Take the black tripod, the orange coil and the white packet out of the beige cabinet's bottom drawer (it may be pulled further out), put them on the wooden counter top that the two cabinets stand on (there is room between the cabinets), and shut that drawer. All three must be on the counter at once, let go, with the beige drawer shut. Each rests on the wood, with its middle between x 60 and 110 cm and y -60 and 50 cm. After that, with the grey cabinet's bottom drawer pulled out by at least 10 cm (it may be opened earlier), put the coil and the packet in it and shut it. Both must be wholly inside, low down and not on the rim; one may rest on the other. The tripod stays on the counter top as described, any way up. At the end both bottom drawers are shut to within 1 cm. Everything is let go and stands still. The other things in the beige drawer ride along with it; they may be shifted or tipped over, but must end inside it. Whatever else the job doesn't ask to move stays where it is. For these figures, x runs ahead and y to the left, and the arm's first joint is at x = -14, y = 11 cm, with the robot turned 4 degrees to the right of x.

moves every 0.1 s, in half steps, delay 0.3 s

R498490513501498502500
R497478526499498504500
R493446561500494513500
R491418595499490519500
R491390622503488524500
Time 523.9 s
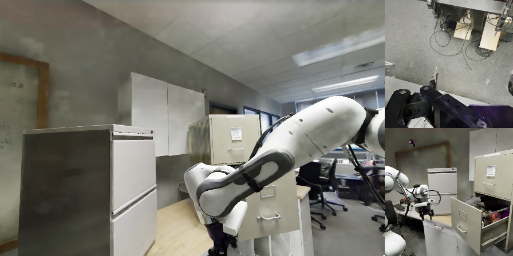C495 R531607385536593499443521420084e600501323

R493376636504484528500
R496370637507482529500
R497370635509480529500
R500372632511480528495
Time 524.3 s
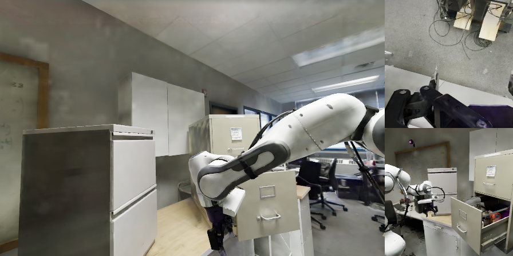C495 R529595400525597501445515418084e601501324

R500376630513480528495
R505378632513482529495
R509382633514484531500
R521388638514488531500
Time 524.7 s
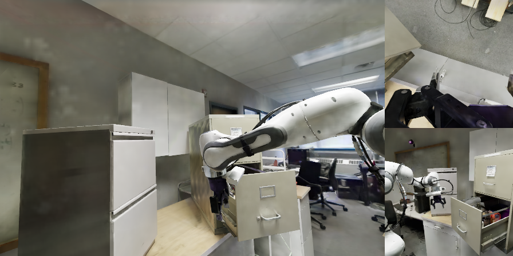C495 R531576420512599509450514414079e603501325

R531394643514490531500
R549410646514496531500
R561422647511502530500
R578444646509508529500
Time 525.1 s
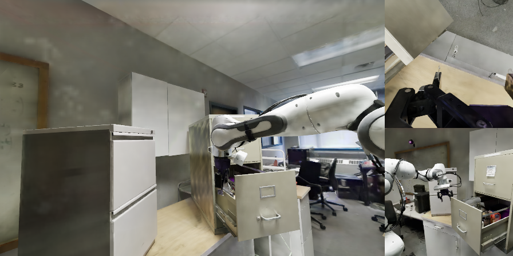C495 R536559439496598517453513413077e604501327

R588460647509510529500
R596486644508510525495
R601506641507510523495
R599530635505510517495
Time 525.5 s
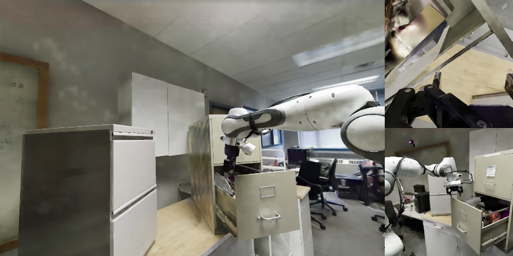C495 R549550458483596522447510416077e604501333

R596546630506508513500
R581550615507506508500
R568550601506504506500
R545534578506502505500
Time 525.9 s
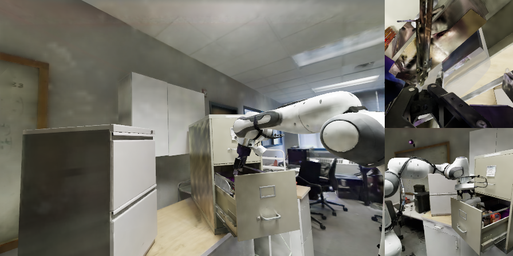C495 R566554476476594526441506420071e602503341

R529518560506500505500
R513500542506498505500
R502490529507498504500
R498486521507498502500
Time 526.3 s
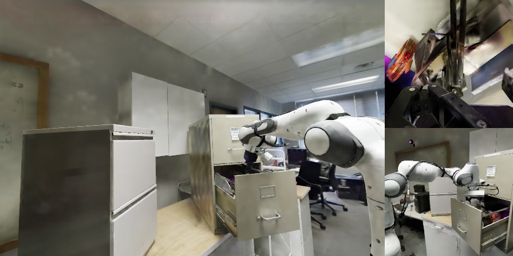C495 R576563486475593527438506422071e601504348

R499486519505498503500
R499488517505496503500
R498488515
R500492515
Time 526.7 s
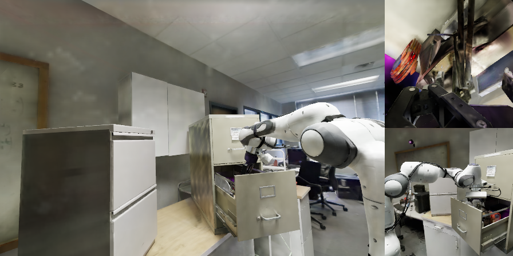C495 R577563488474593528438506422071e600505350

R502496512
R500500508
R500500506
R501500502
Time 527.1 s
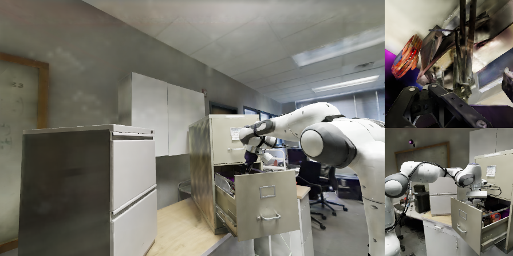C495 R577561489473592529439507421071e600505350

hold
hold
hold
hold
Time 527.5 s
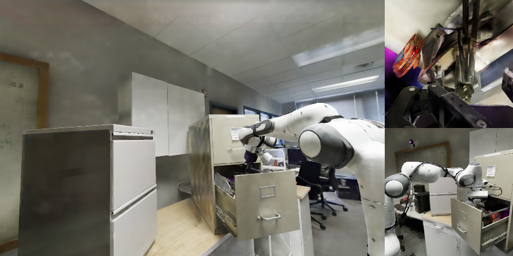C495 R577562490473592529439507421071e600505351

R496516499
R490534503
R480572510
R472606513
R467616514
R465610515
R469582509
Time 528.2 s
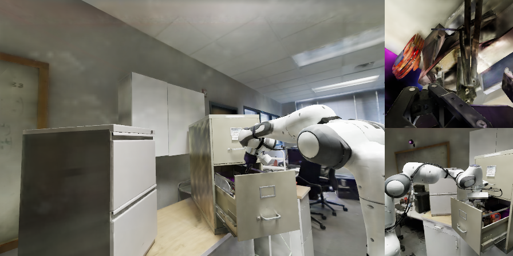C495 R576568492473592529439507421071e599506353

R476556505
R482530497
R487512491
R488502489501500502460
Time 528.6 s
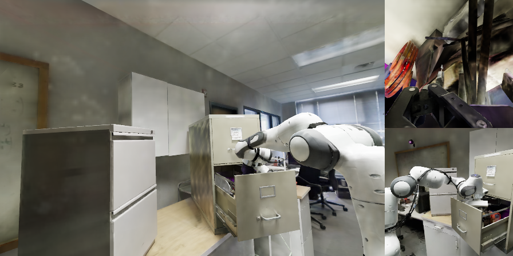C495 R572583496473592529438507421071e596508358

R488500489501500502460
R488502487500500500460
R490502488500500500460
R492500488500500500460
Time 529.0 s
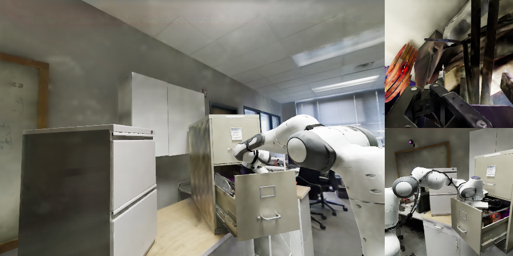C495 R572584496473592529438507422060e596509359

R497498489500500500460
R502496491500500500466
R502496493500500500470
R503498495500500500470
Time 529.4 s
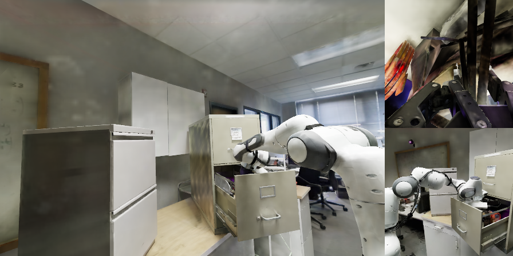C495 R570585495473592529439507421031e596508358

R501498498500500500470
hold
hold
hold
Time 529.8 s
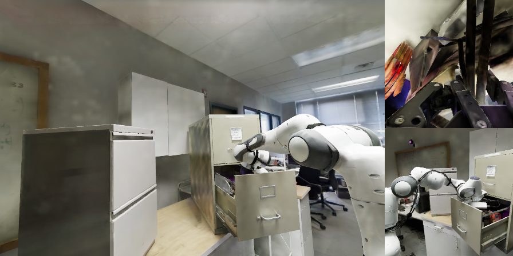C495 R571584494473592529439507421030e596508357

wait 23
R503484497
R504466493
R506434484502492499490
R506406473504482499490
R513390454505470503490
R519386438507460508490
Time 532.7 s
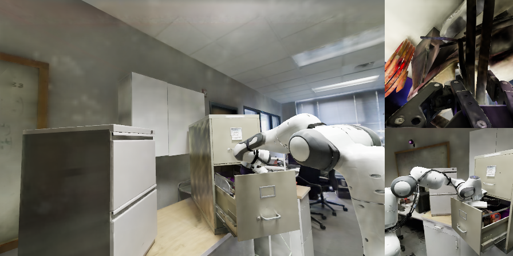C495 R571581495473591530440509421030e597507356

R524398415507454517490
R523412397508452527490
R516430393509452529490
R509444391511454528490
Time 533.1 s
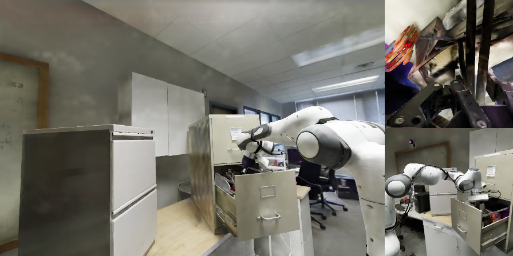C495 R574565489468590529453512413030e600505350

R495452395513456521490
R485454402513458517490
R470446400517454507490
R459438400520450502490
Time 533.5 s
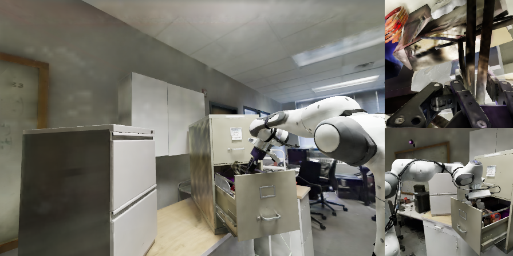C495 R578553476454585525472513405030e606503340

R447434401520450490490
R439436403520450477490
R437444410521456464490
R437448417518460457490
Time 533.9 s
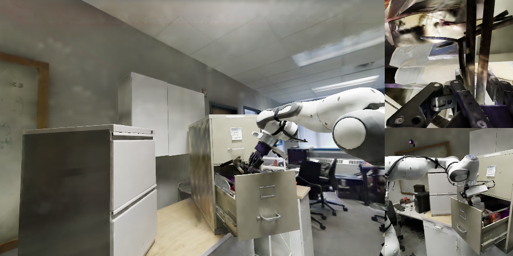C495 R575544464449583522493522403030e609502330

R447458422515468452490
R458462425511476447490
R471472425507492446490
R481478422503502447490
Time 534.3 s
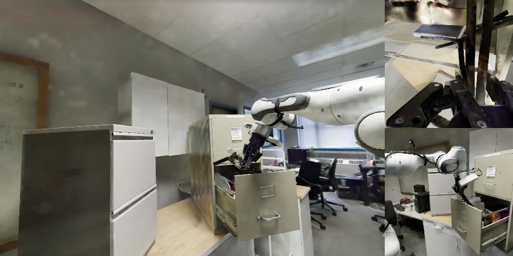C495 R566534452464590523519531407030e610501322

R488490426498512459490
R494500433495518468490
R501506449494516481490
R504510465494514487490
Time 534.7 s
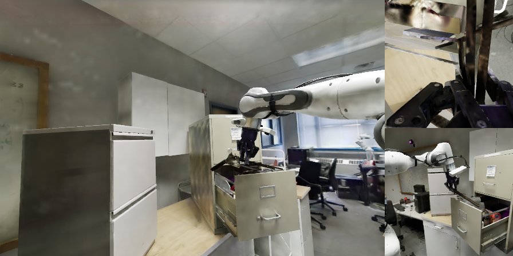C495 R562530440491596526531528409030e609502317

R505522463491514490490
R505534455489516491490
R502566443479514494490
R501594435472512498490
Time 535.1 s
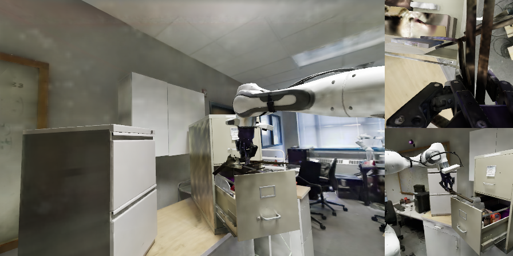C495 R562530434501597525527524407030e608502314

R508630437465508502490
R514656442460506506490
R516658449461504510490
R518652457466504510490
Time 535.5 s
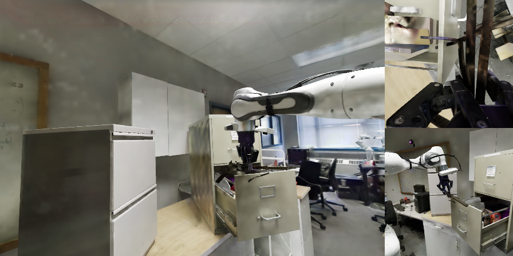C495 R563538428506598517523515404030e608502313

R510622470474502512490
R502596480481498512490
R497576489485498513490
R494564494487496512490
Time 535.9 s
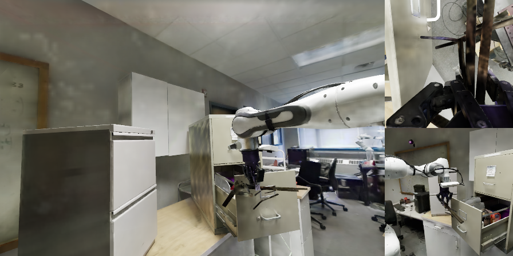C495 R568562421507600497518496402030e609502314

R486546510491496513490
R481532527493496512490
R473520550495498512490
R468512566495498510490
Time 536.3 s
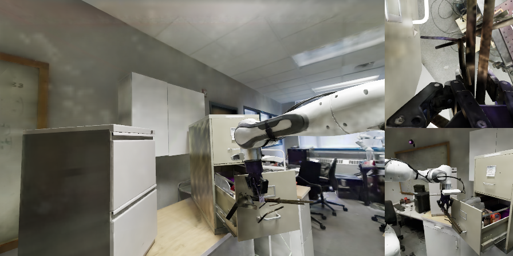C495 R570571420506599491518490402030e609502315

R463506593495498510490
R457506620497498509490
R452506651497498509490
R447506675498498509490
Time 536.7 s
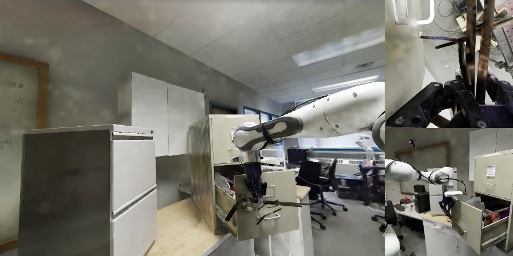C495 R569573425505599491518490402030e607501321

R446506681498498507490
R446506679498498507490
R454506650498498507490
R459506619498498507490
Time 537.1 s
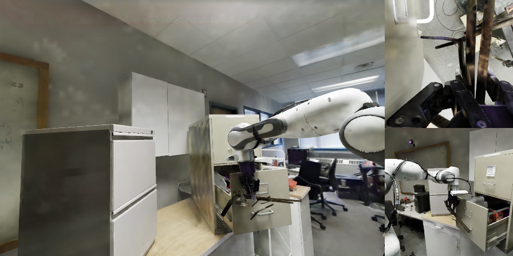C495 R566573440504599490519490402030e602502333

R466506581496498507490
R473506550496496507490
R480504529496496507490
R481502518496496507490
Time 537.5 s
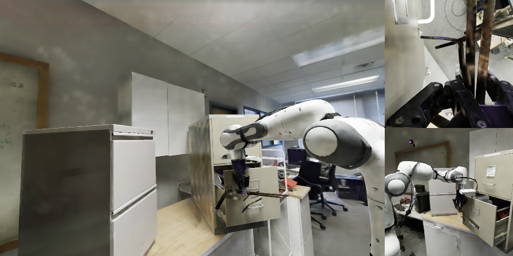C495 R562573457505600491518491402030e596504347

R482502516496498507490
R482504516496498507490
R482504516496498507490
R482504516496498507490
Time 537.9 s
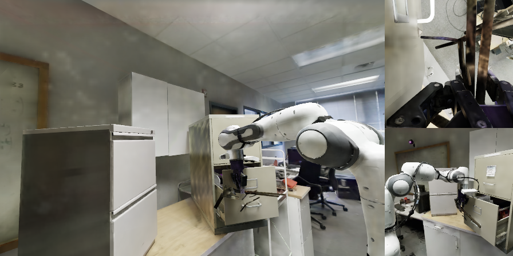C495 R562573458505599491518490402030e595506351

R485504498496498507490
R490504480497498509490
R487504458498498509490
R485506438498500509490
R454508437502506508490
R421512445508514506490
R373518459515524508490
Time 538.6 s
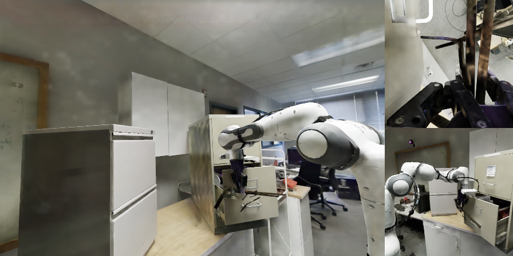C495 R562573456505599490519489402030e595505349

R341526471519530509490
R324532486522532512490
R320534500523534514490
R326540517522532518490
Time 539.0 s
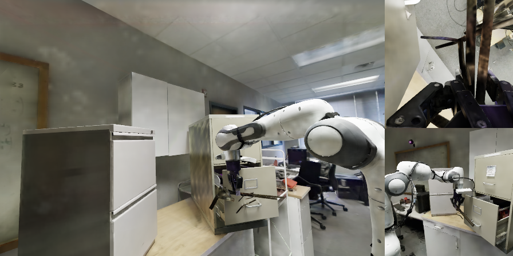C495 R548574451502600497511496401030e595504345

R329544535521530521490
R336556552518528526490
R340564565515526529490
R347572582509522531490
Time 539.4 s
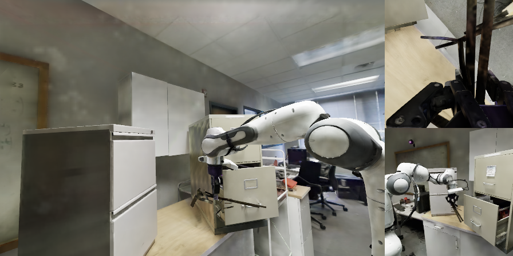C495 R521577452494599510496510401030e590505346

R352576591506520534490
R366576595505514532490
R377574596507508529490
R389570596511498524490
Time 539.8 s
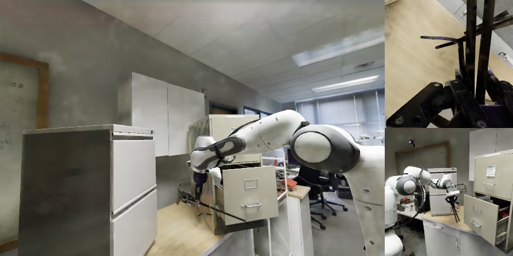C495 R499586461482596520484517403030e583509354

R397568596514492519490
R400572605523482514490
R401578616532472509490
R411578613537468504490
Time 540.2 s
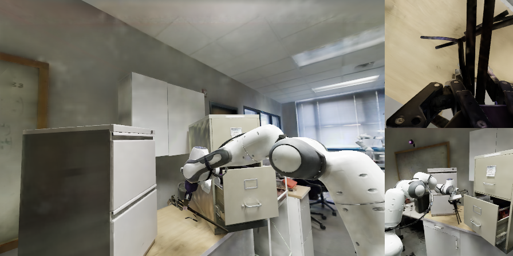C495 R485596475472592526480521404030e575518365

R420578608537466497490
R432574598538466493490
R438568592541464490490
R445566586543462485490
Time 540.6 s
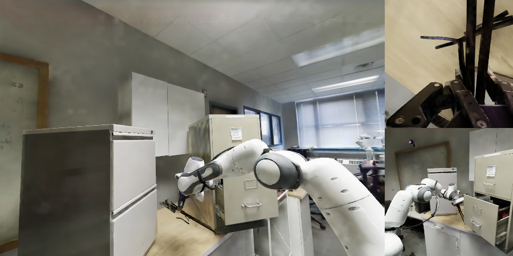C495 R474606490465587536492535407030e569529375

R450568578544460480490
R458572573544458474490
R465574569546458472490
R472582567545460468490
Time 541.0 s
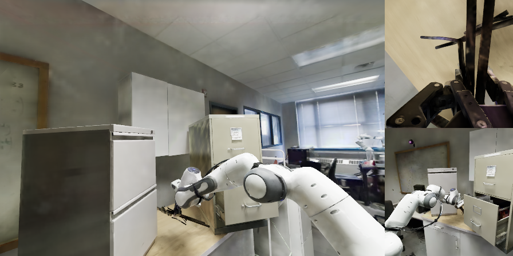C495 R469616501464581546510552415030e564541383

R475588564544460466490
R478594553539466469490
R478596544534470473490
R478586530524478482490
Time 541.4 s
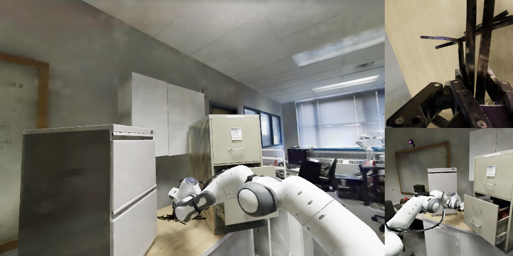C495 R467627510466577554534564431030e560553388

R477572522517484488490
R479554513513490494490
R480540510511492497490
R481524506510494497490
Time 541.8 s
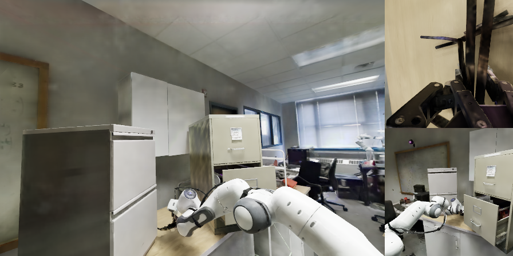C495 R467641515468575558548566442030e557565390

R482512503510494497490
R482504503508494498522
R484502501508494498522
R485504500506496498522
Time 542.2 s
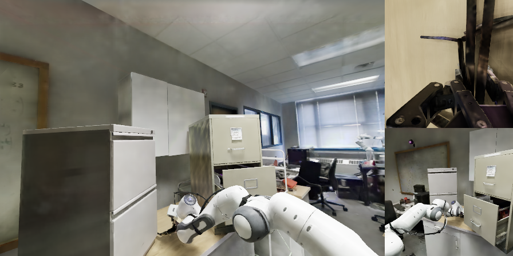C495 R467646516468574559549566444030e557570391

R487510498506496498515
R490516495503496497507
R493520496
R498516499
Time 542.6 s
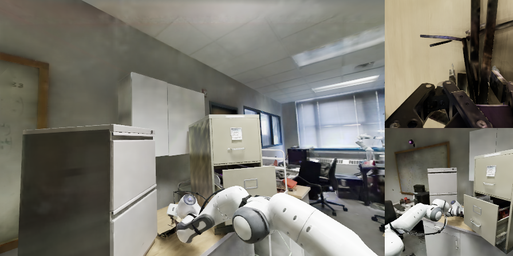C495 R466644516467573561550568446052e556571391

R501508502
R503500503
R502496501
R502496499
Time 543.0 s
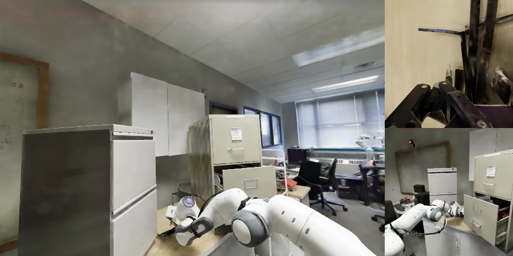C495 R465647516467572561552567447052e555573391

hold
hold
hold
hold
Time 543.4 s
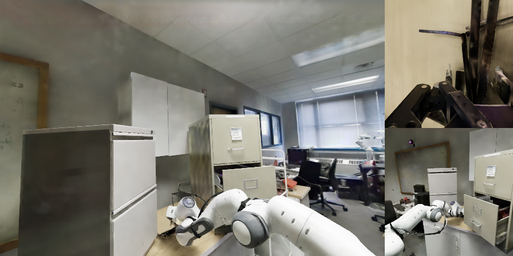C495 R465646516467572561552568448052e555573391

hold
hold
hold
hold
hold
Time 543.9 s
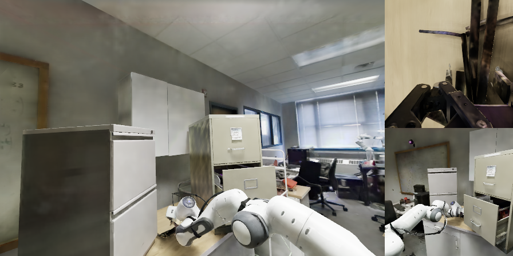C495 R465646516467572561551568447052e555573391

hold
hold
hold
hold
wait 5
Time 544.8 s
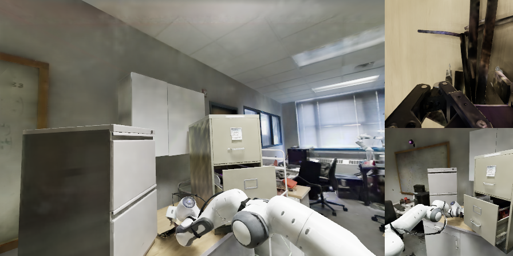C495 R465646516467572561551568447052e555573391

hold
hold
hold
hold
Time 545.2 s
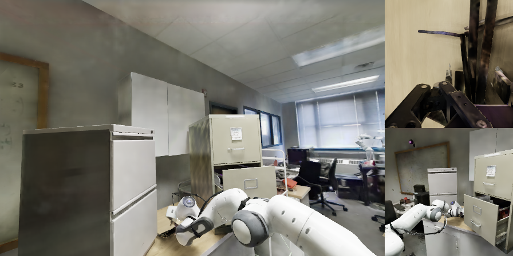C495 R465646516467572561551568447052e556572391

R505488490
R511474480
R522450464498502501500
R533430450498506499500
R555398439489520497500
R576374433480532498500
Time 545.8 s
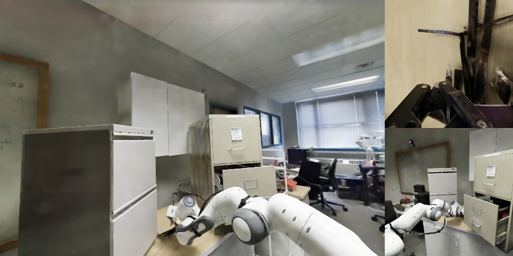C495 R465644514467573560551568447052e556567390

R597354433472546498500
R611346433466556500500
R619344437465562502494
R620348441466564506494
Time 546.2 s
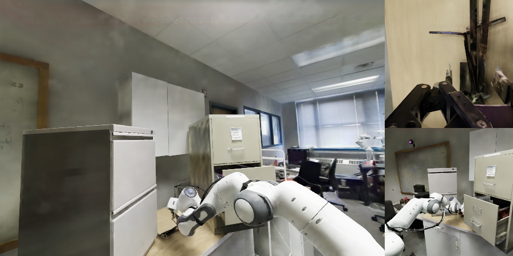C495 R471628508471576558546564439052e559549384

R617356446469566509495
R615362453472566513500
R614364457475568514500
R613366459477568515500
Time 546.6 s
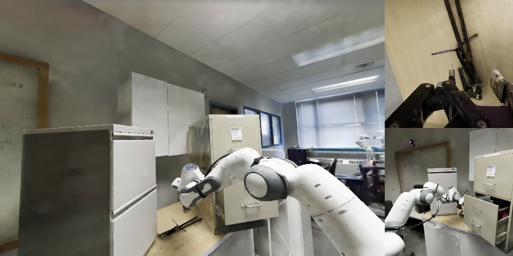C495 R485606502484584551528554421046e565532376

R612366464480570517500
R614366468482570518500
R616370475485570519500
R616372484487570521500
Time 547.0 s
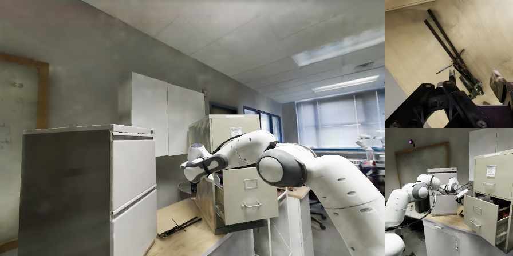C495 R503582494493590542495542409045e574519367

R620380495488570522495
R623386505490572522495
R626400516490572522495
R628410524492572521500
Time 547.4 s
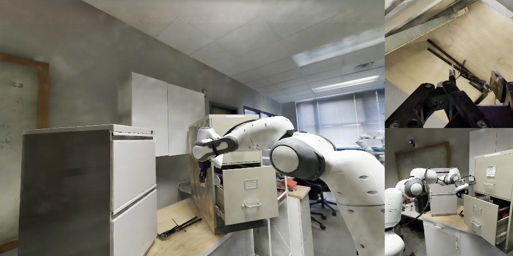C495 R520563489496593536463532413044e581513361

R630424529492572521500
R635432532492572521500
R641442530490572522500
R647448531490572522500
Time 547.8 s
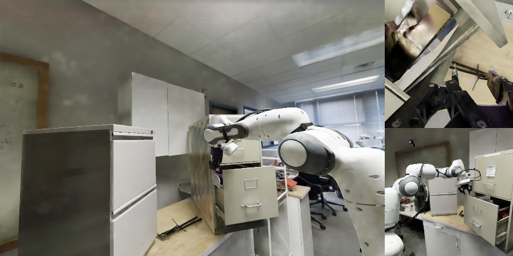C495 R540549489496595532435522427039e587510358

R650462528489570520500
R649472524490568516500
R627492520490558514500
R605506516490550509500
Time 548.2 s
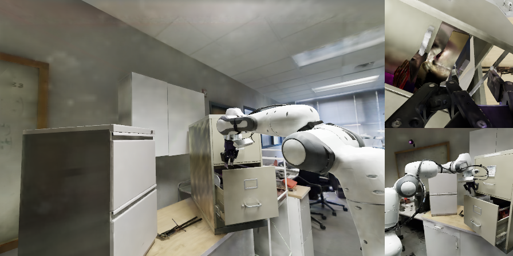C495 R562543491494596528414509451039e592509359

R571514512494538506495
R547518511494530502495
R530534508496522501500
R523546506498520501500
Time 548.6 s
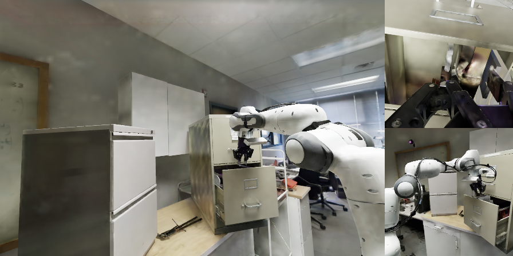C495 R579543492493597525405501470038e595509360

R520556502500516500500
R518560499502516499500
R519540486504514499500
R518520476504512499500
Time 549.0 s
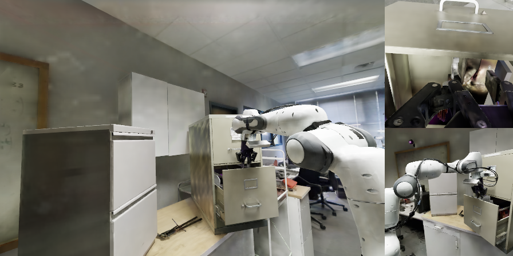C495 R582550492493597522403499474034e596509359

R518500463505512496500
R520496450503512495500
R528498420498510494500
R533502396496508493500
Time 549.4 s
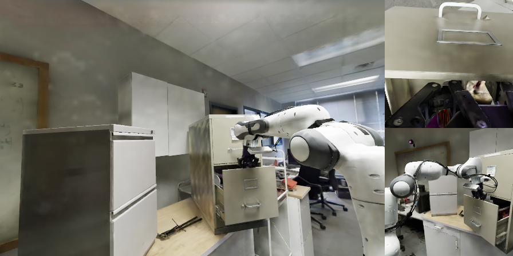C495 R583555490492597524403497476034e598507356

R540506364489508493500
R546508335485508492500
R549508316483508493500
R552506305481508491500
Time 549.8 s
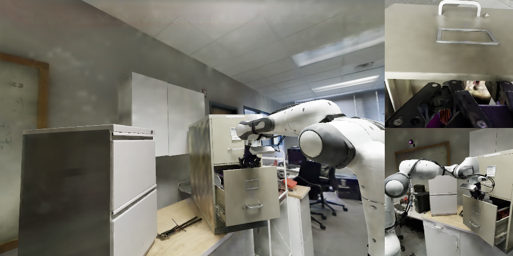C495 R584554484492596526403498477034e601504347

R554506298479508492500
R553506296477508492500
R554504298479508492500
R553504302479508492500
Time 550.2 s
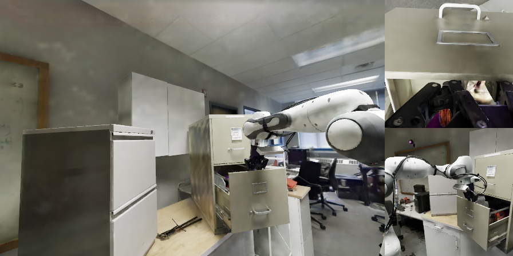C495 R588554464493598521403498477034e608502331

R551502315481508491500
R548502327483510491500
R542500362485510492500
R535500393489510491500
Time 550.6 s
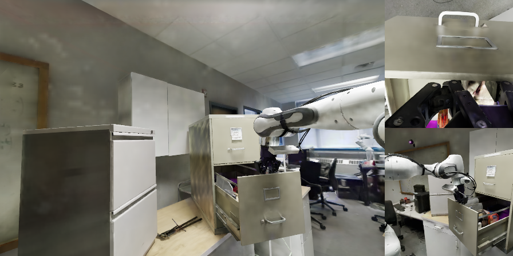C495 R593555441494599513403497476034e615503315

R529498431491512492500
R528498460493512492500
R527498479495512491500
R528498487495514491500
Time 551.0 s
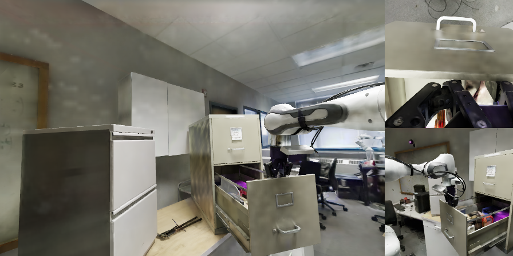C495 R595555425494599509403497475034e619506303

R526498490495514491500
R526498490495514491500
R526498490495514491500
R526498490495514491500
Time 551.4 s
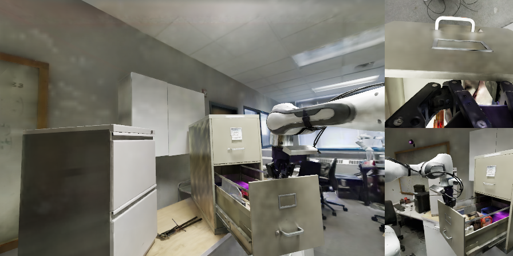C495 R595555423494599509403496474034e620506302

R523498506495514491500
R520498523495514491500
R514500552495514491500
R508504581493514492500
R504530603490514495500
R501554621487516500500
R500582638487516504500
R499602647485516507500
R500610651488516508500
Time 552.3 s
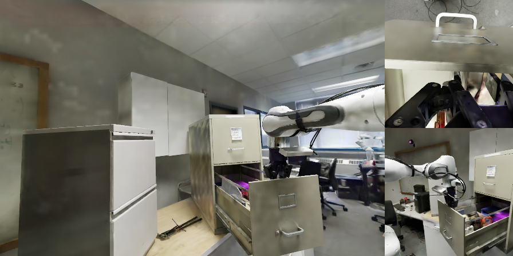C495 R593560429495600505403496476034e617504309

R500612651492516507500
R503596639495514504500
R505580626499512502500
R507552605500510500500
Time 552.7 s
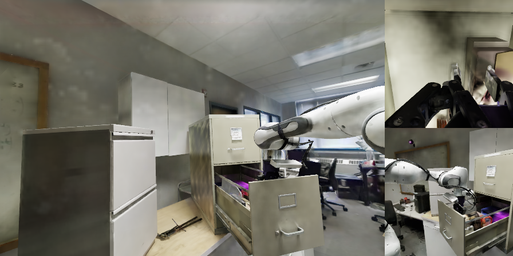C495 R591578444488599497403488481034e611502326

R509530585502510499500
R513508565503508497500
R514494554503508497500
R516488545505506496500
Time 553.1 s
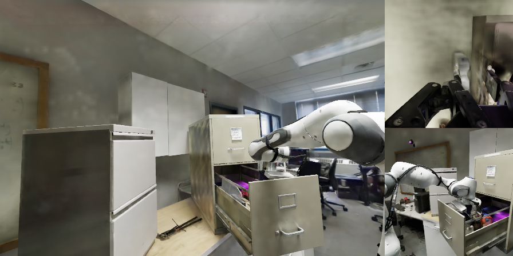C495 R589591455485599495403484484034e606502339

R517488541505506496500
R516490539505506494500
R516490539503506495500
R515492535503506495500
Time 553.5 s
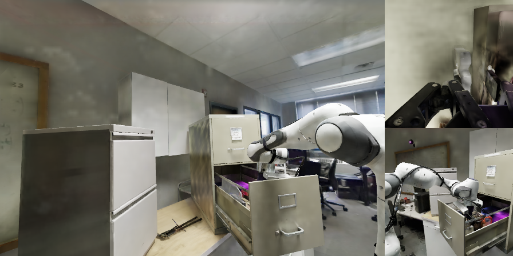C495 R589591457484599495403484485034e605503342

R508496527501504496500
R503500516
R500500506
hold
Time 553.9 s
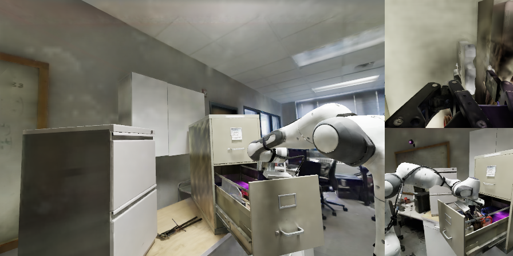C495 R591590461485599497402485486034e604503344

R500498494
R502496491
R502498491
R502498491
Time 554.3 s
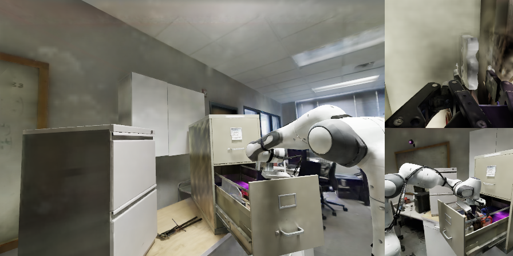C495 R591590463486599497402486486034e603504346

R502498491
R502498491
R502498491
R502498491
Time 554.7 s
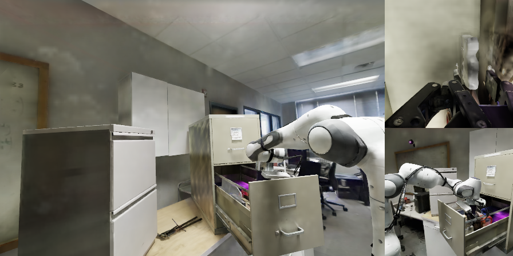C495 R591590462486599497402486487034e603504346

R502498493
R503498495
R501500496
R501502498
R501504498
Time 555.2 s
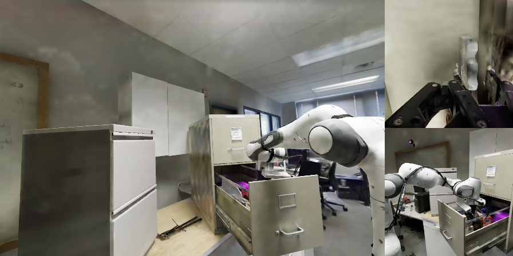C495 R591590462486599497402486487034e603504345

R501504498
hold
hold
hold
hold
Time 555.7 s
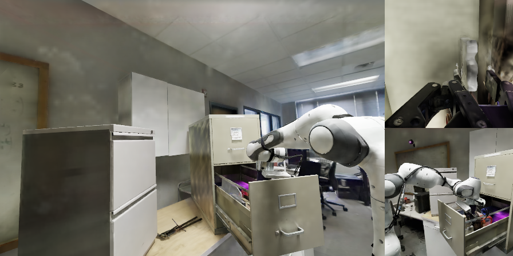C495 R591590461486599496402486487034e603504345

hold
R496510499500500506500
R491518497500500513500
R481534493496500522500
R475544493497500532500
R475548499497500532500
R479552506500498529500
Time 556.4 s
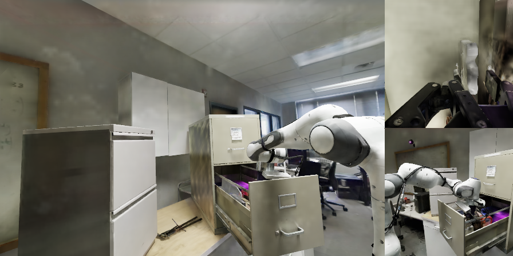C495 R590592460484599495402483488034e604504345

R486550515503498522500
R487550519503498518500
R492548521503498511500
R494546523505498509500
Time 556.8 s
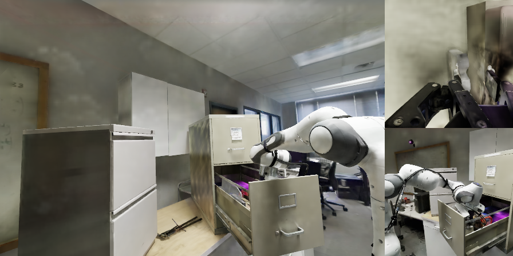C495 R587598457471595492405470490034e604504346

R496542522504498507500
R496538522504498507500
R496528522506498506500
R496518522506498506500
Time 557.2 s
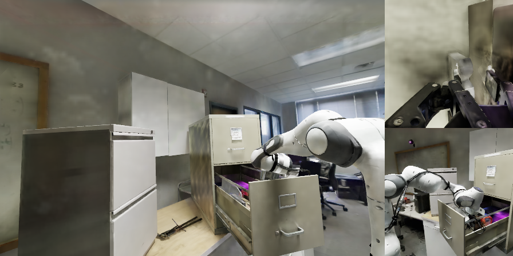C495 R587604456469595491406468490034e603504348

R507518523506498500500
R515524523507498496500
R522528525508498491500
R530532522507498488500
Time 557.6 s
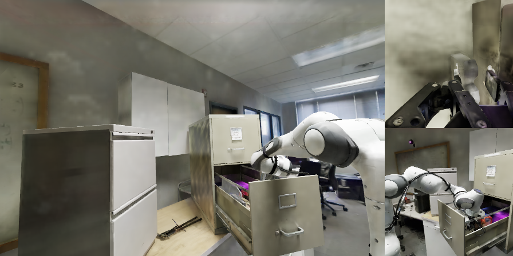C495 R587606457469595491406468490034e603505349

R525532520505498490500
R519530515504498493500
R511524515503500495466
R509516516503500497466
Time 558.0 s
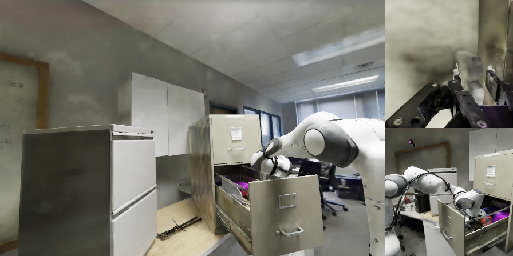C495 R589607458472596494405472488034e603505349

R508512519503500497469
R507512517503500497478
R507512515501498498481
R505512511501498498482
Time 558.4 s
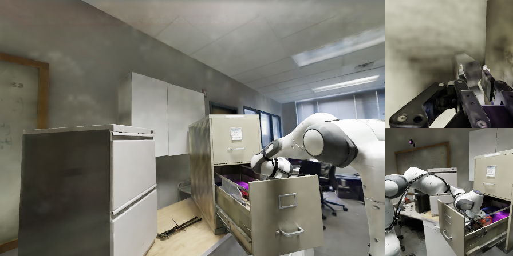C495 R590608458473596494404473488019e602505349

R505512511501498498482
R505512509
R504512507
R504512507
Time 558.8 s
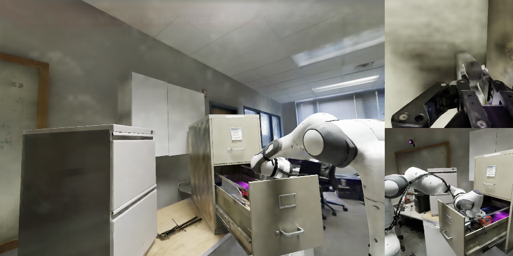C495 R590609459474596495404473488018e602505349

R504512505
R504512505
R504512505
R504512505
R504512505
R504512505
R504512505
R504512505
R504510505
R507496502500498494490
R510482499500498487490
R513450500504496478490
R509420503508496470490
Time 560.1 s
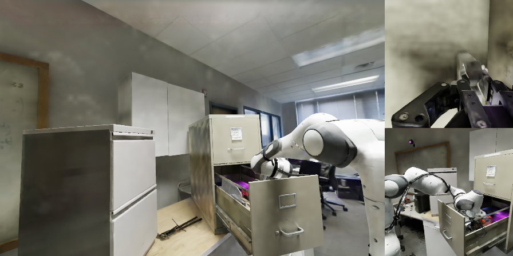C495 R590609460474597495404474488018e602505349

R491376517515490466490
R473342527518484463490
R449320532519478461490
R435314534521476458490
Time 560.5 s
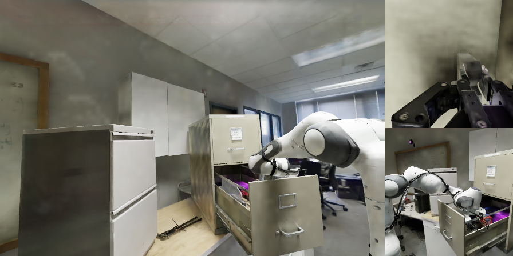C495 R594603462490599498402490483018e602504347

R418320533525476457490
R408330534526476455490
R396342529526478456490
R391350527529480458490
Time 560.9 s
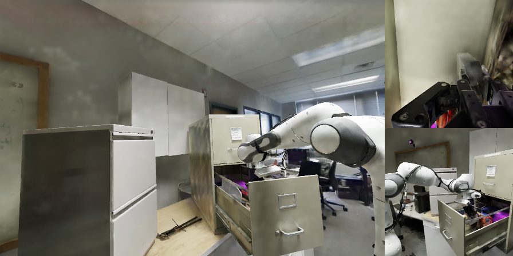C495 R585578469511599512406514470017e601503343

R383360529530482460490
R378370531531482459490
R367390530530484460490
R358406528530484460490
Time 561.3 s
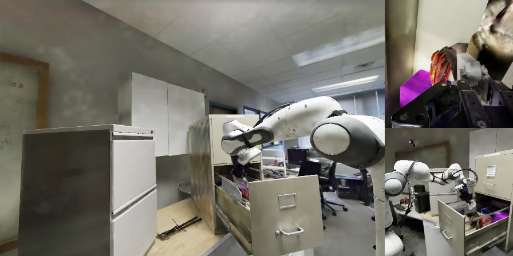C495 R566556474529590533417541461017e596503343

R358442528526486463490
R362468527522488464490
R377514529517492466490
R390548531513496467490
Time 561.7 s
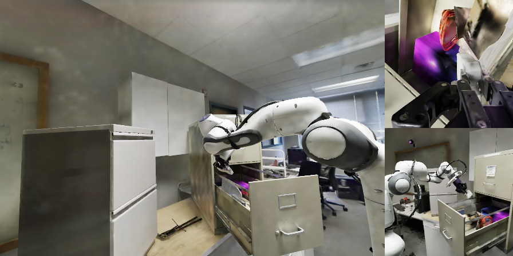C495 R544543478540575552433563460017e587506347

R405588533509500468490
R416612534505502469490
R426628533504502472490
R435634532505504474490
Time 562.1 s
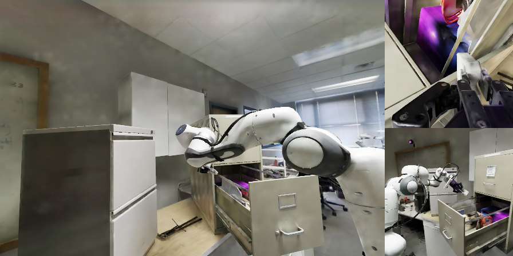C495 R526549481546565561447575460017e577511353

R442636530505502475490
R444638529506500477490
R445638527506498479490
R446640529507496483490
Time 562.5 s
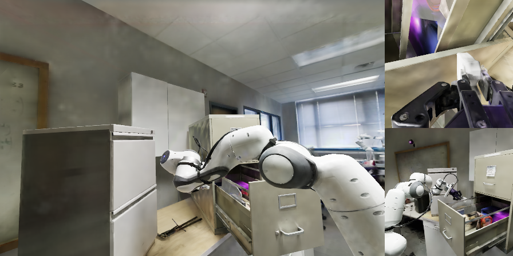C495 R513576486554556563462583460017e563522362

R446642529508494485490
R449642530509492487490
R453642531509492489490
R455642530510490491490
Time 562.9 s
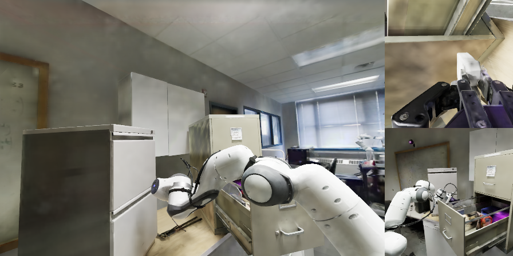C495 R505603488557550566472587459017e553535368

R461626529510492493490
R466608527509494495490
R474570525510496497490
R480538523508498500490
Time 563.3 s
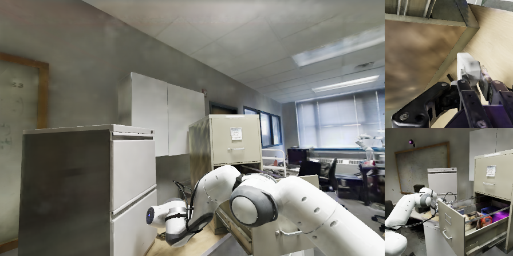C495 R499630489555546570480588457017e546548372

R486514521509500502490
R489504518509502502490
R493502517507502502490
R493512512507502502490
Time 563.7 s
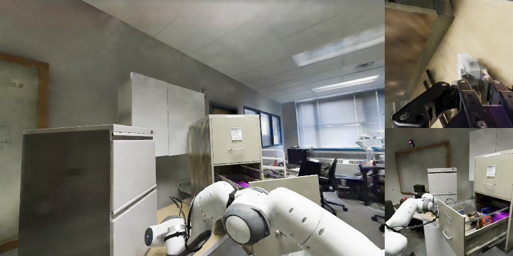C495 R497644490554544571483589458017e543558374

R495510510
R494508508
R496506507502502501519
R495504506501502502520
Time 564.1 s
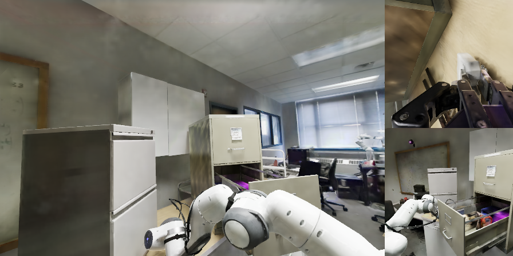C495 R496645491554543572482590460017e542561375

R495504506501502502519
R498496507501502502512
hold
hold
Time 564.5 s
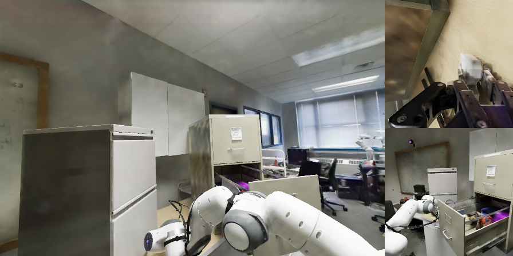C495 R496646492554542573483590461032e542562375

hold
hold
hold
hold
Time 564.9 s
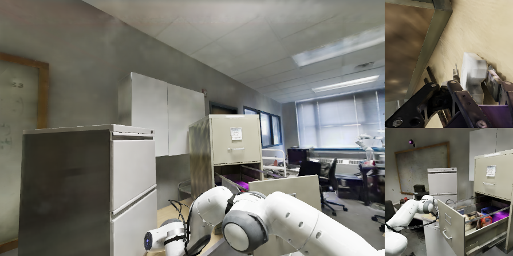C495 R496645492554542573482590461036e542562375

hold
hold
hold
hold
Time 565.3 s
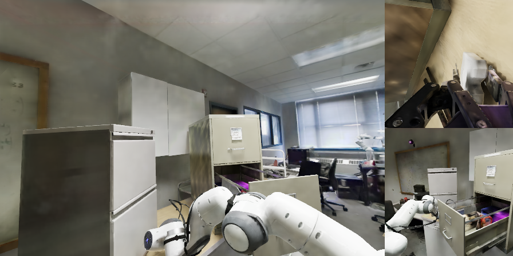C495 R496645493554543572481590461036e541563375

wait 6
R492496486
R484488476
R480484468
R477480465
R476470457
R477460451
R487452456
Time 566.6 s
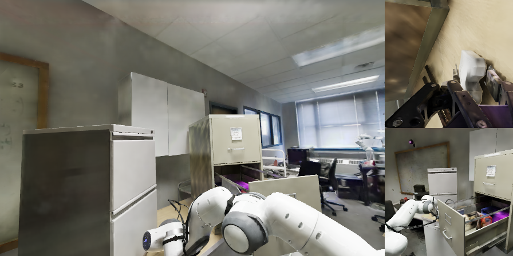C495 R493646490553543573481590460036e541563374

R497446461
R512418471496508501506
R525394473494510506506
R544356478491514513507
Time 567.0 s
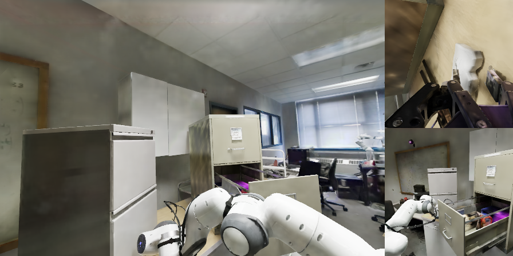C495 R488645485552544573481590460036e539561372

R561330480486516517500
R578310483484520524500
R591300483483520528500
R599300481484520530500
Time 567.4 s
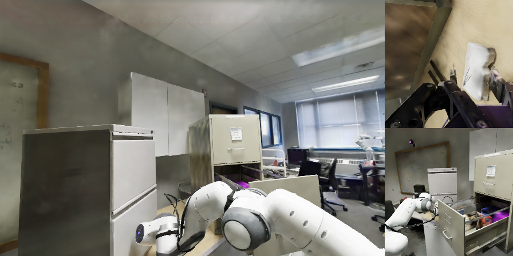C495 R489632486553548570473588460045e542554370

R602306477485518532500
R603314475485516534506
R605320472488514535506
R607326474491512538506
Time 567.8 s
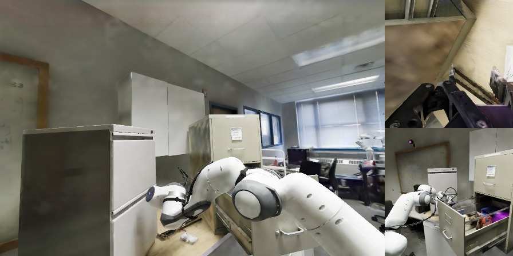C495 R498604489550561561453579460045e552537369

R609330473493510540500
R613338474494508544500
R618344475497506545500
R630358475497508547505
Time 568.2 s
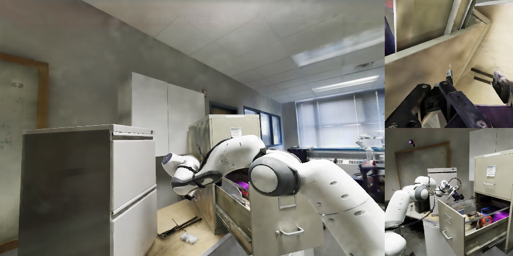C495 R512578491541573555434565463053e566523366

R641372476497508547505
R649406476496510543506
R655434474496510541500
R657480473494510535500
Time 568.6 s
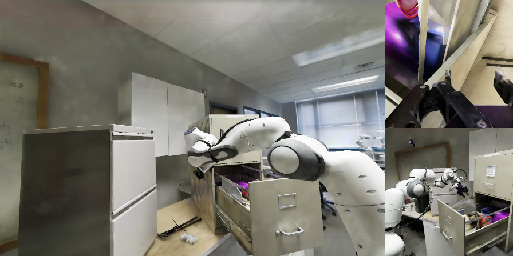C495 R528555493524582552417545467058e579513360

R656516471491510532500
R658558469488510529500
R657584465485510527500
R651604460485512526506
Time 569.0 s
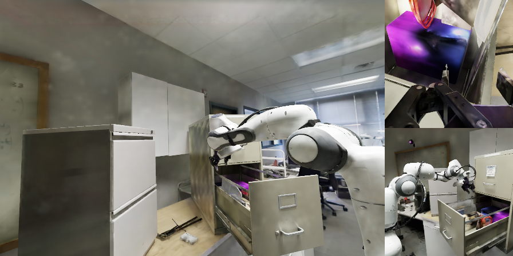C495 R551546495509587549407525474060e591507354

R644612456486512523506
R620602453489510520506
R598590451491508517500
R565564451493504512500
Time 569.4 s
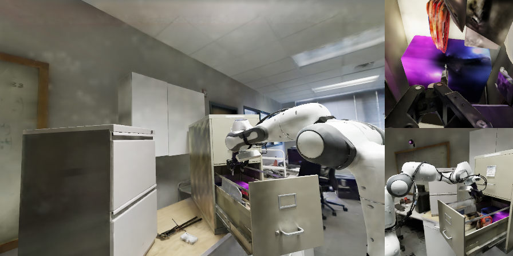C495 R576560496501591542402509481066e597506351

R540542454497500509500
R516520456499498504500
R502506458
R496500459499494502500
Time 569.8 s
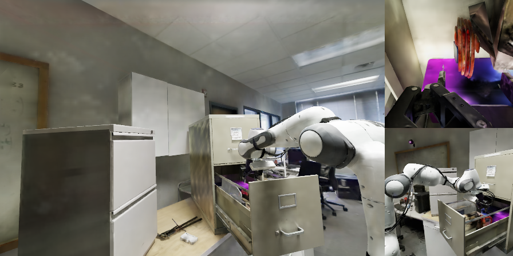C495 R590572496496592539401501487068e600505351

R496498459499494502500
R497500461498494501500
R499500461498494501500
R497502463
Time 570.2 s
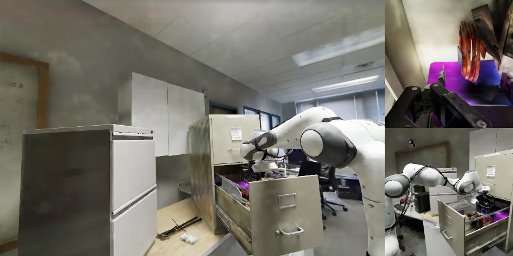C495 R590573495495592539401500488068e601505350

R498504471
R498506480
R500506492
R501504502
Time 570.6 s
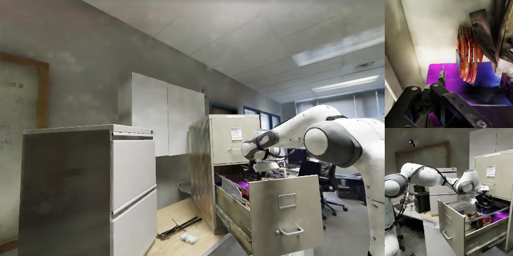C495 R590572491494592539401499486068e602504347

R502504508
R503502510
R503500510
R503500510
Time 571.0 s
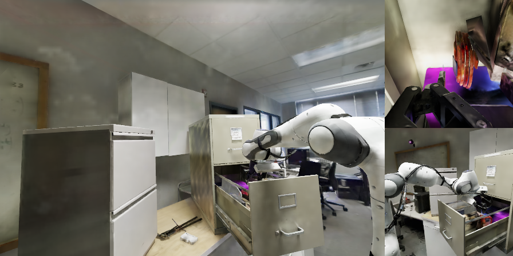C495 R589573489493592538401499485068e602504345

R502502508
R500502508
R500502508
R500500506
R500498506
R501496504
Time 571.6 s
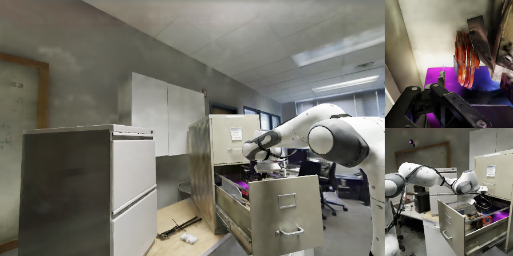C495 R590573490493592538401499485068e602504346

R501496502
hold
hold
hold
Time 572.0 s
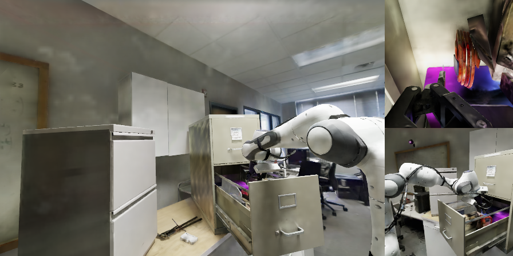C495 R590573490494592539401499485068e602504346

hold
R499514511
R497526526
R493554552499498498500
R488574579
R487586581
R485588576
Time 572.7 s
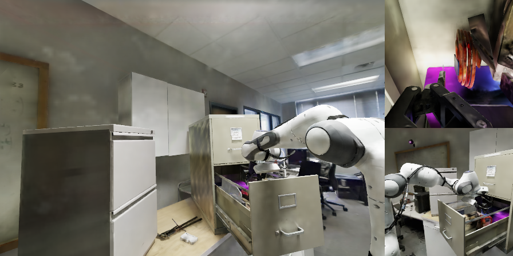C495 R590575492494592538401500485068e601505350

R488568556
R489546541
R490518524504498505500
R493500512504498505500
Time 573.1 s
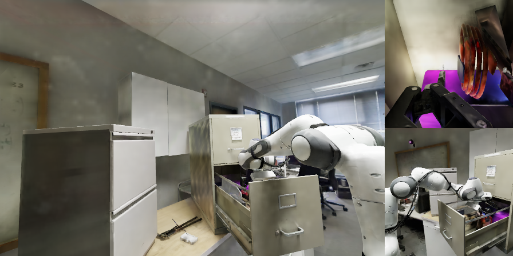C495 R589589502496593537401502484068e598509359

R494492506504498505460
R493490504504498505460
R492492502504498505460
R492494502501498504460
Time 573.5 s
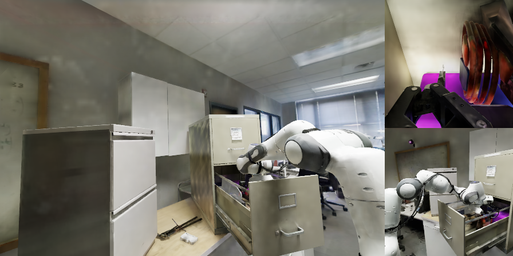C495 R589593505496593537401502484065e597511363

R494496500501500504460
R498496499501500502461
R501498498501500502469
R501498498500500500469
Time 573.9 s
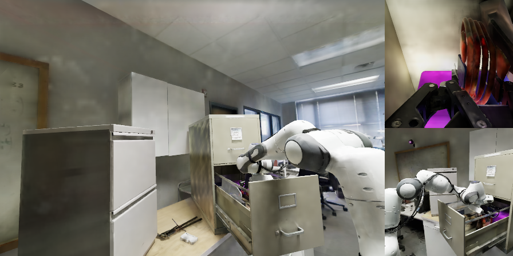C495 R588592505494592538401500483036e597511363

R499498498500500500469
hold
hold
hold
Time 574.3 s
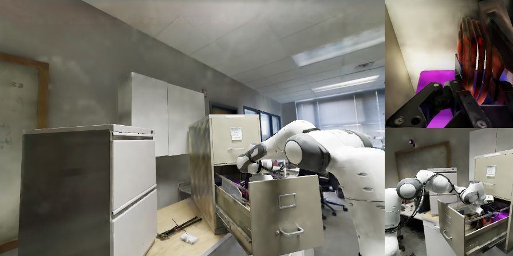C495 R588592505493592538401500483031e597511363

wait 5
R505482494
R509466489
R520440475501498498490
R529416464501498496490
R543396435498494488490
R552386411496492480490
R551376384496492478490
R542372364496494480490
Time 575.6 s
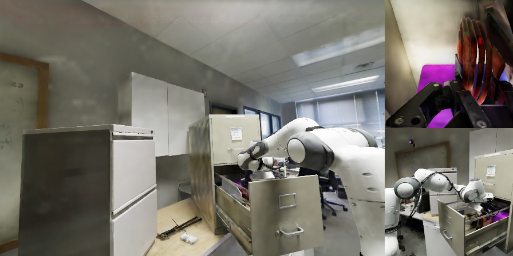C495 R589584503494592540402501482031e599508358

R530370351498498486490
R516372345501500489490
R506376341504502493490
R500380341506504494490
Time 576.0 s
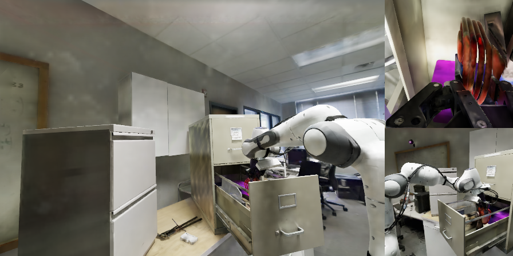C495 R596564489501592539403511477031e603504344

R497386340509504495490
R496388342511506495490
R496392342513506496490
R498394342515506495490
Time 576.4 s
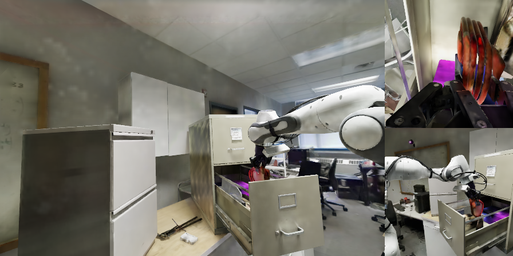C495 R595547471502591542404514476031e608502325

R499400339518506497490
R501406339518506499490
R502418334519506501490
R503428330520504502490
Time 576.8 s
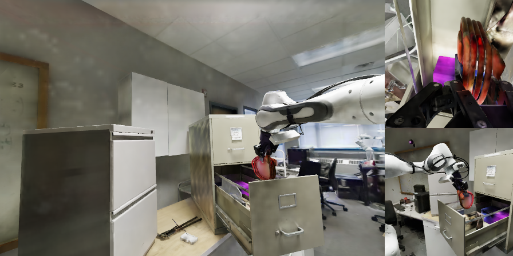C495 R593527447503587549404517476031e613506302

R503452325516504506490
R504472321515504508490
R501508324508502512490
R496536328503500516490
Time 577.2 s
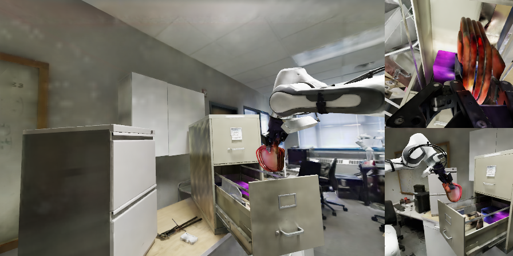C495 R591514422502582557404519477031e618516282

R489574347498498520490
R484600365494496523490
R477626398497496524490
R473640425501494523490
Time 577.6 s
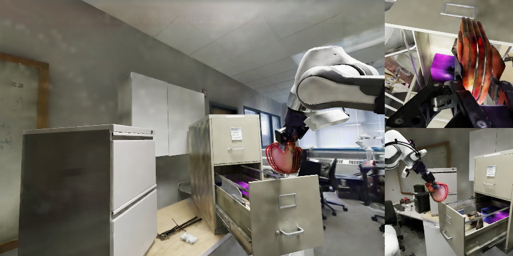C495 R591515397498580559404515476031e623532266

R469640459511496522490
R467634487520496523490
R467604510526498523490
R470580519528498523490
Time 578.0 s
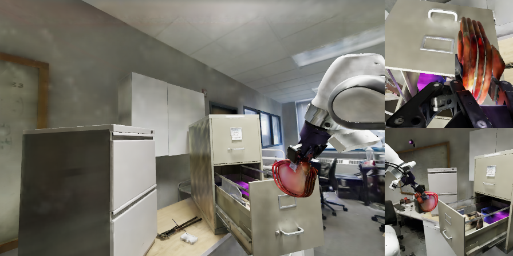C495 R588534383489581557404507472031e629551255

R477544526522500518490
R480518531515500514490
R482500537508500512490
R483490541503500511490
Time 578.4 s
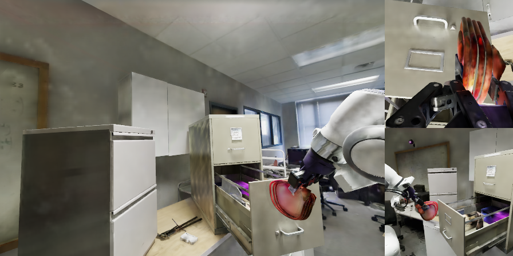C495 R585549385484574565404504472031e633567251

R481490556501500510490
R481490568500500508490
R477494590498502507490
R476498608
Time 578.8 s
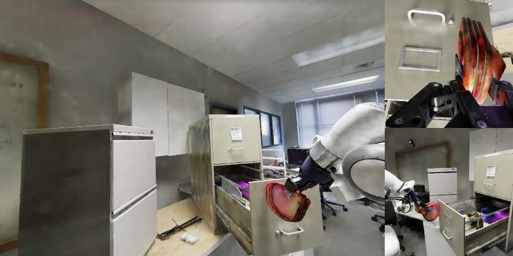C495 R583550389481571568404503471031e633569251

R472502640
R468506669
R465510688
R465514701494504500490
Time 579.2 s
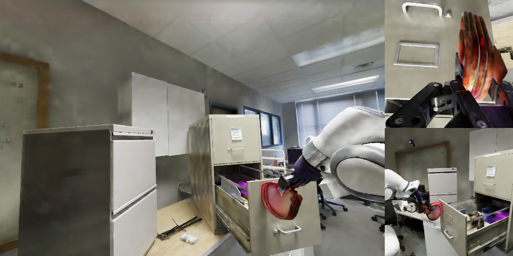C495 R580550397479569569405501470031e633559254

R465516707493504498490
R466516711495504497490
R466516713494504495490
R466516713496504495490
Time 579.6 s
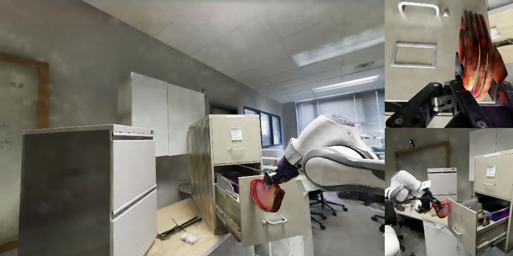C495 R575552417477569569405499470031e630537265

R467514715496502495490
R465514715
R464512718
R464512718
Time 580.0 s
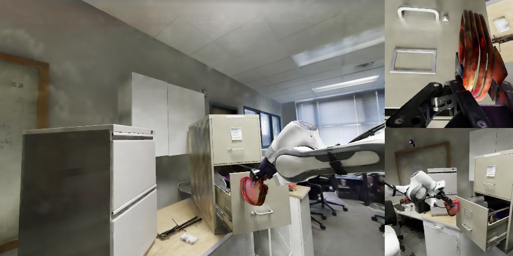C495 R571554439479570568404499471031e623516285

R464512712
R463510703
R469506674
R473502646
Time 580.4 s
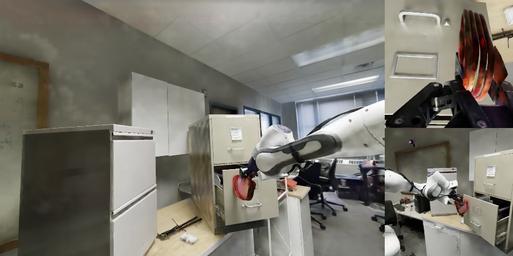C495 R567557462479572566404500471031e615505307

R480498619
R483492597506502500490
R484488586507502502490
R486488584507502502490
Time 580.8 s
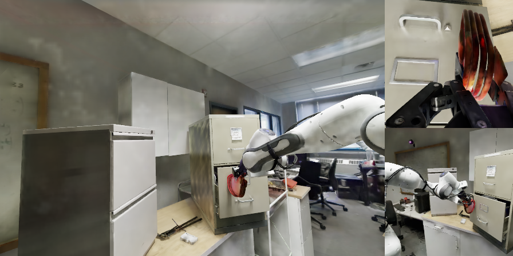C495 R564559479480573566404500471031e609501324

R486488584507500502490
R484486586507500502490
R486486584506502500490
R485486580506502500490
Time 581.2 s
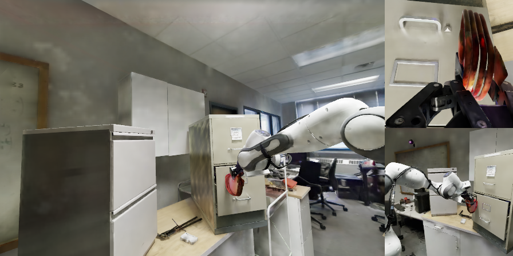C495 R563560484480573566404500471031e606501331

R488486571506502500490
R491486559506502500490
R492486550506502500490
R493486546
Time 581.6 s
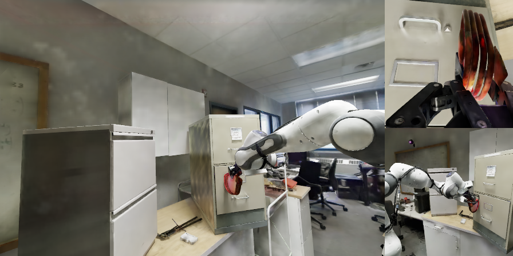C495 R562560489480573566404500471031e604502335

R494486542
R494486542
R494486542
R494486542
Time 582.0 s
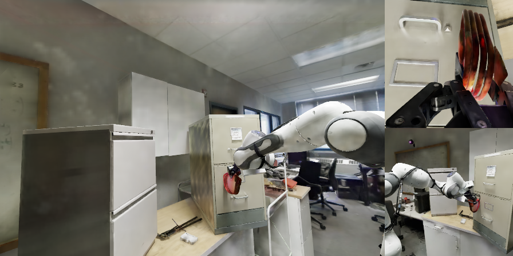C495 R561560490480573566404500471031e604502336

R499486523
R502486506
R504490478
R508492450504500501490
R490510438498500499490
R470524434491498498490
R438548441484496494490
R416570450476494490490
R397588464474496489490
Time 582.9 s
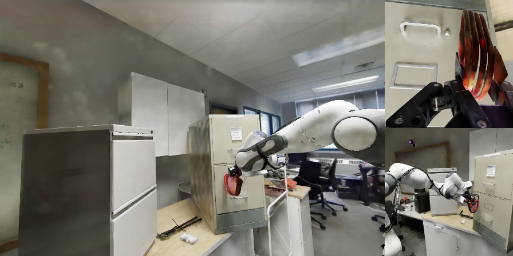C495 R560561485480573565405501470031e605502333

R387598480473498487490
R384604504477500486490
R384604525479504487490
R392602558486510490490
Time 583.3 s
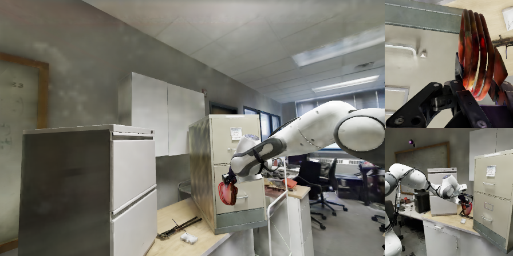C495 R549571477480580557406501465031e603502334

R397604581491516492490
R405606608499520496490
R409608626504524501490
R418606636510522505490
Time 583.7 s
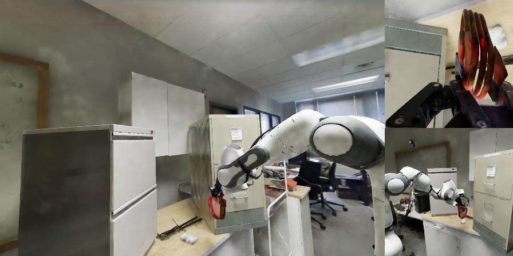C495 R530590477484586548406502465031e593505347

R427604637514522506490
R446594617514518506490
R459580598514514504490
R473554569511510503490
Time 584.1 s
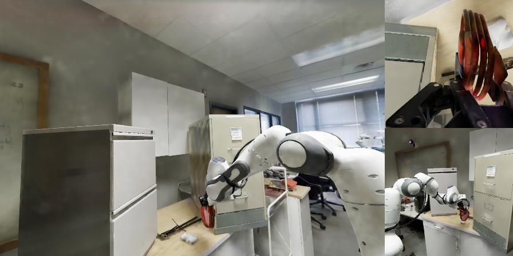C495 R518607491487586549403500474031e581514362

R481532548508508500490
R489520533508506500490
R490518524508504500490
R494518521506504498490
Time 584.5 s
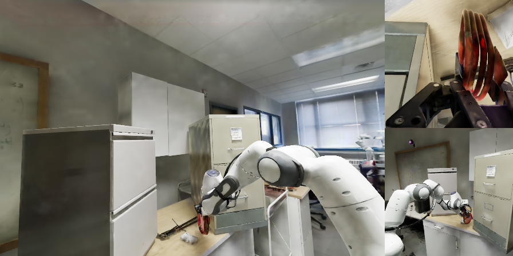C495 R514620500487584552402499478031e574523372

R495522518506504498490
R495514518506504498490
R495504518506504498490
R495498518506502498531
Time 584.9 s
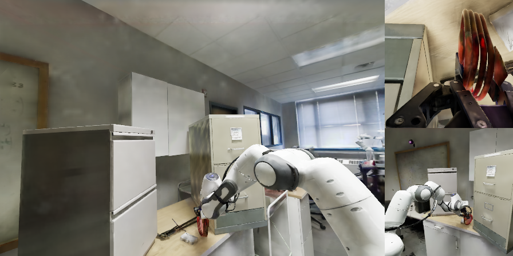C495 R514624501488584552402499479031e573525374

R495492518506502500531
R497492518506502500531
R500498515506504498524
R503506510503504497516
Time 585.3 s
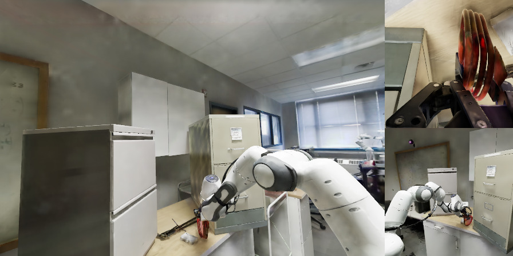C495 R513625501488584553402499479035e572526375

R499510504501502498508
R497512503
R499508502
R501504502
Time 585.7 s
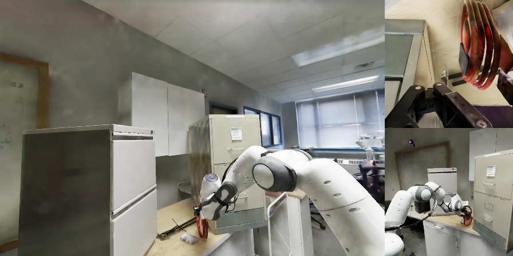C495 R513623503489583555402500480063e571526375

hold
hold
hold
hold
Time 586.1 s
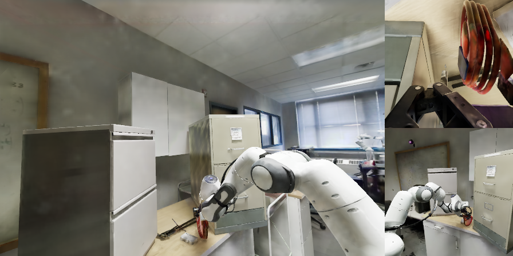C495 R513625503489583555402500480063e571527375

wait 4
R503484489
R504470480
R503456470
R505448461499502502500
R506454456495502504500
R508464456493502504500
R487460450487504512506
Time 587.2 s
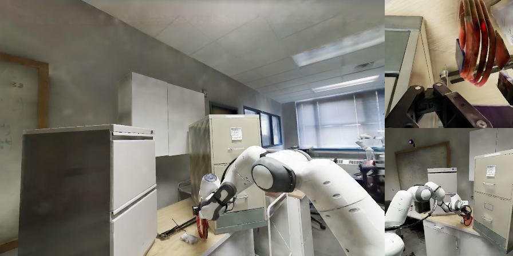C495 R511620503488581557402499480063e571525374

R462452445481504520506
R427442439473504533509
R406432437469502543505
R393430445468498547505
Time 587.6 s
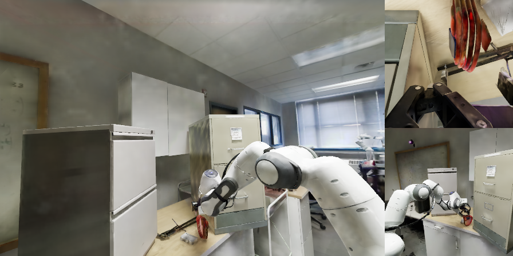C495 R509613500484581556402494481067e573522371

R387432453467496550500
R387438459468494552500
R385442464470492553500
R384446468471490555500
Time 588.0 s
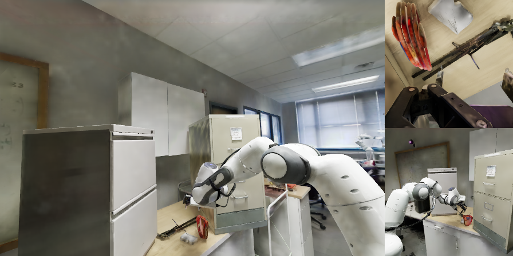C495 R492603492465581546406468487074e576520370

R382450471471490557500
R383452473472490559506
R384448475474492558506
R386446476474494560506
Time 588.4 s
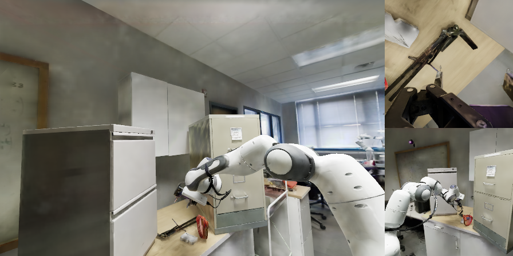C495 R476594487443574536419442493074e578521373

R389442477476494559500
R405444483479496554500
R419448489482498549500
R440458495486500538500
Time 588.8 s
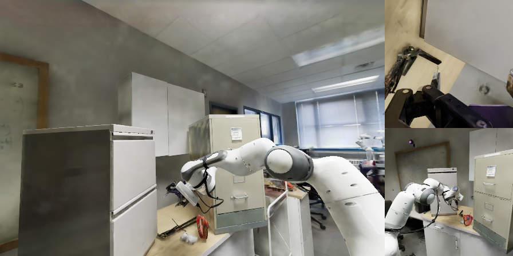C495 R460588482424560525438421502082e579525378

R455466497492500530500
R471472500496498520500
R481476499500498515500
R488478502502498512500
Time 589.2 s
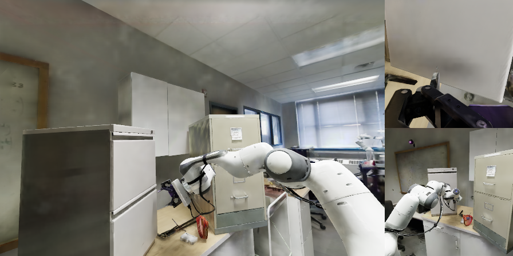C495 R451584480415548521453412510082e580529382

R489480499503498510500
R491480498502498508500
R491482498502498508500
R493484498502498508500
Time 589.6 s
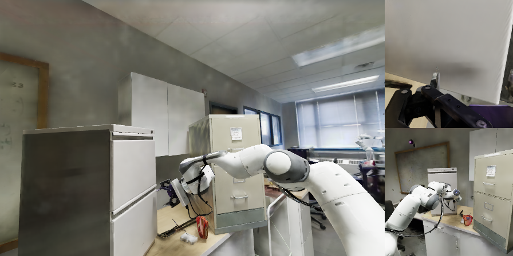C495 R449583480413545520456411511082e580530383

R496490499
hold
hold
hold
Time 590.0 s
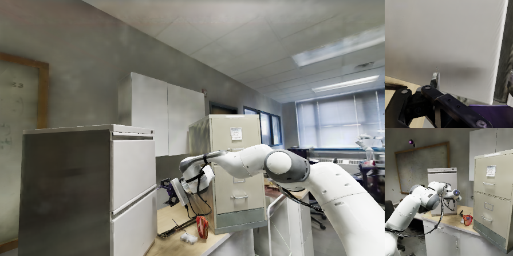C495 R448580479412542520459409510082e580531384

hold
hold
hold
hold
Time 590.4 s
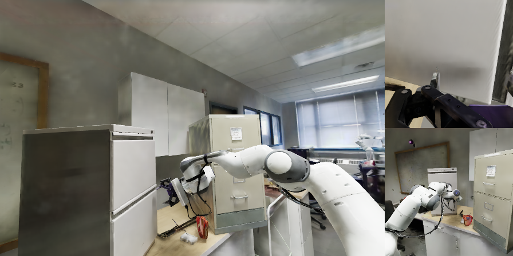C495 R448581480411542520459409509082e580531384

R487506504
R473512508
R462518512
R454524514
R458524515
R463520515
R473518514
R481516514
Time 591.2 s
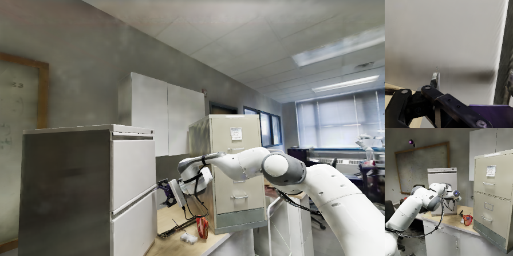C495 R443582480411540519461409509082e578534386

R489514512
R493514511498502494500
R495518506498502494500
R499524502498502494500
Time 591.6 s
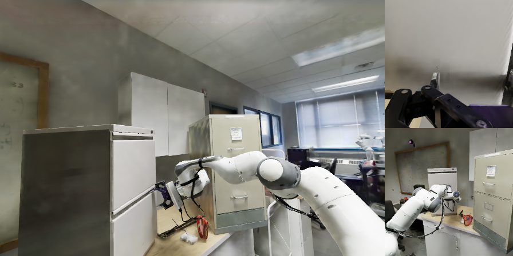C495 R440585481410540519461408509082e575537387

R502550499498502494500
R503574497498502494500
R511592497498502494500
R521608494498500494500
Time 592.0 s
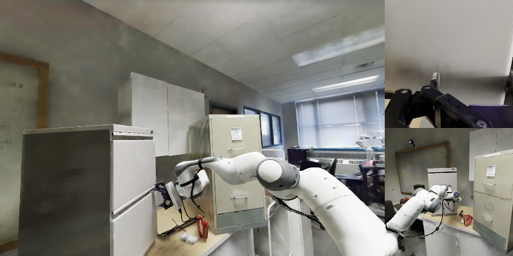C495 R440585482410540520461408509082e574538388

R537616491498500492500
R552622491497500489500
R574622484495498485500
R594622480495498483500
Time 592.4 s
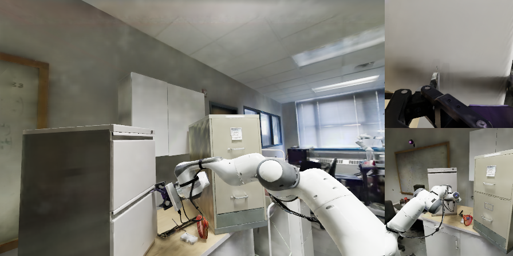C495 R439585482409536521465407508082e576539389

R616622475494500481500
R633622470496500478500
R652620464495502476500
R664620463495502476500
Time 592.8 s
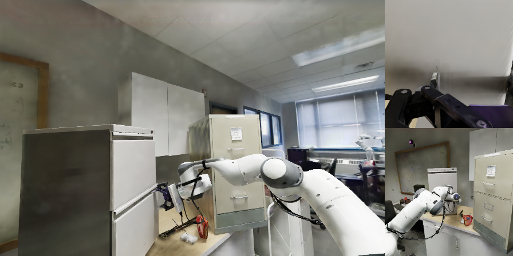C495 R443585481408533520468406507082e581539390

R667618460494502475500
R667618460494502475500
R652618462494502475500
R634616466494502475500
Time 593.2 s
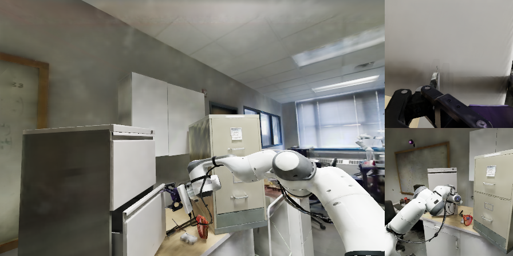C495 R454585479407532520469405507082e591534390

R620614468493502477500
R610610471493500477500
R597592475493500477500
R585572476493500477500
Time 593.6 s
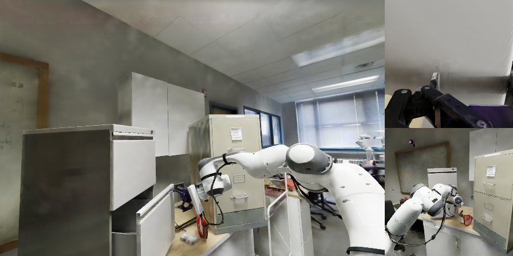C495 R468585476408533521468405507082e602529386

R562548483494502479500
R541524490492502480500
R531506491492502481500
R524486489493500483500
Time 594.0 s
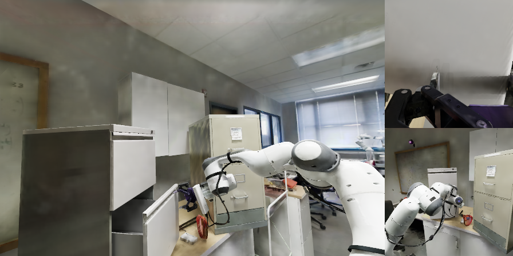C495 R473585475408534521466406506082e605526383

R537474478494498487500
R556468471494496487500
R562474469495496489500
R563482466493498490500
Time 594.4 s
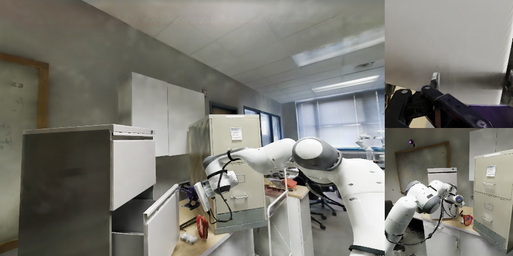C495 R476582476410537522464407508082e604522380

R548500465493498490500
R531512464491498490500
R519518467491498492500
R514518469491498492500
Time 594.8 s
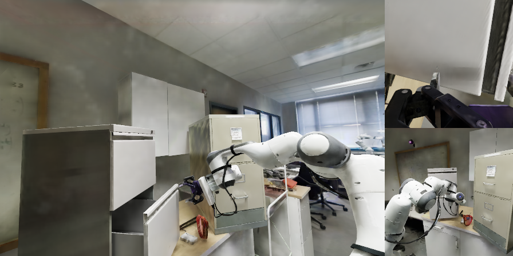C495 R483576476410538522462408506082e605518375

R513516473492498494500
R513514475492498494500
R513510479492498494500
R510506486494500495500
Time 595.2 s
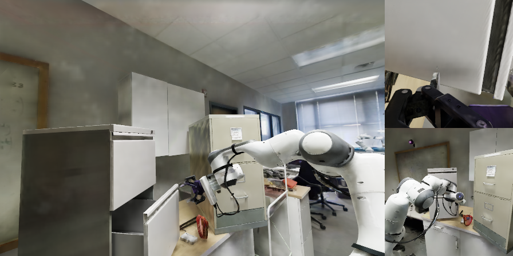C495 R484577474411539522461408507082e605516372

R506504494
R504502499
hold
hold
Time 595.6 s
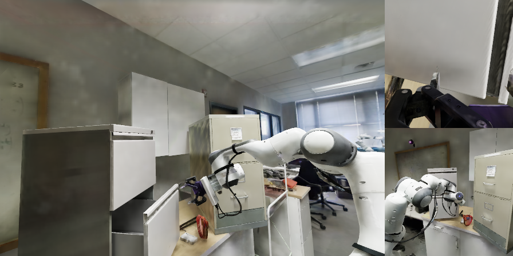C495 R485578472411542520459409510082e605514370

R497502505
R497502503
R494500502
R494500502
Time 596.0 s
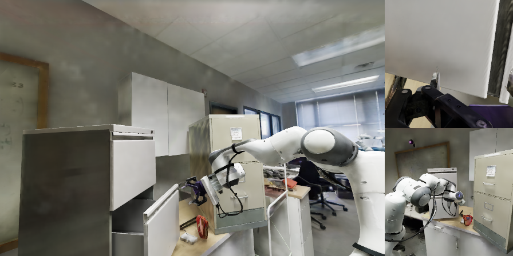C495 R486578471412543520459410510082e605514369

R494500502
R494500502
R494500502
R497500503
R497500505
R499500504
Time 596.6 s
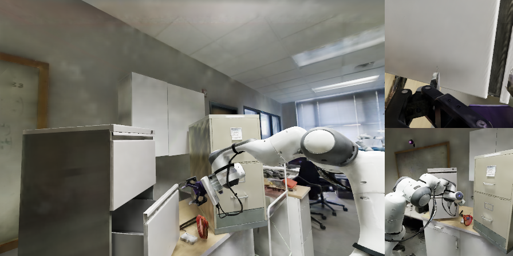C495 R485578471412543520459410510082e605514369

R499500504
R497498505
R497498505
R499498504
hold
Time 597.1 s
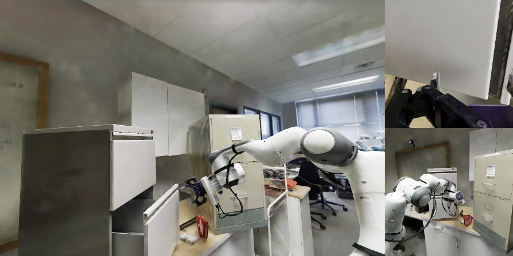C495 R485579471412543520459409510082e605514369

hold
hold
hold
R502508501506494494500
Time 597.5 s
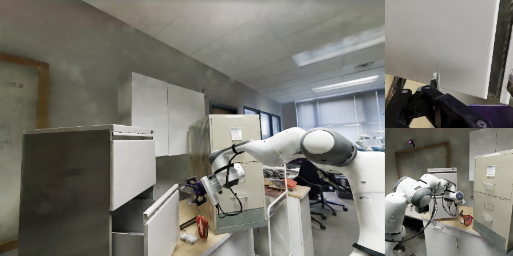C495 R485578472411542520459409510082e605514370

R505516503512488490500
R506528506521478481500
R508536506528468475500
R509542508531462470500
R509542510532458469500
R507542510534456467500
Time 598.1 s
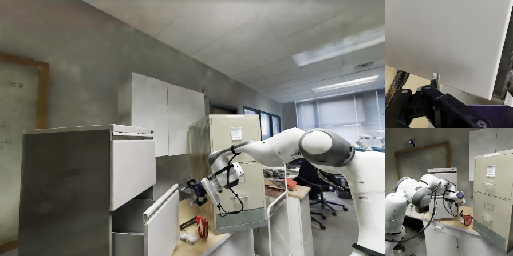C495 R486582473414549517450413498082e604515371

R506542513534456467500
R506542513531456465500
R504542513531456465500
R505542517529456464500
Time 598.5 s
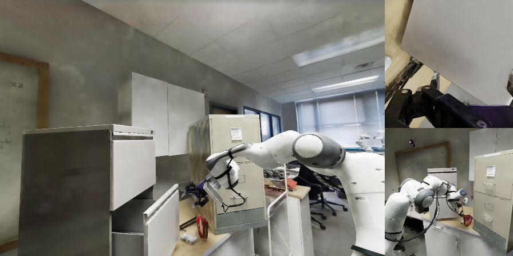C495 R488590475422562510438427472082e601518374

R506544519528456462500
R509546522528456460500
R508546525526456461500
R509550529525456457500
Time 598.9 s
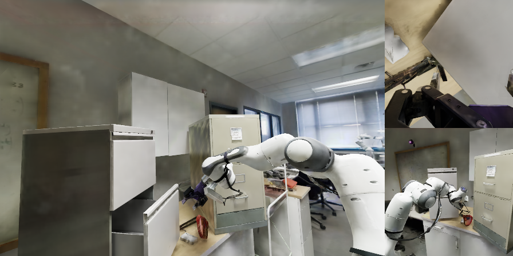C495 R489597477435576506434447447082e597521378

R510552533522458456500
R509556537522462454500
R506560542522464454500
R504572549520470450496
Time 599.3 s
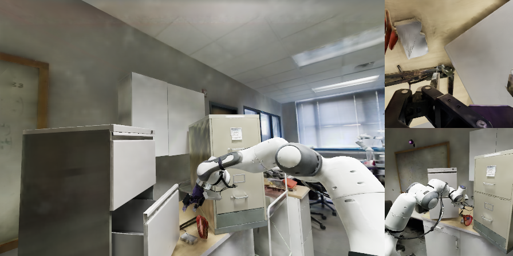C495 R490606480453588506438472427082e590526382

R502582556518476449500
R497586559514490456500
R493584561510504465500
R493564552508512479500
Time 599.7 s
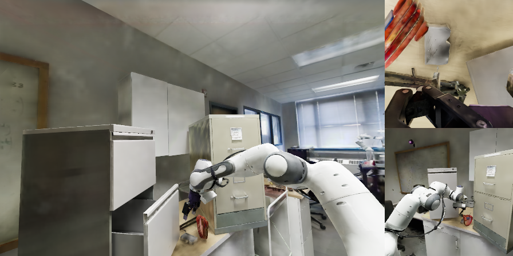C495 R492618485477597511448497415077e581533386

R496544543504516486500
R503516530502514493500
R509496522499510498500
R511486515498508499500
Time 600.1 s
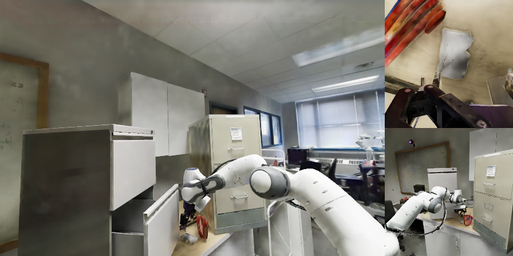C495 R489631491491598517449511415077e572543389

R513484509498508499500
R512488505498506499500
R509490503498506499500
R509494502498506499500
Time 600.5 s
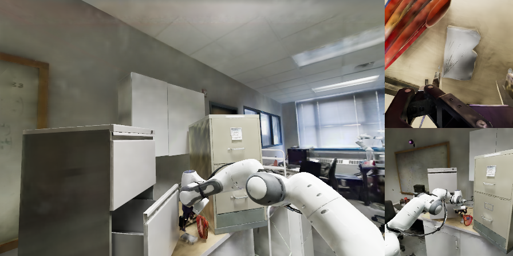C495 R489632493493598518447512416077e569547390

R507496502
hold
hold
hold
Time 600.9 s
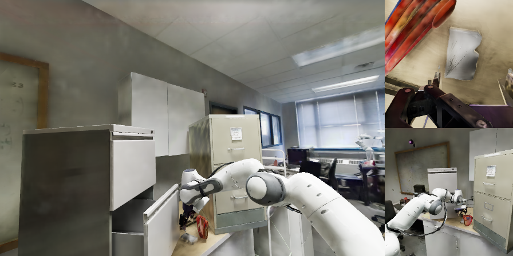C495 R490631494494598518445512417077e569547390

hold
hold
hold
hold
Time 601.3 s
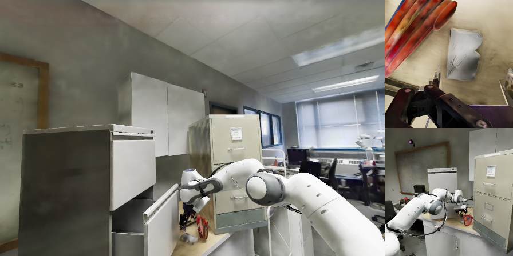C495 R490631494494598518445511417077e569547391

R501516504
R500534508
R503568516499500498500
R503594522
R499598525
R493592525
R488568522
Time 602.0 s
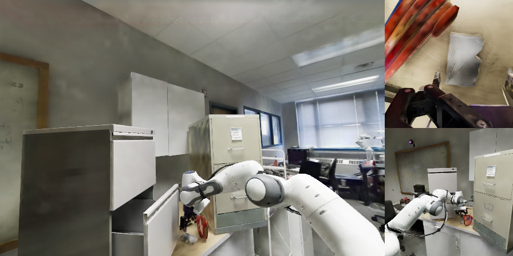C495 R492638494496599515444511418077e569551392

R487548521
R487522519
R488506516505498503500
R488498514505498503460
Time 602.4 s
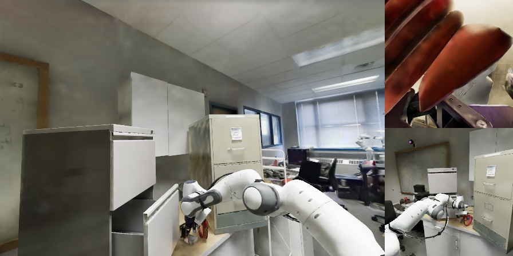C495 R493651496496599514444510418077e568557394

R489496512504498501460
R490498509504498501460
R494500506504498501460
R495502504502498501460
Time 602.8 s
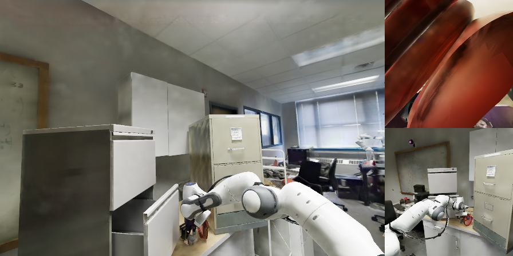C495 R492652497496599515444510418070e567560395

R497504503502498501460
R497504503502498501460
R497504503501498502460
R498504501
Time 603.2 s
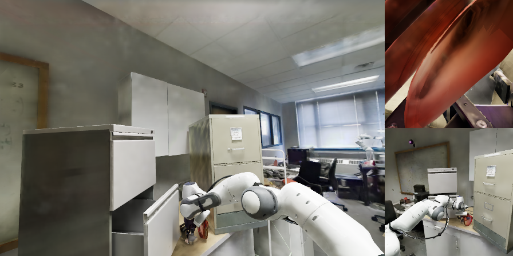C495 R492651497496599516444511418052e566560395

R500504500
R500504500
R500504500
R501504498
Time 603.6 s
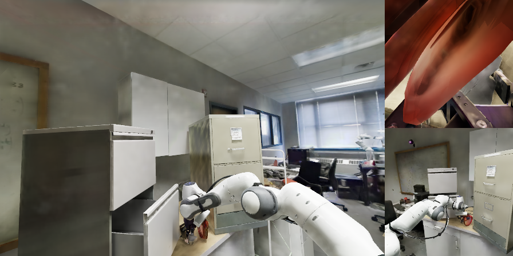C495 R491651498496598517444512418052e566560395

R501504498
R501504498
R501504498
R501504498
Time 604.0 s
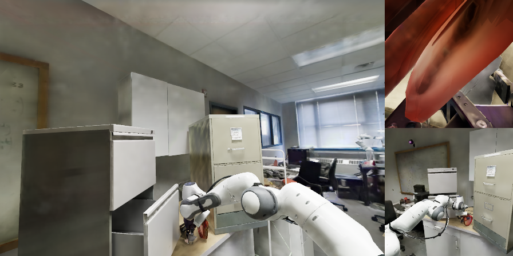C495 R491651498495598517445512417052e566560395

R501504498
R501504498
R501504498
R501488498
R501474498
R501468498
R501460498
R497450503501490502490
R492440507504478505490
R485426513509464508490
R479414519512452511490
R480400523516450510490
R482390522519450507490
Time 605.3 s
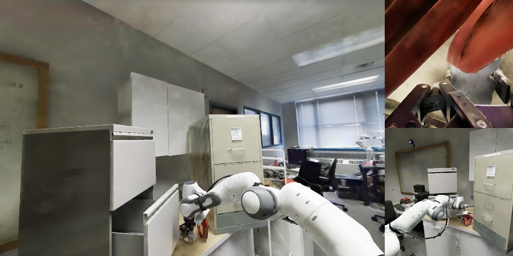C495 R490648500492598519452514413052e567560395

R487374519522458504490
R490360514523464501490
R499344504522476497490
R509332495521486494490
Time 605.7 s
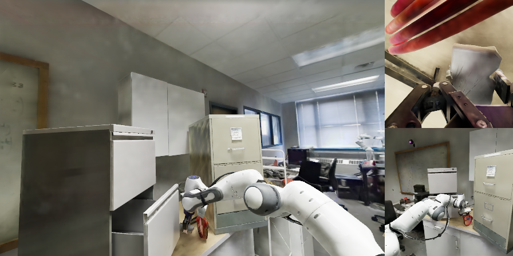C495 R486637506482595526474521406052e570557395

R518322484519500492490
R526316475516510491490
R535316464514524492490
R541318456511536495490
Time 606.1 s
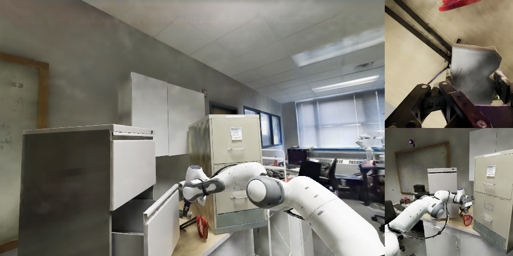C495 R485616510478591535482532407052e571549392

R542320445510548499490
R540320438509556503490
R531332430509560508490
R524342426508562514490
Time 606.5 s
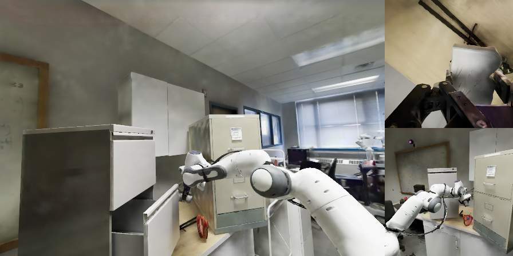C495 R486590509480587544471538412052e573538386

R512364423508562519490
R503382422507562523490
R490402419504560526490
R481416418504558528490
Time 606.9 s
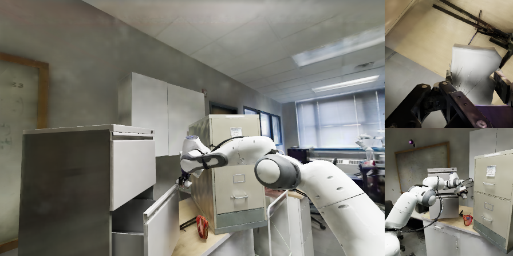C495 R485566503484583553446538425052e573528378

R473430416502554529490
R468438416503552530490
R463448413501550531490
R459454414502550533490
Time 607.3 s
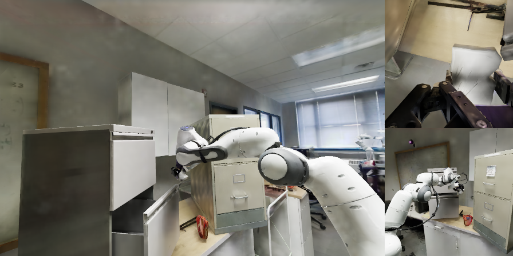C495 R480555495484580558426529440052e571523371

R457460413502548535490
R453466414500546535490
R452474416501544537490
R450478419501540537490
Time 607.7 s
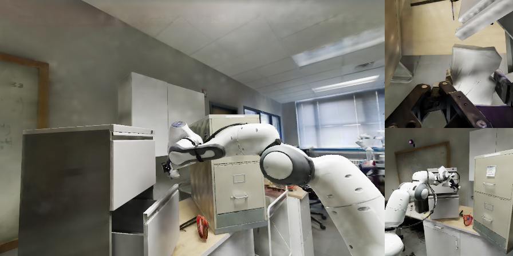C495 R469549484483577562411514457052e569521366

R455490428502536535490
R461500434502532533490
R481506451503526524490
R500510466503520516490
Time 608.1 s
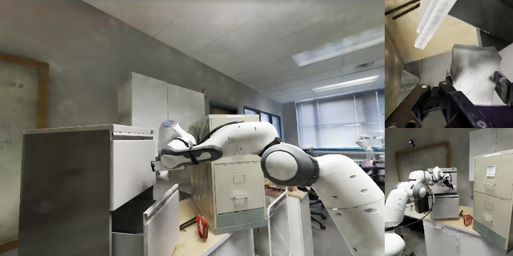C495 R456548471479574564403493476052e566520361

R516510478504514507490
R523510487503510503490
R526510488505508503490
R525512486504508501490
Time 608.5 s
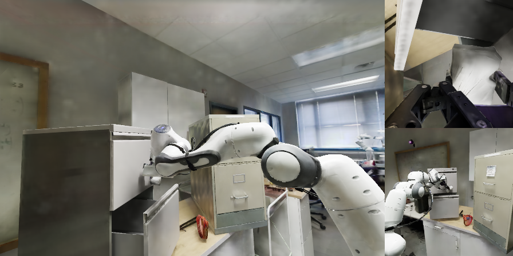C495 R450553467477572565403484484052e565519359

R524530484504508501490
R524548484502506501490
R528548483502506501490
R532540482502506501490
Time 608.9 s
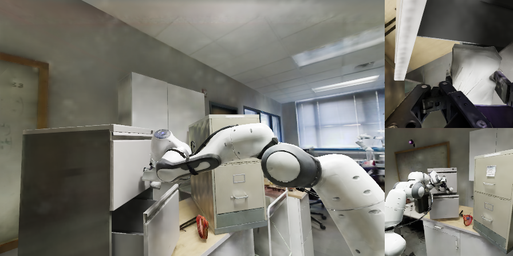C495 R450558467478572566403483485052e565519359

R540516481504506501490
R548494479504506501490
R558480476504506501490
R565474472504506501490
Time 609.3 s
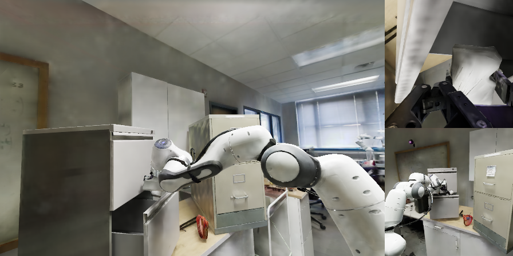C495 R451568467477572565403483485052e566519359

R581476471502506501490
R593478470502506501490
R614484468502506501490
R634492468502508499490
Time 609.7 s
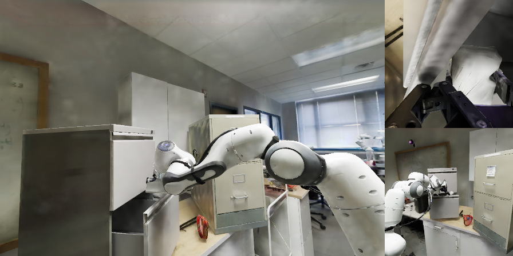C495 R455568466478572566403484485052e569516357

R646498466499510498490
R648504465499512496490
R636506467498512494490
R618508468498510494490
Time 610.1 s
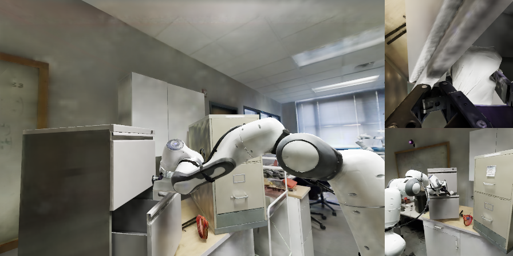C495 R463566464474570567403481482052e575511352

R592508472498510494490
R572508476499508496490
R557506481497508497490
R547506482497506497490
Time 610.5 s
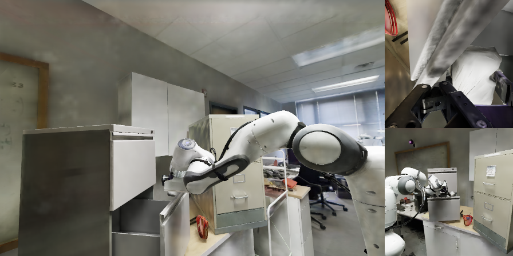C495 R475565462476570567403482484052e582507347

R543506483497506497490
R541506483497506497490
R541506483497506497490
R541506483497506497490
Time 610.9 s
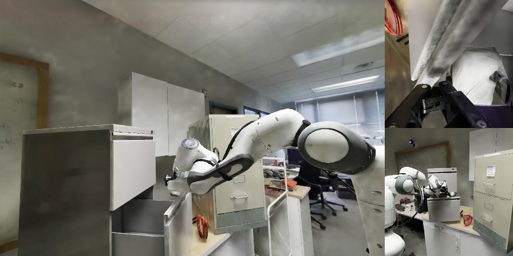C495 R477565462476570567403482484052e584506346

R541506483497506497490
R539506484497506497490
R533506486497506497490
R531506484497506497490
R529506485497506497490
R527506486497506497490
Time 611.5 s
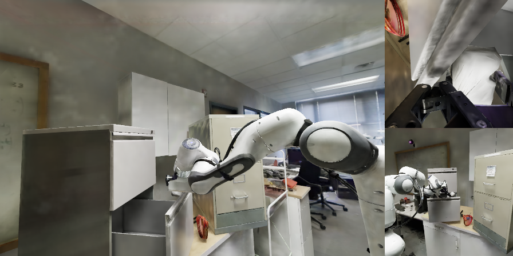C495 R478565461476570567403482485052e584506345

R510506493497506497490
R493504498497506497490
R470502503497506497490
R445500506494508495490
R430502496483512493490
R416502484474514491490
R413510468464516490490
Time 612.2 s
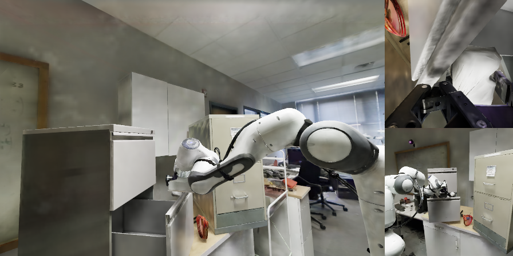C495 R478566461478571567402483486052e583507346

R413518460457516488490
R420534455450516488490
R423548454445514490490
R429566453443512490490
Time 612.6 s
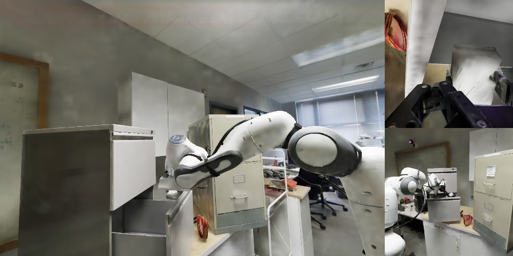C495 R470569456488582557401487497052e576510351

R433578451441512493490
R436596448439510493490
R438610446437508492490
R441628451443506492490
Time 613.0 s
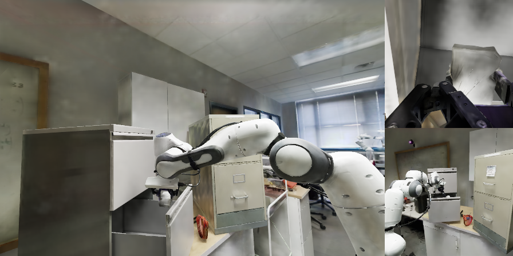C495 R464579447497595532401494509052e566518358

R441642457448504493490
R447646470459500496490
R453644477467498495490
R461624482478494496490
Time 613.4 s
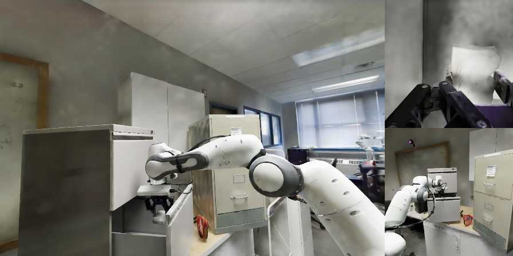C495 R459598439503600503401502514052e556531367

R468606485484490496490
R473570487489492499490
R476544490494494502490
R478526496
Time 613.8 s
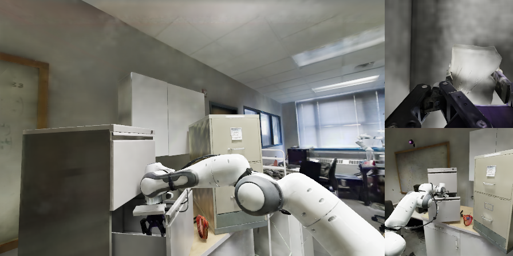C495 R455621436507599490401508512052e550544373

R479522498
R479524500
R480528498
R482522497
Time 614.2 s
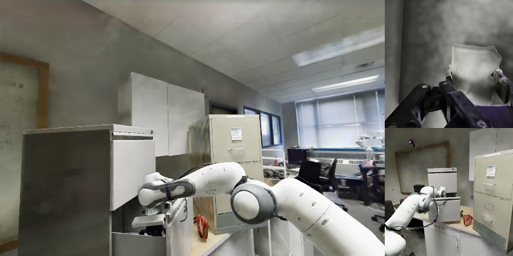C495 R455629435508599488401509509052e548549375

R484512496
R485502498499500502520
R485500498499500502520
R485500498499500502520
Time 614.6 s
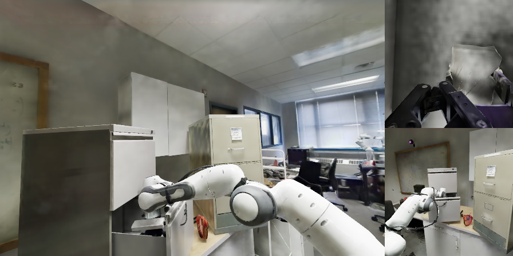C495 R454632435508599488401509509052e547551375

R485500498499500502514
R487498500501500502506
R492498500
R496498499
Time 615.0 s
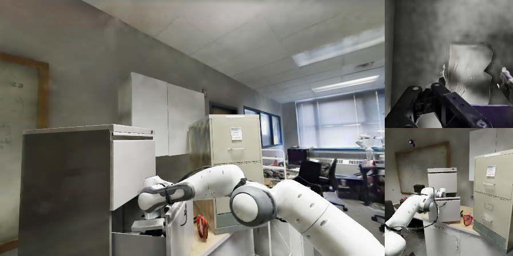C495 R454632435507599487401508509072e547551375

hold
hold
hold
hold
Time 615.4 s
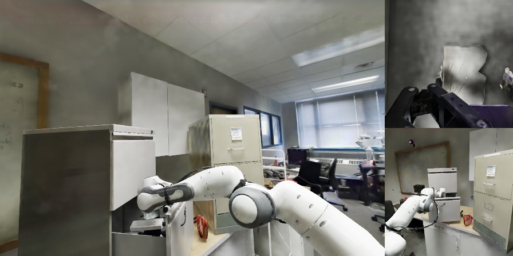C495 R452632435506599488401507509072e546552375

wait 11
R502486501
R501472504
R499464504
R497462505
R497444509501504502500
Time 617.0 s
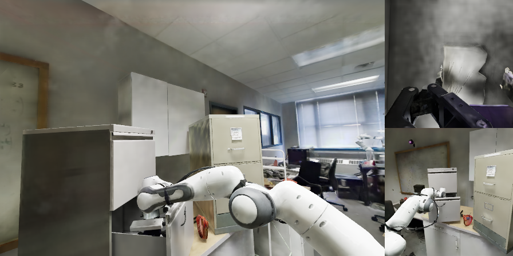C495 R453632435507599487401508509072e546552375

R500426513501508504500
R504396522504510507500
R512374526507512508500
R521352535510512512500
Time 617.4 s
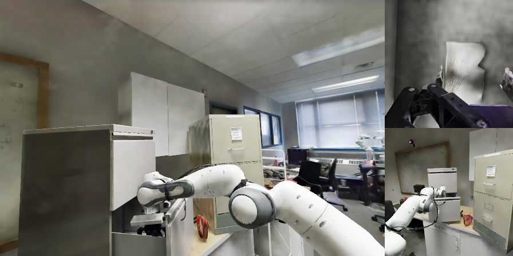C495 R453625437506599488401508510072e547551375

R530340543512512513500
R537336554515512514500
R541336559519512515500
R546342570522512518500
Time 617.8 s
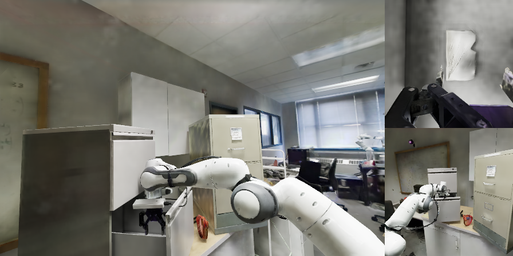C495 R454606442500600493401501514072e549546374

R550348575525510520500
R562360586529510518500
R571370596531510518500
R589392600530510516495
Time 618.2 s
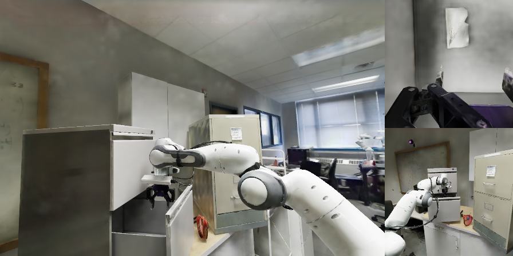C495 R460580451492600503402491519072e555537373

R602410603529510514495
R621440601524512510500
R632464598521512506500
R639500594518510505500
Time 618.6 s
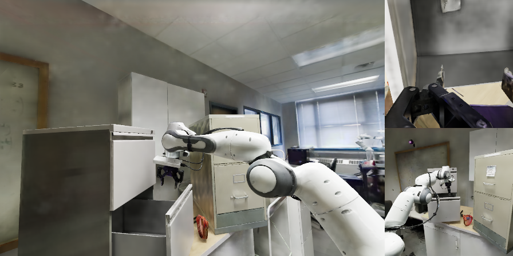C495 R469562464484597517405480524069e562530372

R642528591516510504500
R638562582513506500500
R632584571510502497500
R611604556510492493500
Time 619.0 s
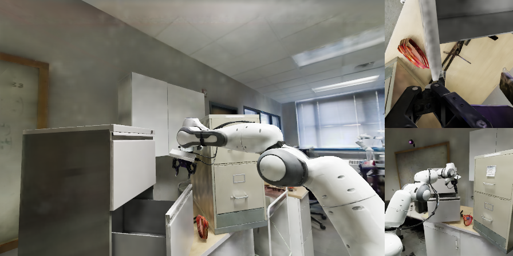C495 R490556483483594529408474529067e573522371

R596616546509484489500
R569624534510474484500
R550628527512466478500
R526624523513458473500
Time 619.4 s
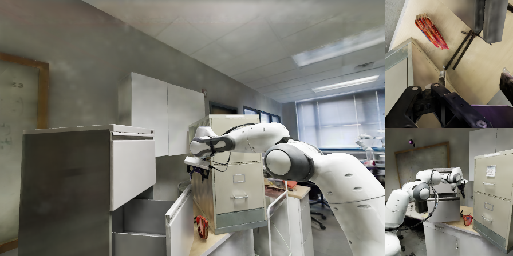C495 R509570495486594533407476529067e579519371

R509622524516452470500
R495606525515454473495
R487592525513456475495
R483562520513466479500
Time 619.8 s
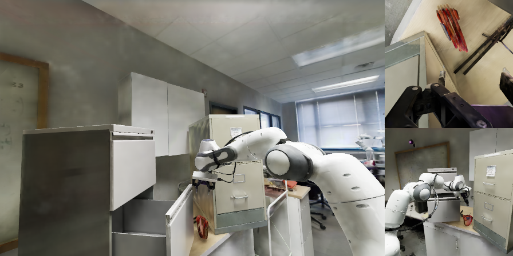C495 R515590498492594533402487512067e580521373

R484540517510474486500
R488518514510482491500
R492504515509488495500
R496498514509490495500
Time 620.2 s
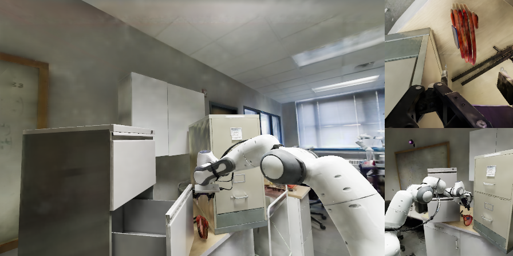C495 R514602500496594534400496497062e578524376

R496496514508492498500
R496496514508492498500
R496496514508492498500
R497498511506494498500
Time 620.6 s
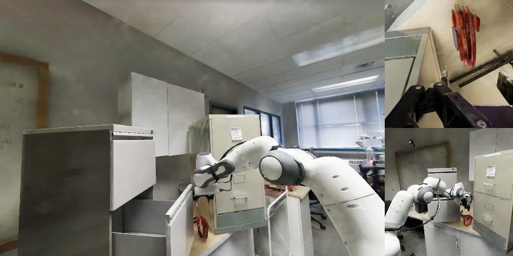C495 R513603500496594535400499493062e578524376

R498502507
R499504504
R499504502
hold
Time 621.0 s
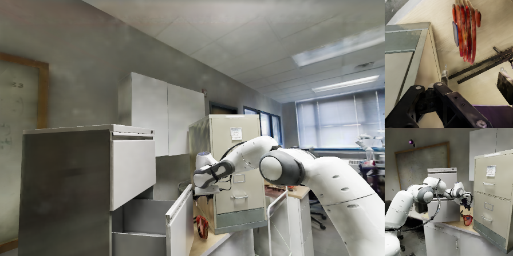C495 R513602502496593537400500490062e578525377

hold
hold
hold
R502516501
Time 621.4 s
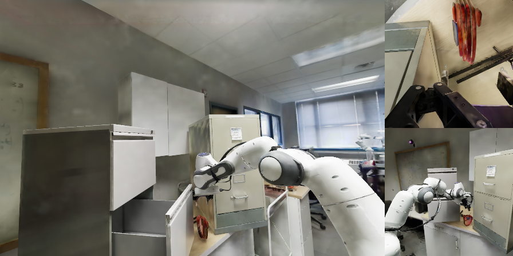C495 R513603502496593537401500490062e577525377

R502536501
R505570503502500499500
R507596502
R504606499
R499602498502504501500
R497576497
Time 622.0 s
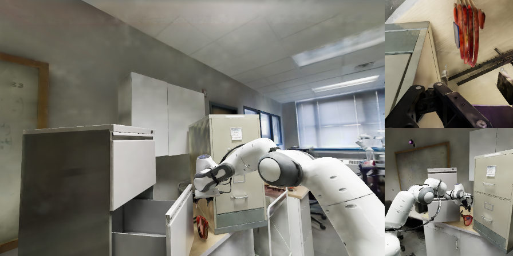C495 R513610503496592538401500489062e577527378

R494554495501506502500
R496526495501506502500
R501508496501506502500
R503498495501506502460
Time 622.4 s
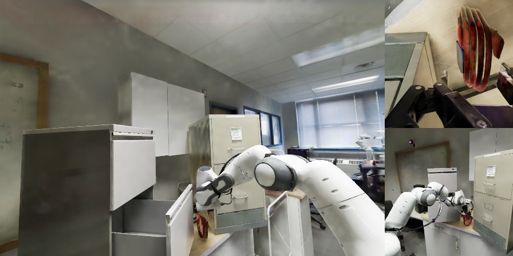C495 R513624503496592538401501487062e575530381

R503498495501506502460
R503498495501506502460
R503498495501506502460
R503498495501506502460
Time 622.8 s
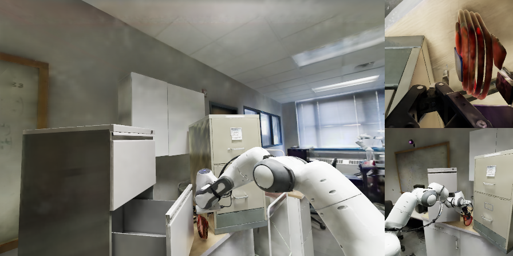C495 R512626503496592539401501487050e575531382

R504498493500504500467
R504500493498502501469
R502500493498502501469
R502500493498500501469
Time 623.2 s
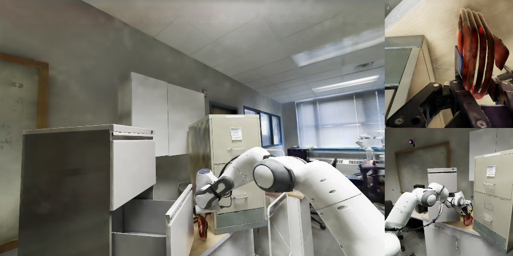C495 R512626503496592539401500489032e575531382

R502500493
R502500493
R501500496
hold
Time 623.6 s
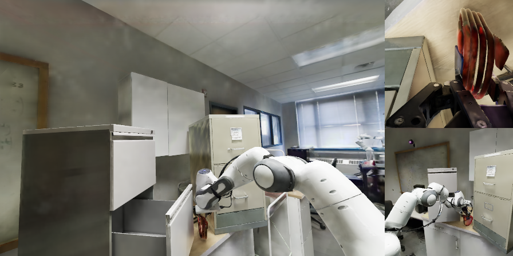C495 R513626503496592539401500490031e575531382

hold
hold
hold
hold
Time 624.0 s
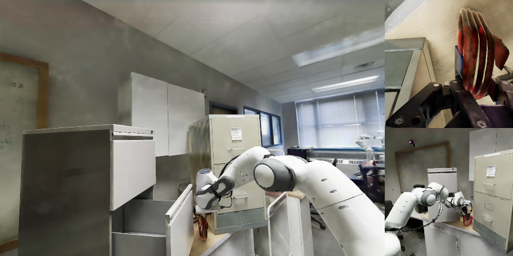C495 R513625502496592539401500490031e575530381

R500484500
R500470500
R500462500
R500456500
R510430499502508506490
R518410499503514511490
R521378500506520521490
R521354502508522527490
R498330509512518532490
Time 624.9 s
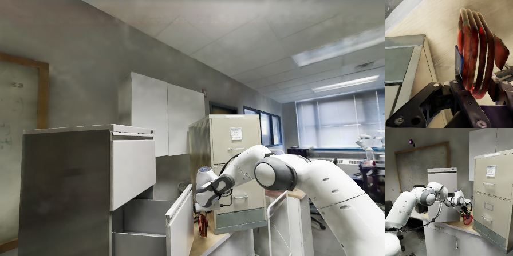C495 R513621503495592540400498491031e576529380

R475316514515512535490
R438318517517504537490
R410324519519496536490
R386336518516490533490
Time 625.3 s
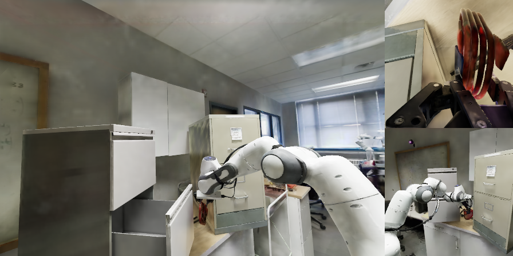C495 R514599504487588545401484501031e580522374

R372346518516484531490
R371362502509476522490
R373374486505470517490
R376392456497458505490
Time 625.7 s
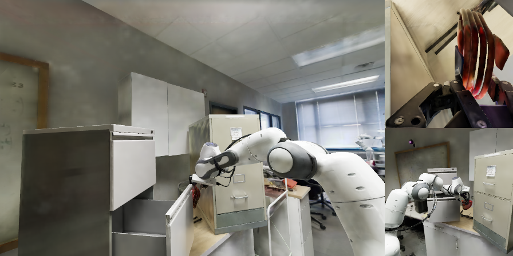C495 R500576503472582551405469498031e581518370

R379404432493450498490
R387426411489444491490
R398440405490440488490
R415470413491438484490
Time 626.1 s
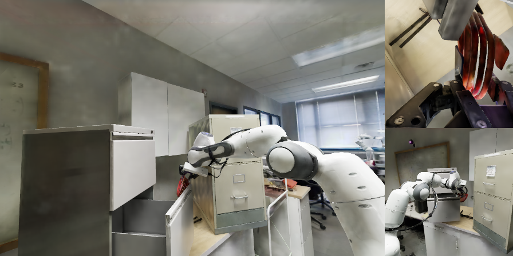C495 R483561495461581544408465482031e579519369

R426494422492438481490
R435522438496438480490
R439542450500438479490
R441558464504438478490
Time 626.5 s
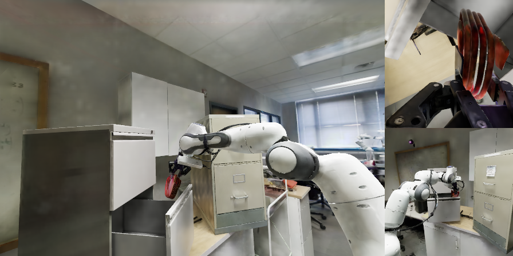C495 R471557476459587527414472457031e575520369

R442568474508438477490
R438572488513438479490
R434574495518438482490
R428580503521438485490
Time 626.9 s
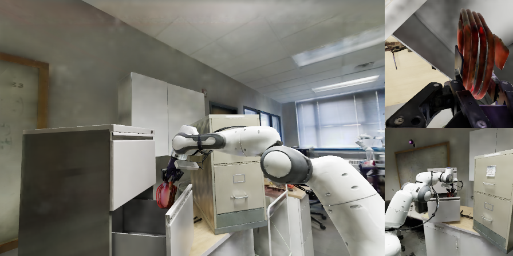C495 R462567465464592513428482433031e570524372

R425582508522438489490
R425590514521442494490
R427594520520446496490
R440590529513460502490
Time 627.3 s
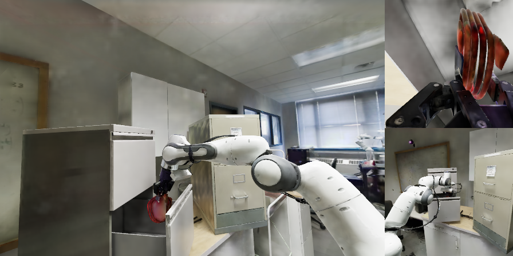C495 R453582459470595509452493413031e563532375

R454586533510474505490
R469560536506486506490
R480536537506492506490
R487520533508496506490
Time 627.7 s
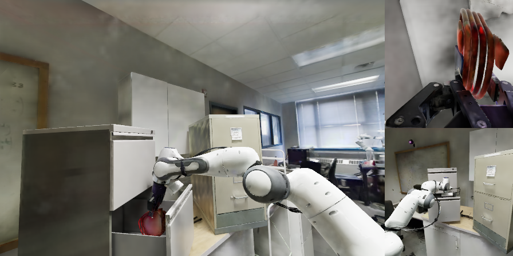C495 R445599457471596506473498404031e558540378

R489512533508496506490
R490512530508498506490
R494516527507498504490
R495510526507498504490
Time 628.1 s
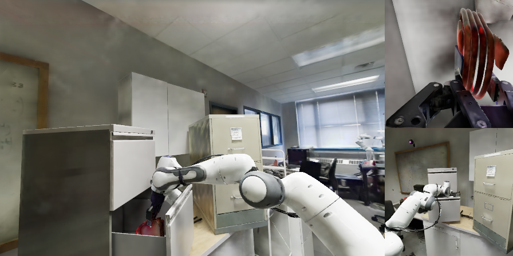C495 R443607458470595505475497403031e556544380

R498502528507498504490
R500498527507498502540
R500498527505498503540
R502498527505498503540
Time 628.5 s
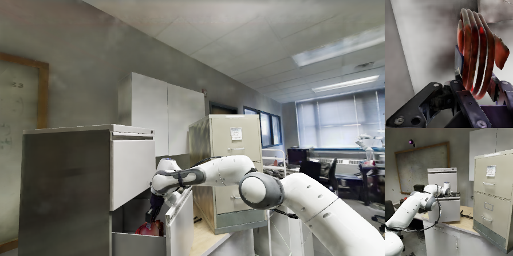C495 R442609458470595505475498403031e556544380

R502498527505498503533
R501498523505498503525
R498500515502500501517
R494502508501500502509
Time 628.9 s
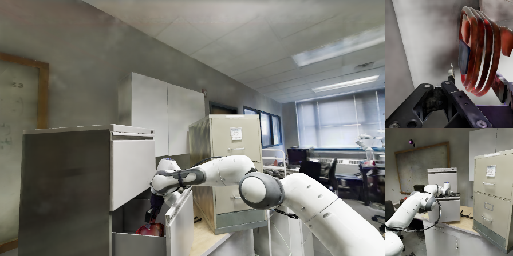C495 R443608460469595506476499403055e556544380

R492504502
R494504500
R496502499
hold
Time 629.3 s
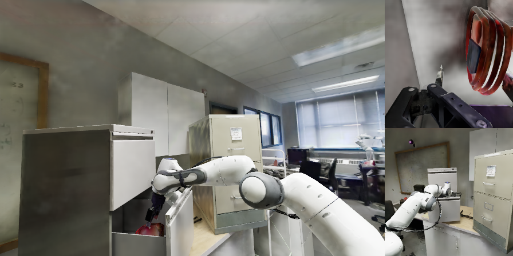C495 R443608462469595507476500403072e557545381

hold
hold
hold
hold
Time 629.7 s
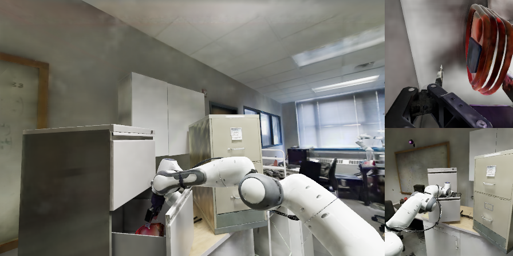C495 R442609462468595507476499403072e557545381

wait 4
R508482498
R513462496
R516428491504498499500
R520400483508496498500
R537374470509494495500
R553360461508494491500
R590358452505496490500
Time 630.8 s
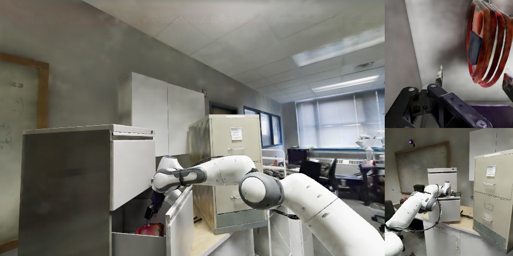C495 R442602462466594510476501403072e557543380

R620362447502496491500
R652378443496498493500
R673394437492500494500
R690418432489502499500
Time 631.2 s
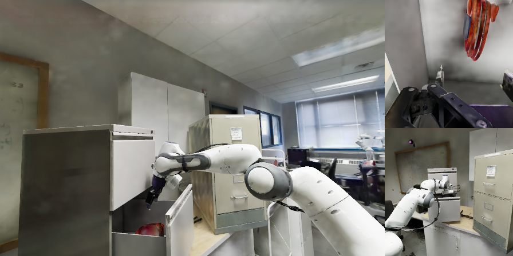C495 R446579460466593515479507403072e563532374

R699436425490504501500
R695472420489504505500
R687498420492504509500
R657540425494504514500
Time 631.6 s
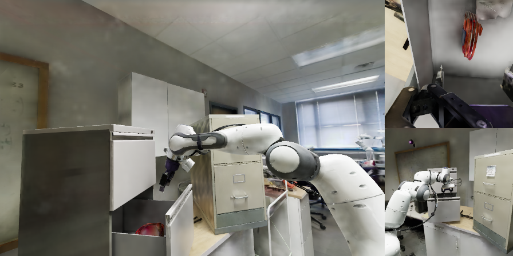C495 R467561455463592512479505402072e577517364

R634570432497506518500
R595606436501506523500
R565628439504506528500
R534630441506506527500
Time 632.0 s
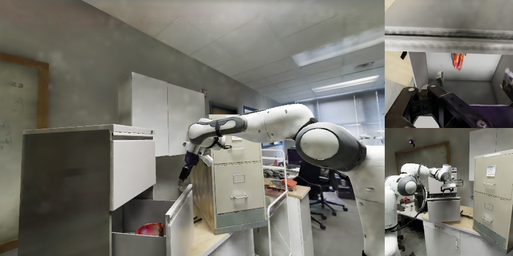C495 R488559447456590508480499402072e589506348

R515624447509506524500
R502594458507506517500
R495564468507506510500
R493532483504506507500
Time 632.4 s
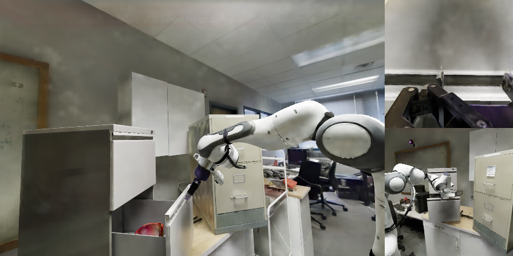C495 R491576441443582509481498402072e592503338

R489512493504506505500
R480504498501504504500
R470504499499504504500
R449504503
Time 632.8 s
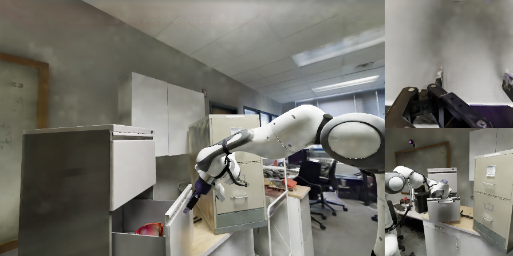C495 R489583438441580512480500402072e592503336

R429504507
R402502513
R381502520497504505500
R357502525495504506500
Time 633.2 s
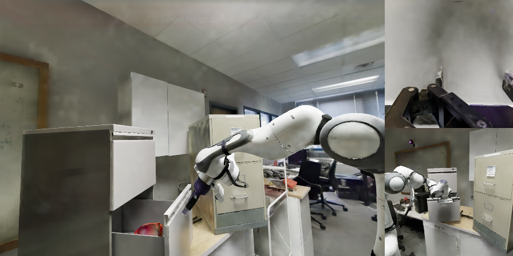C495 R487583439441580514479502402072e591503338

R341502527495502506500
R330502531494502506500
R324502533494502508500
R333502534494502508500
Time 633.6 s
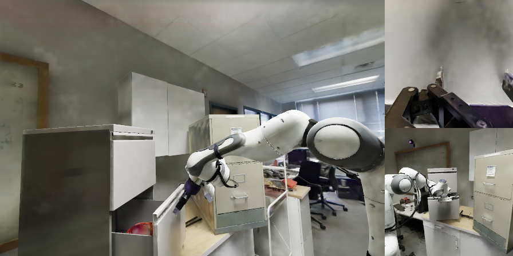C495 R473584442443580515479503402072e586506347

R343502535494504508500
R375502529494504508500
R404504523495504506500
R426504518495504504500
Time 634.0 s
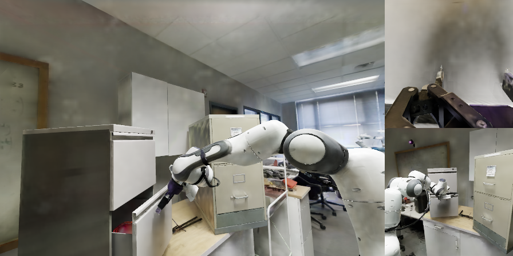C495 R453583445442580514479503402072e578513359

R438502517494504502500
R443504513494504500500
R447504512494504500500
R450504509
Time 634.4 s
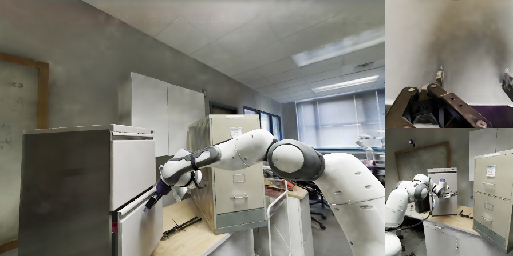C495 R442584448440579514479502402072e572519365

R452504508
R454504506
R453504504
R459504502
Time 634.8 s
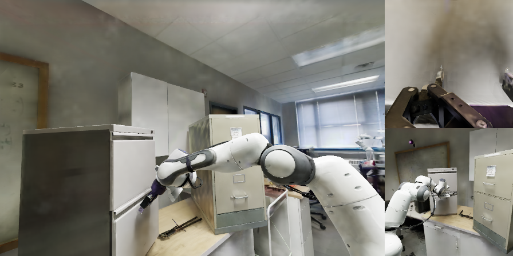C495 R436583449440578514479502402072e568523368

R452502502
R452504502
R452504502
R471500500500500506500
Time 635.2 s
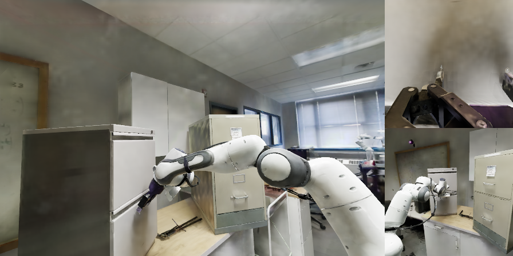C495 R435584449442580514478501402072e566524368

R487494498500500506500
R522486491500500506500
R559478486500500506500
R588470480500500506500
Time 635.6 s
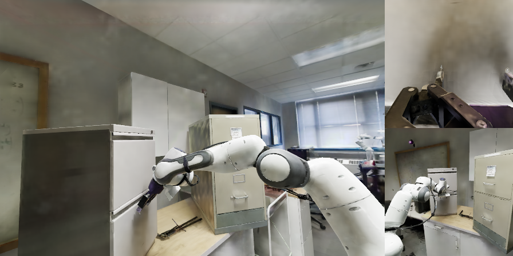C495 R435584449442581513478501402072e567523368

R616470475
R611478473
R596488471
R567500471
R544506474
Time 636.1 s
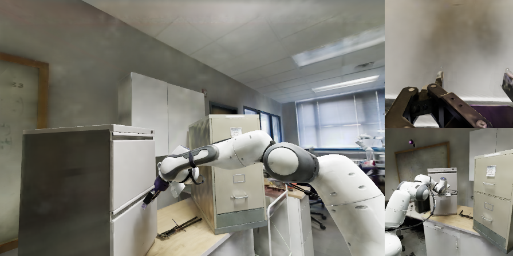C495 R444578450439578513479501402072e572519365

R529510479
R523510485
R522508489
R522506491
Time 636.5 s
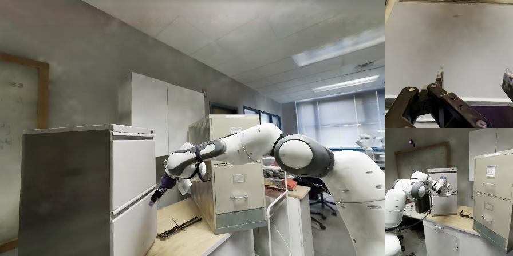C495 R449577447440579514479501402072e576515361

R520504492
R515500493
R508500493
R501500496
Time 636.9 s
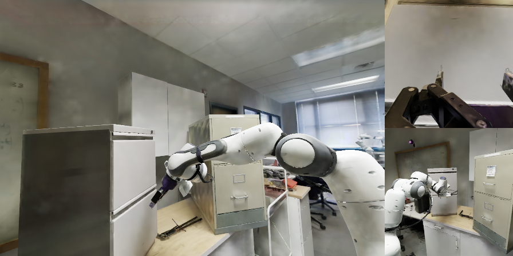C495 R451578447440579513479500402072e577514360

hold
R497500503
R497500505
R497500505
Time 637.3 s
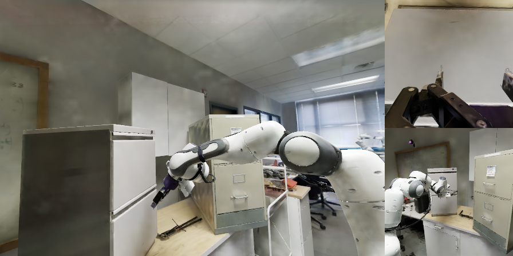C495 R452578445440579514478500402072e578513359

R497500503
R495500504
R495500504
R495500504
R495500504
R495500504
R495500504
R495500504
R495500504
R496500501
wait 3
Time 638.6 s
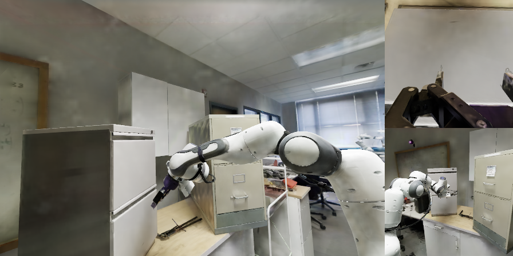C495 R452578446440579514478500402072e578513359

hold
hold
hold
hold
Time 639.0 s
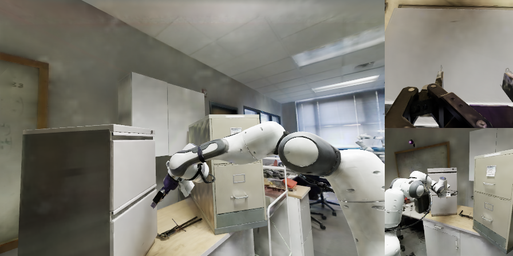C495 R452578446440579514478500402072e578513359

hold
hold
hold
hold
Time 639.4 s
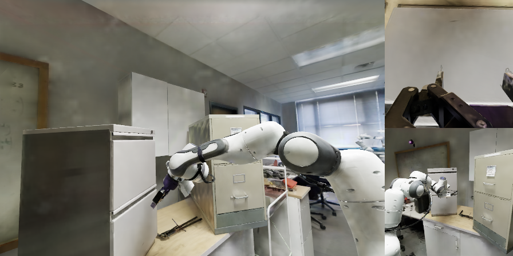C495 R452578446440579513478500402072e578513359

hold
hold
hold
hold
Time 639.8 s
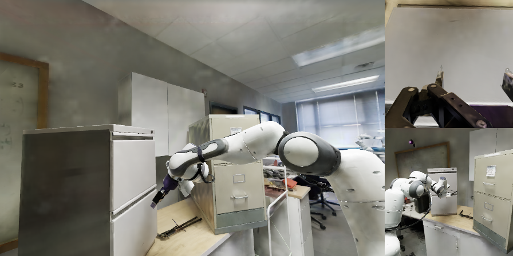C495 R452578446440579513478500402072e578513359

done
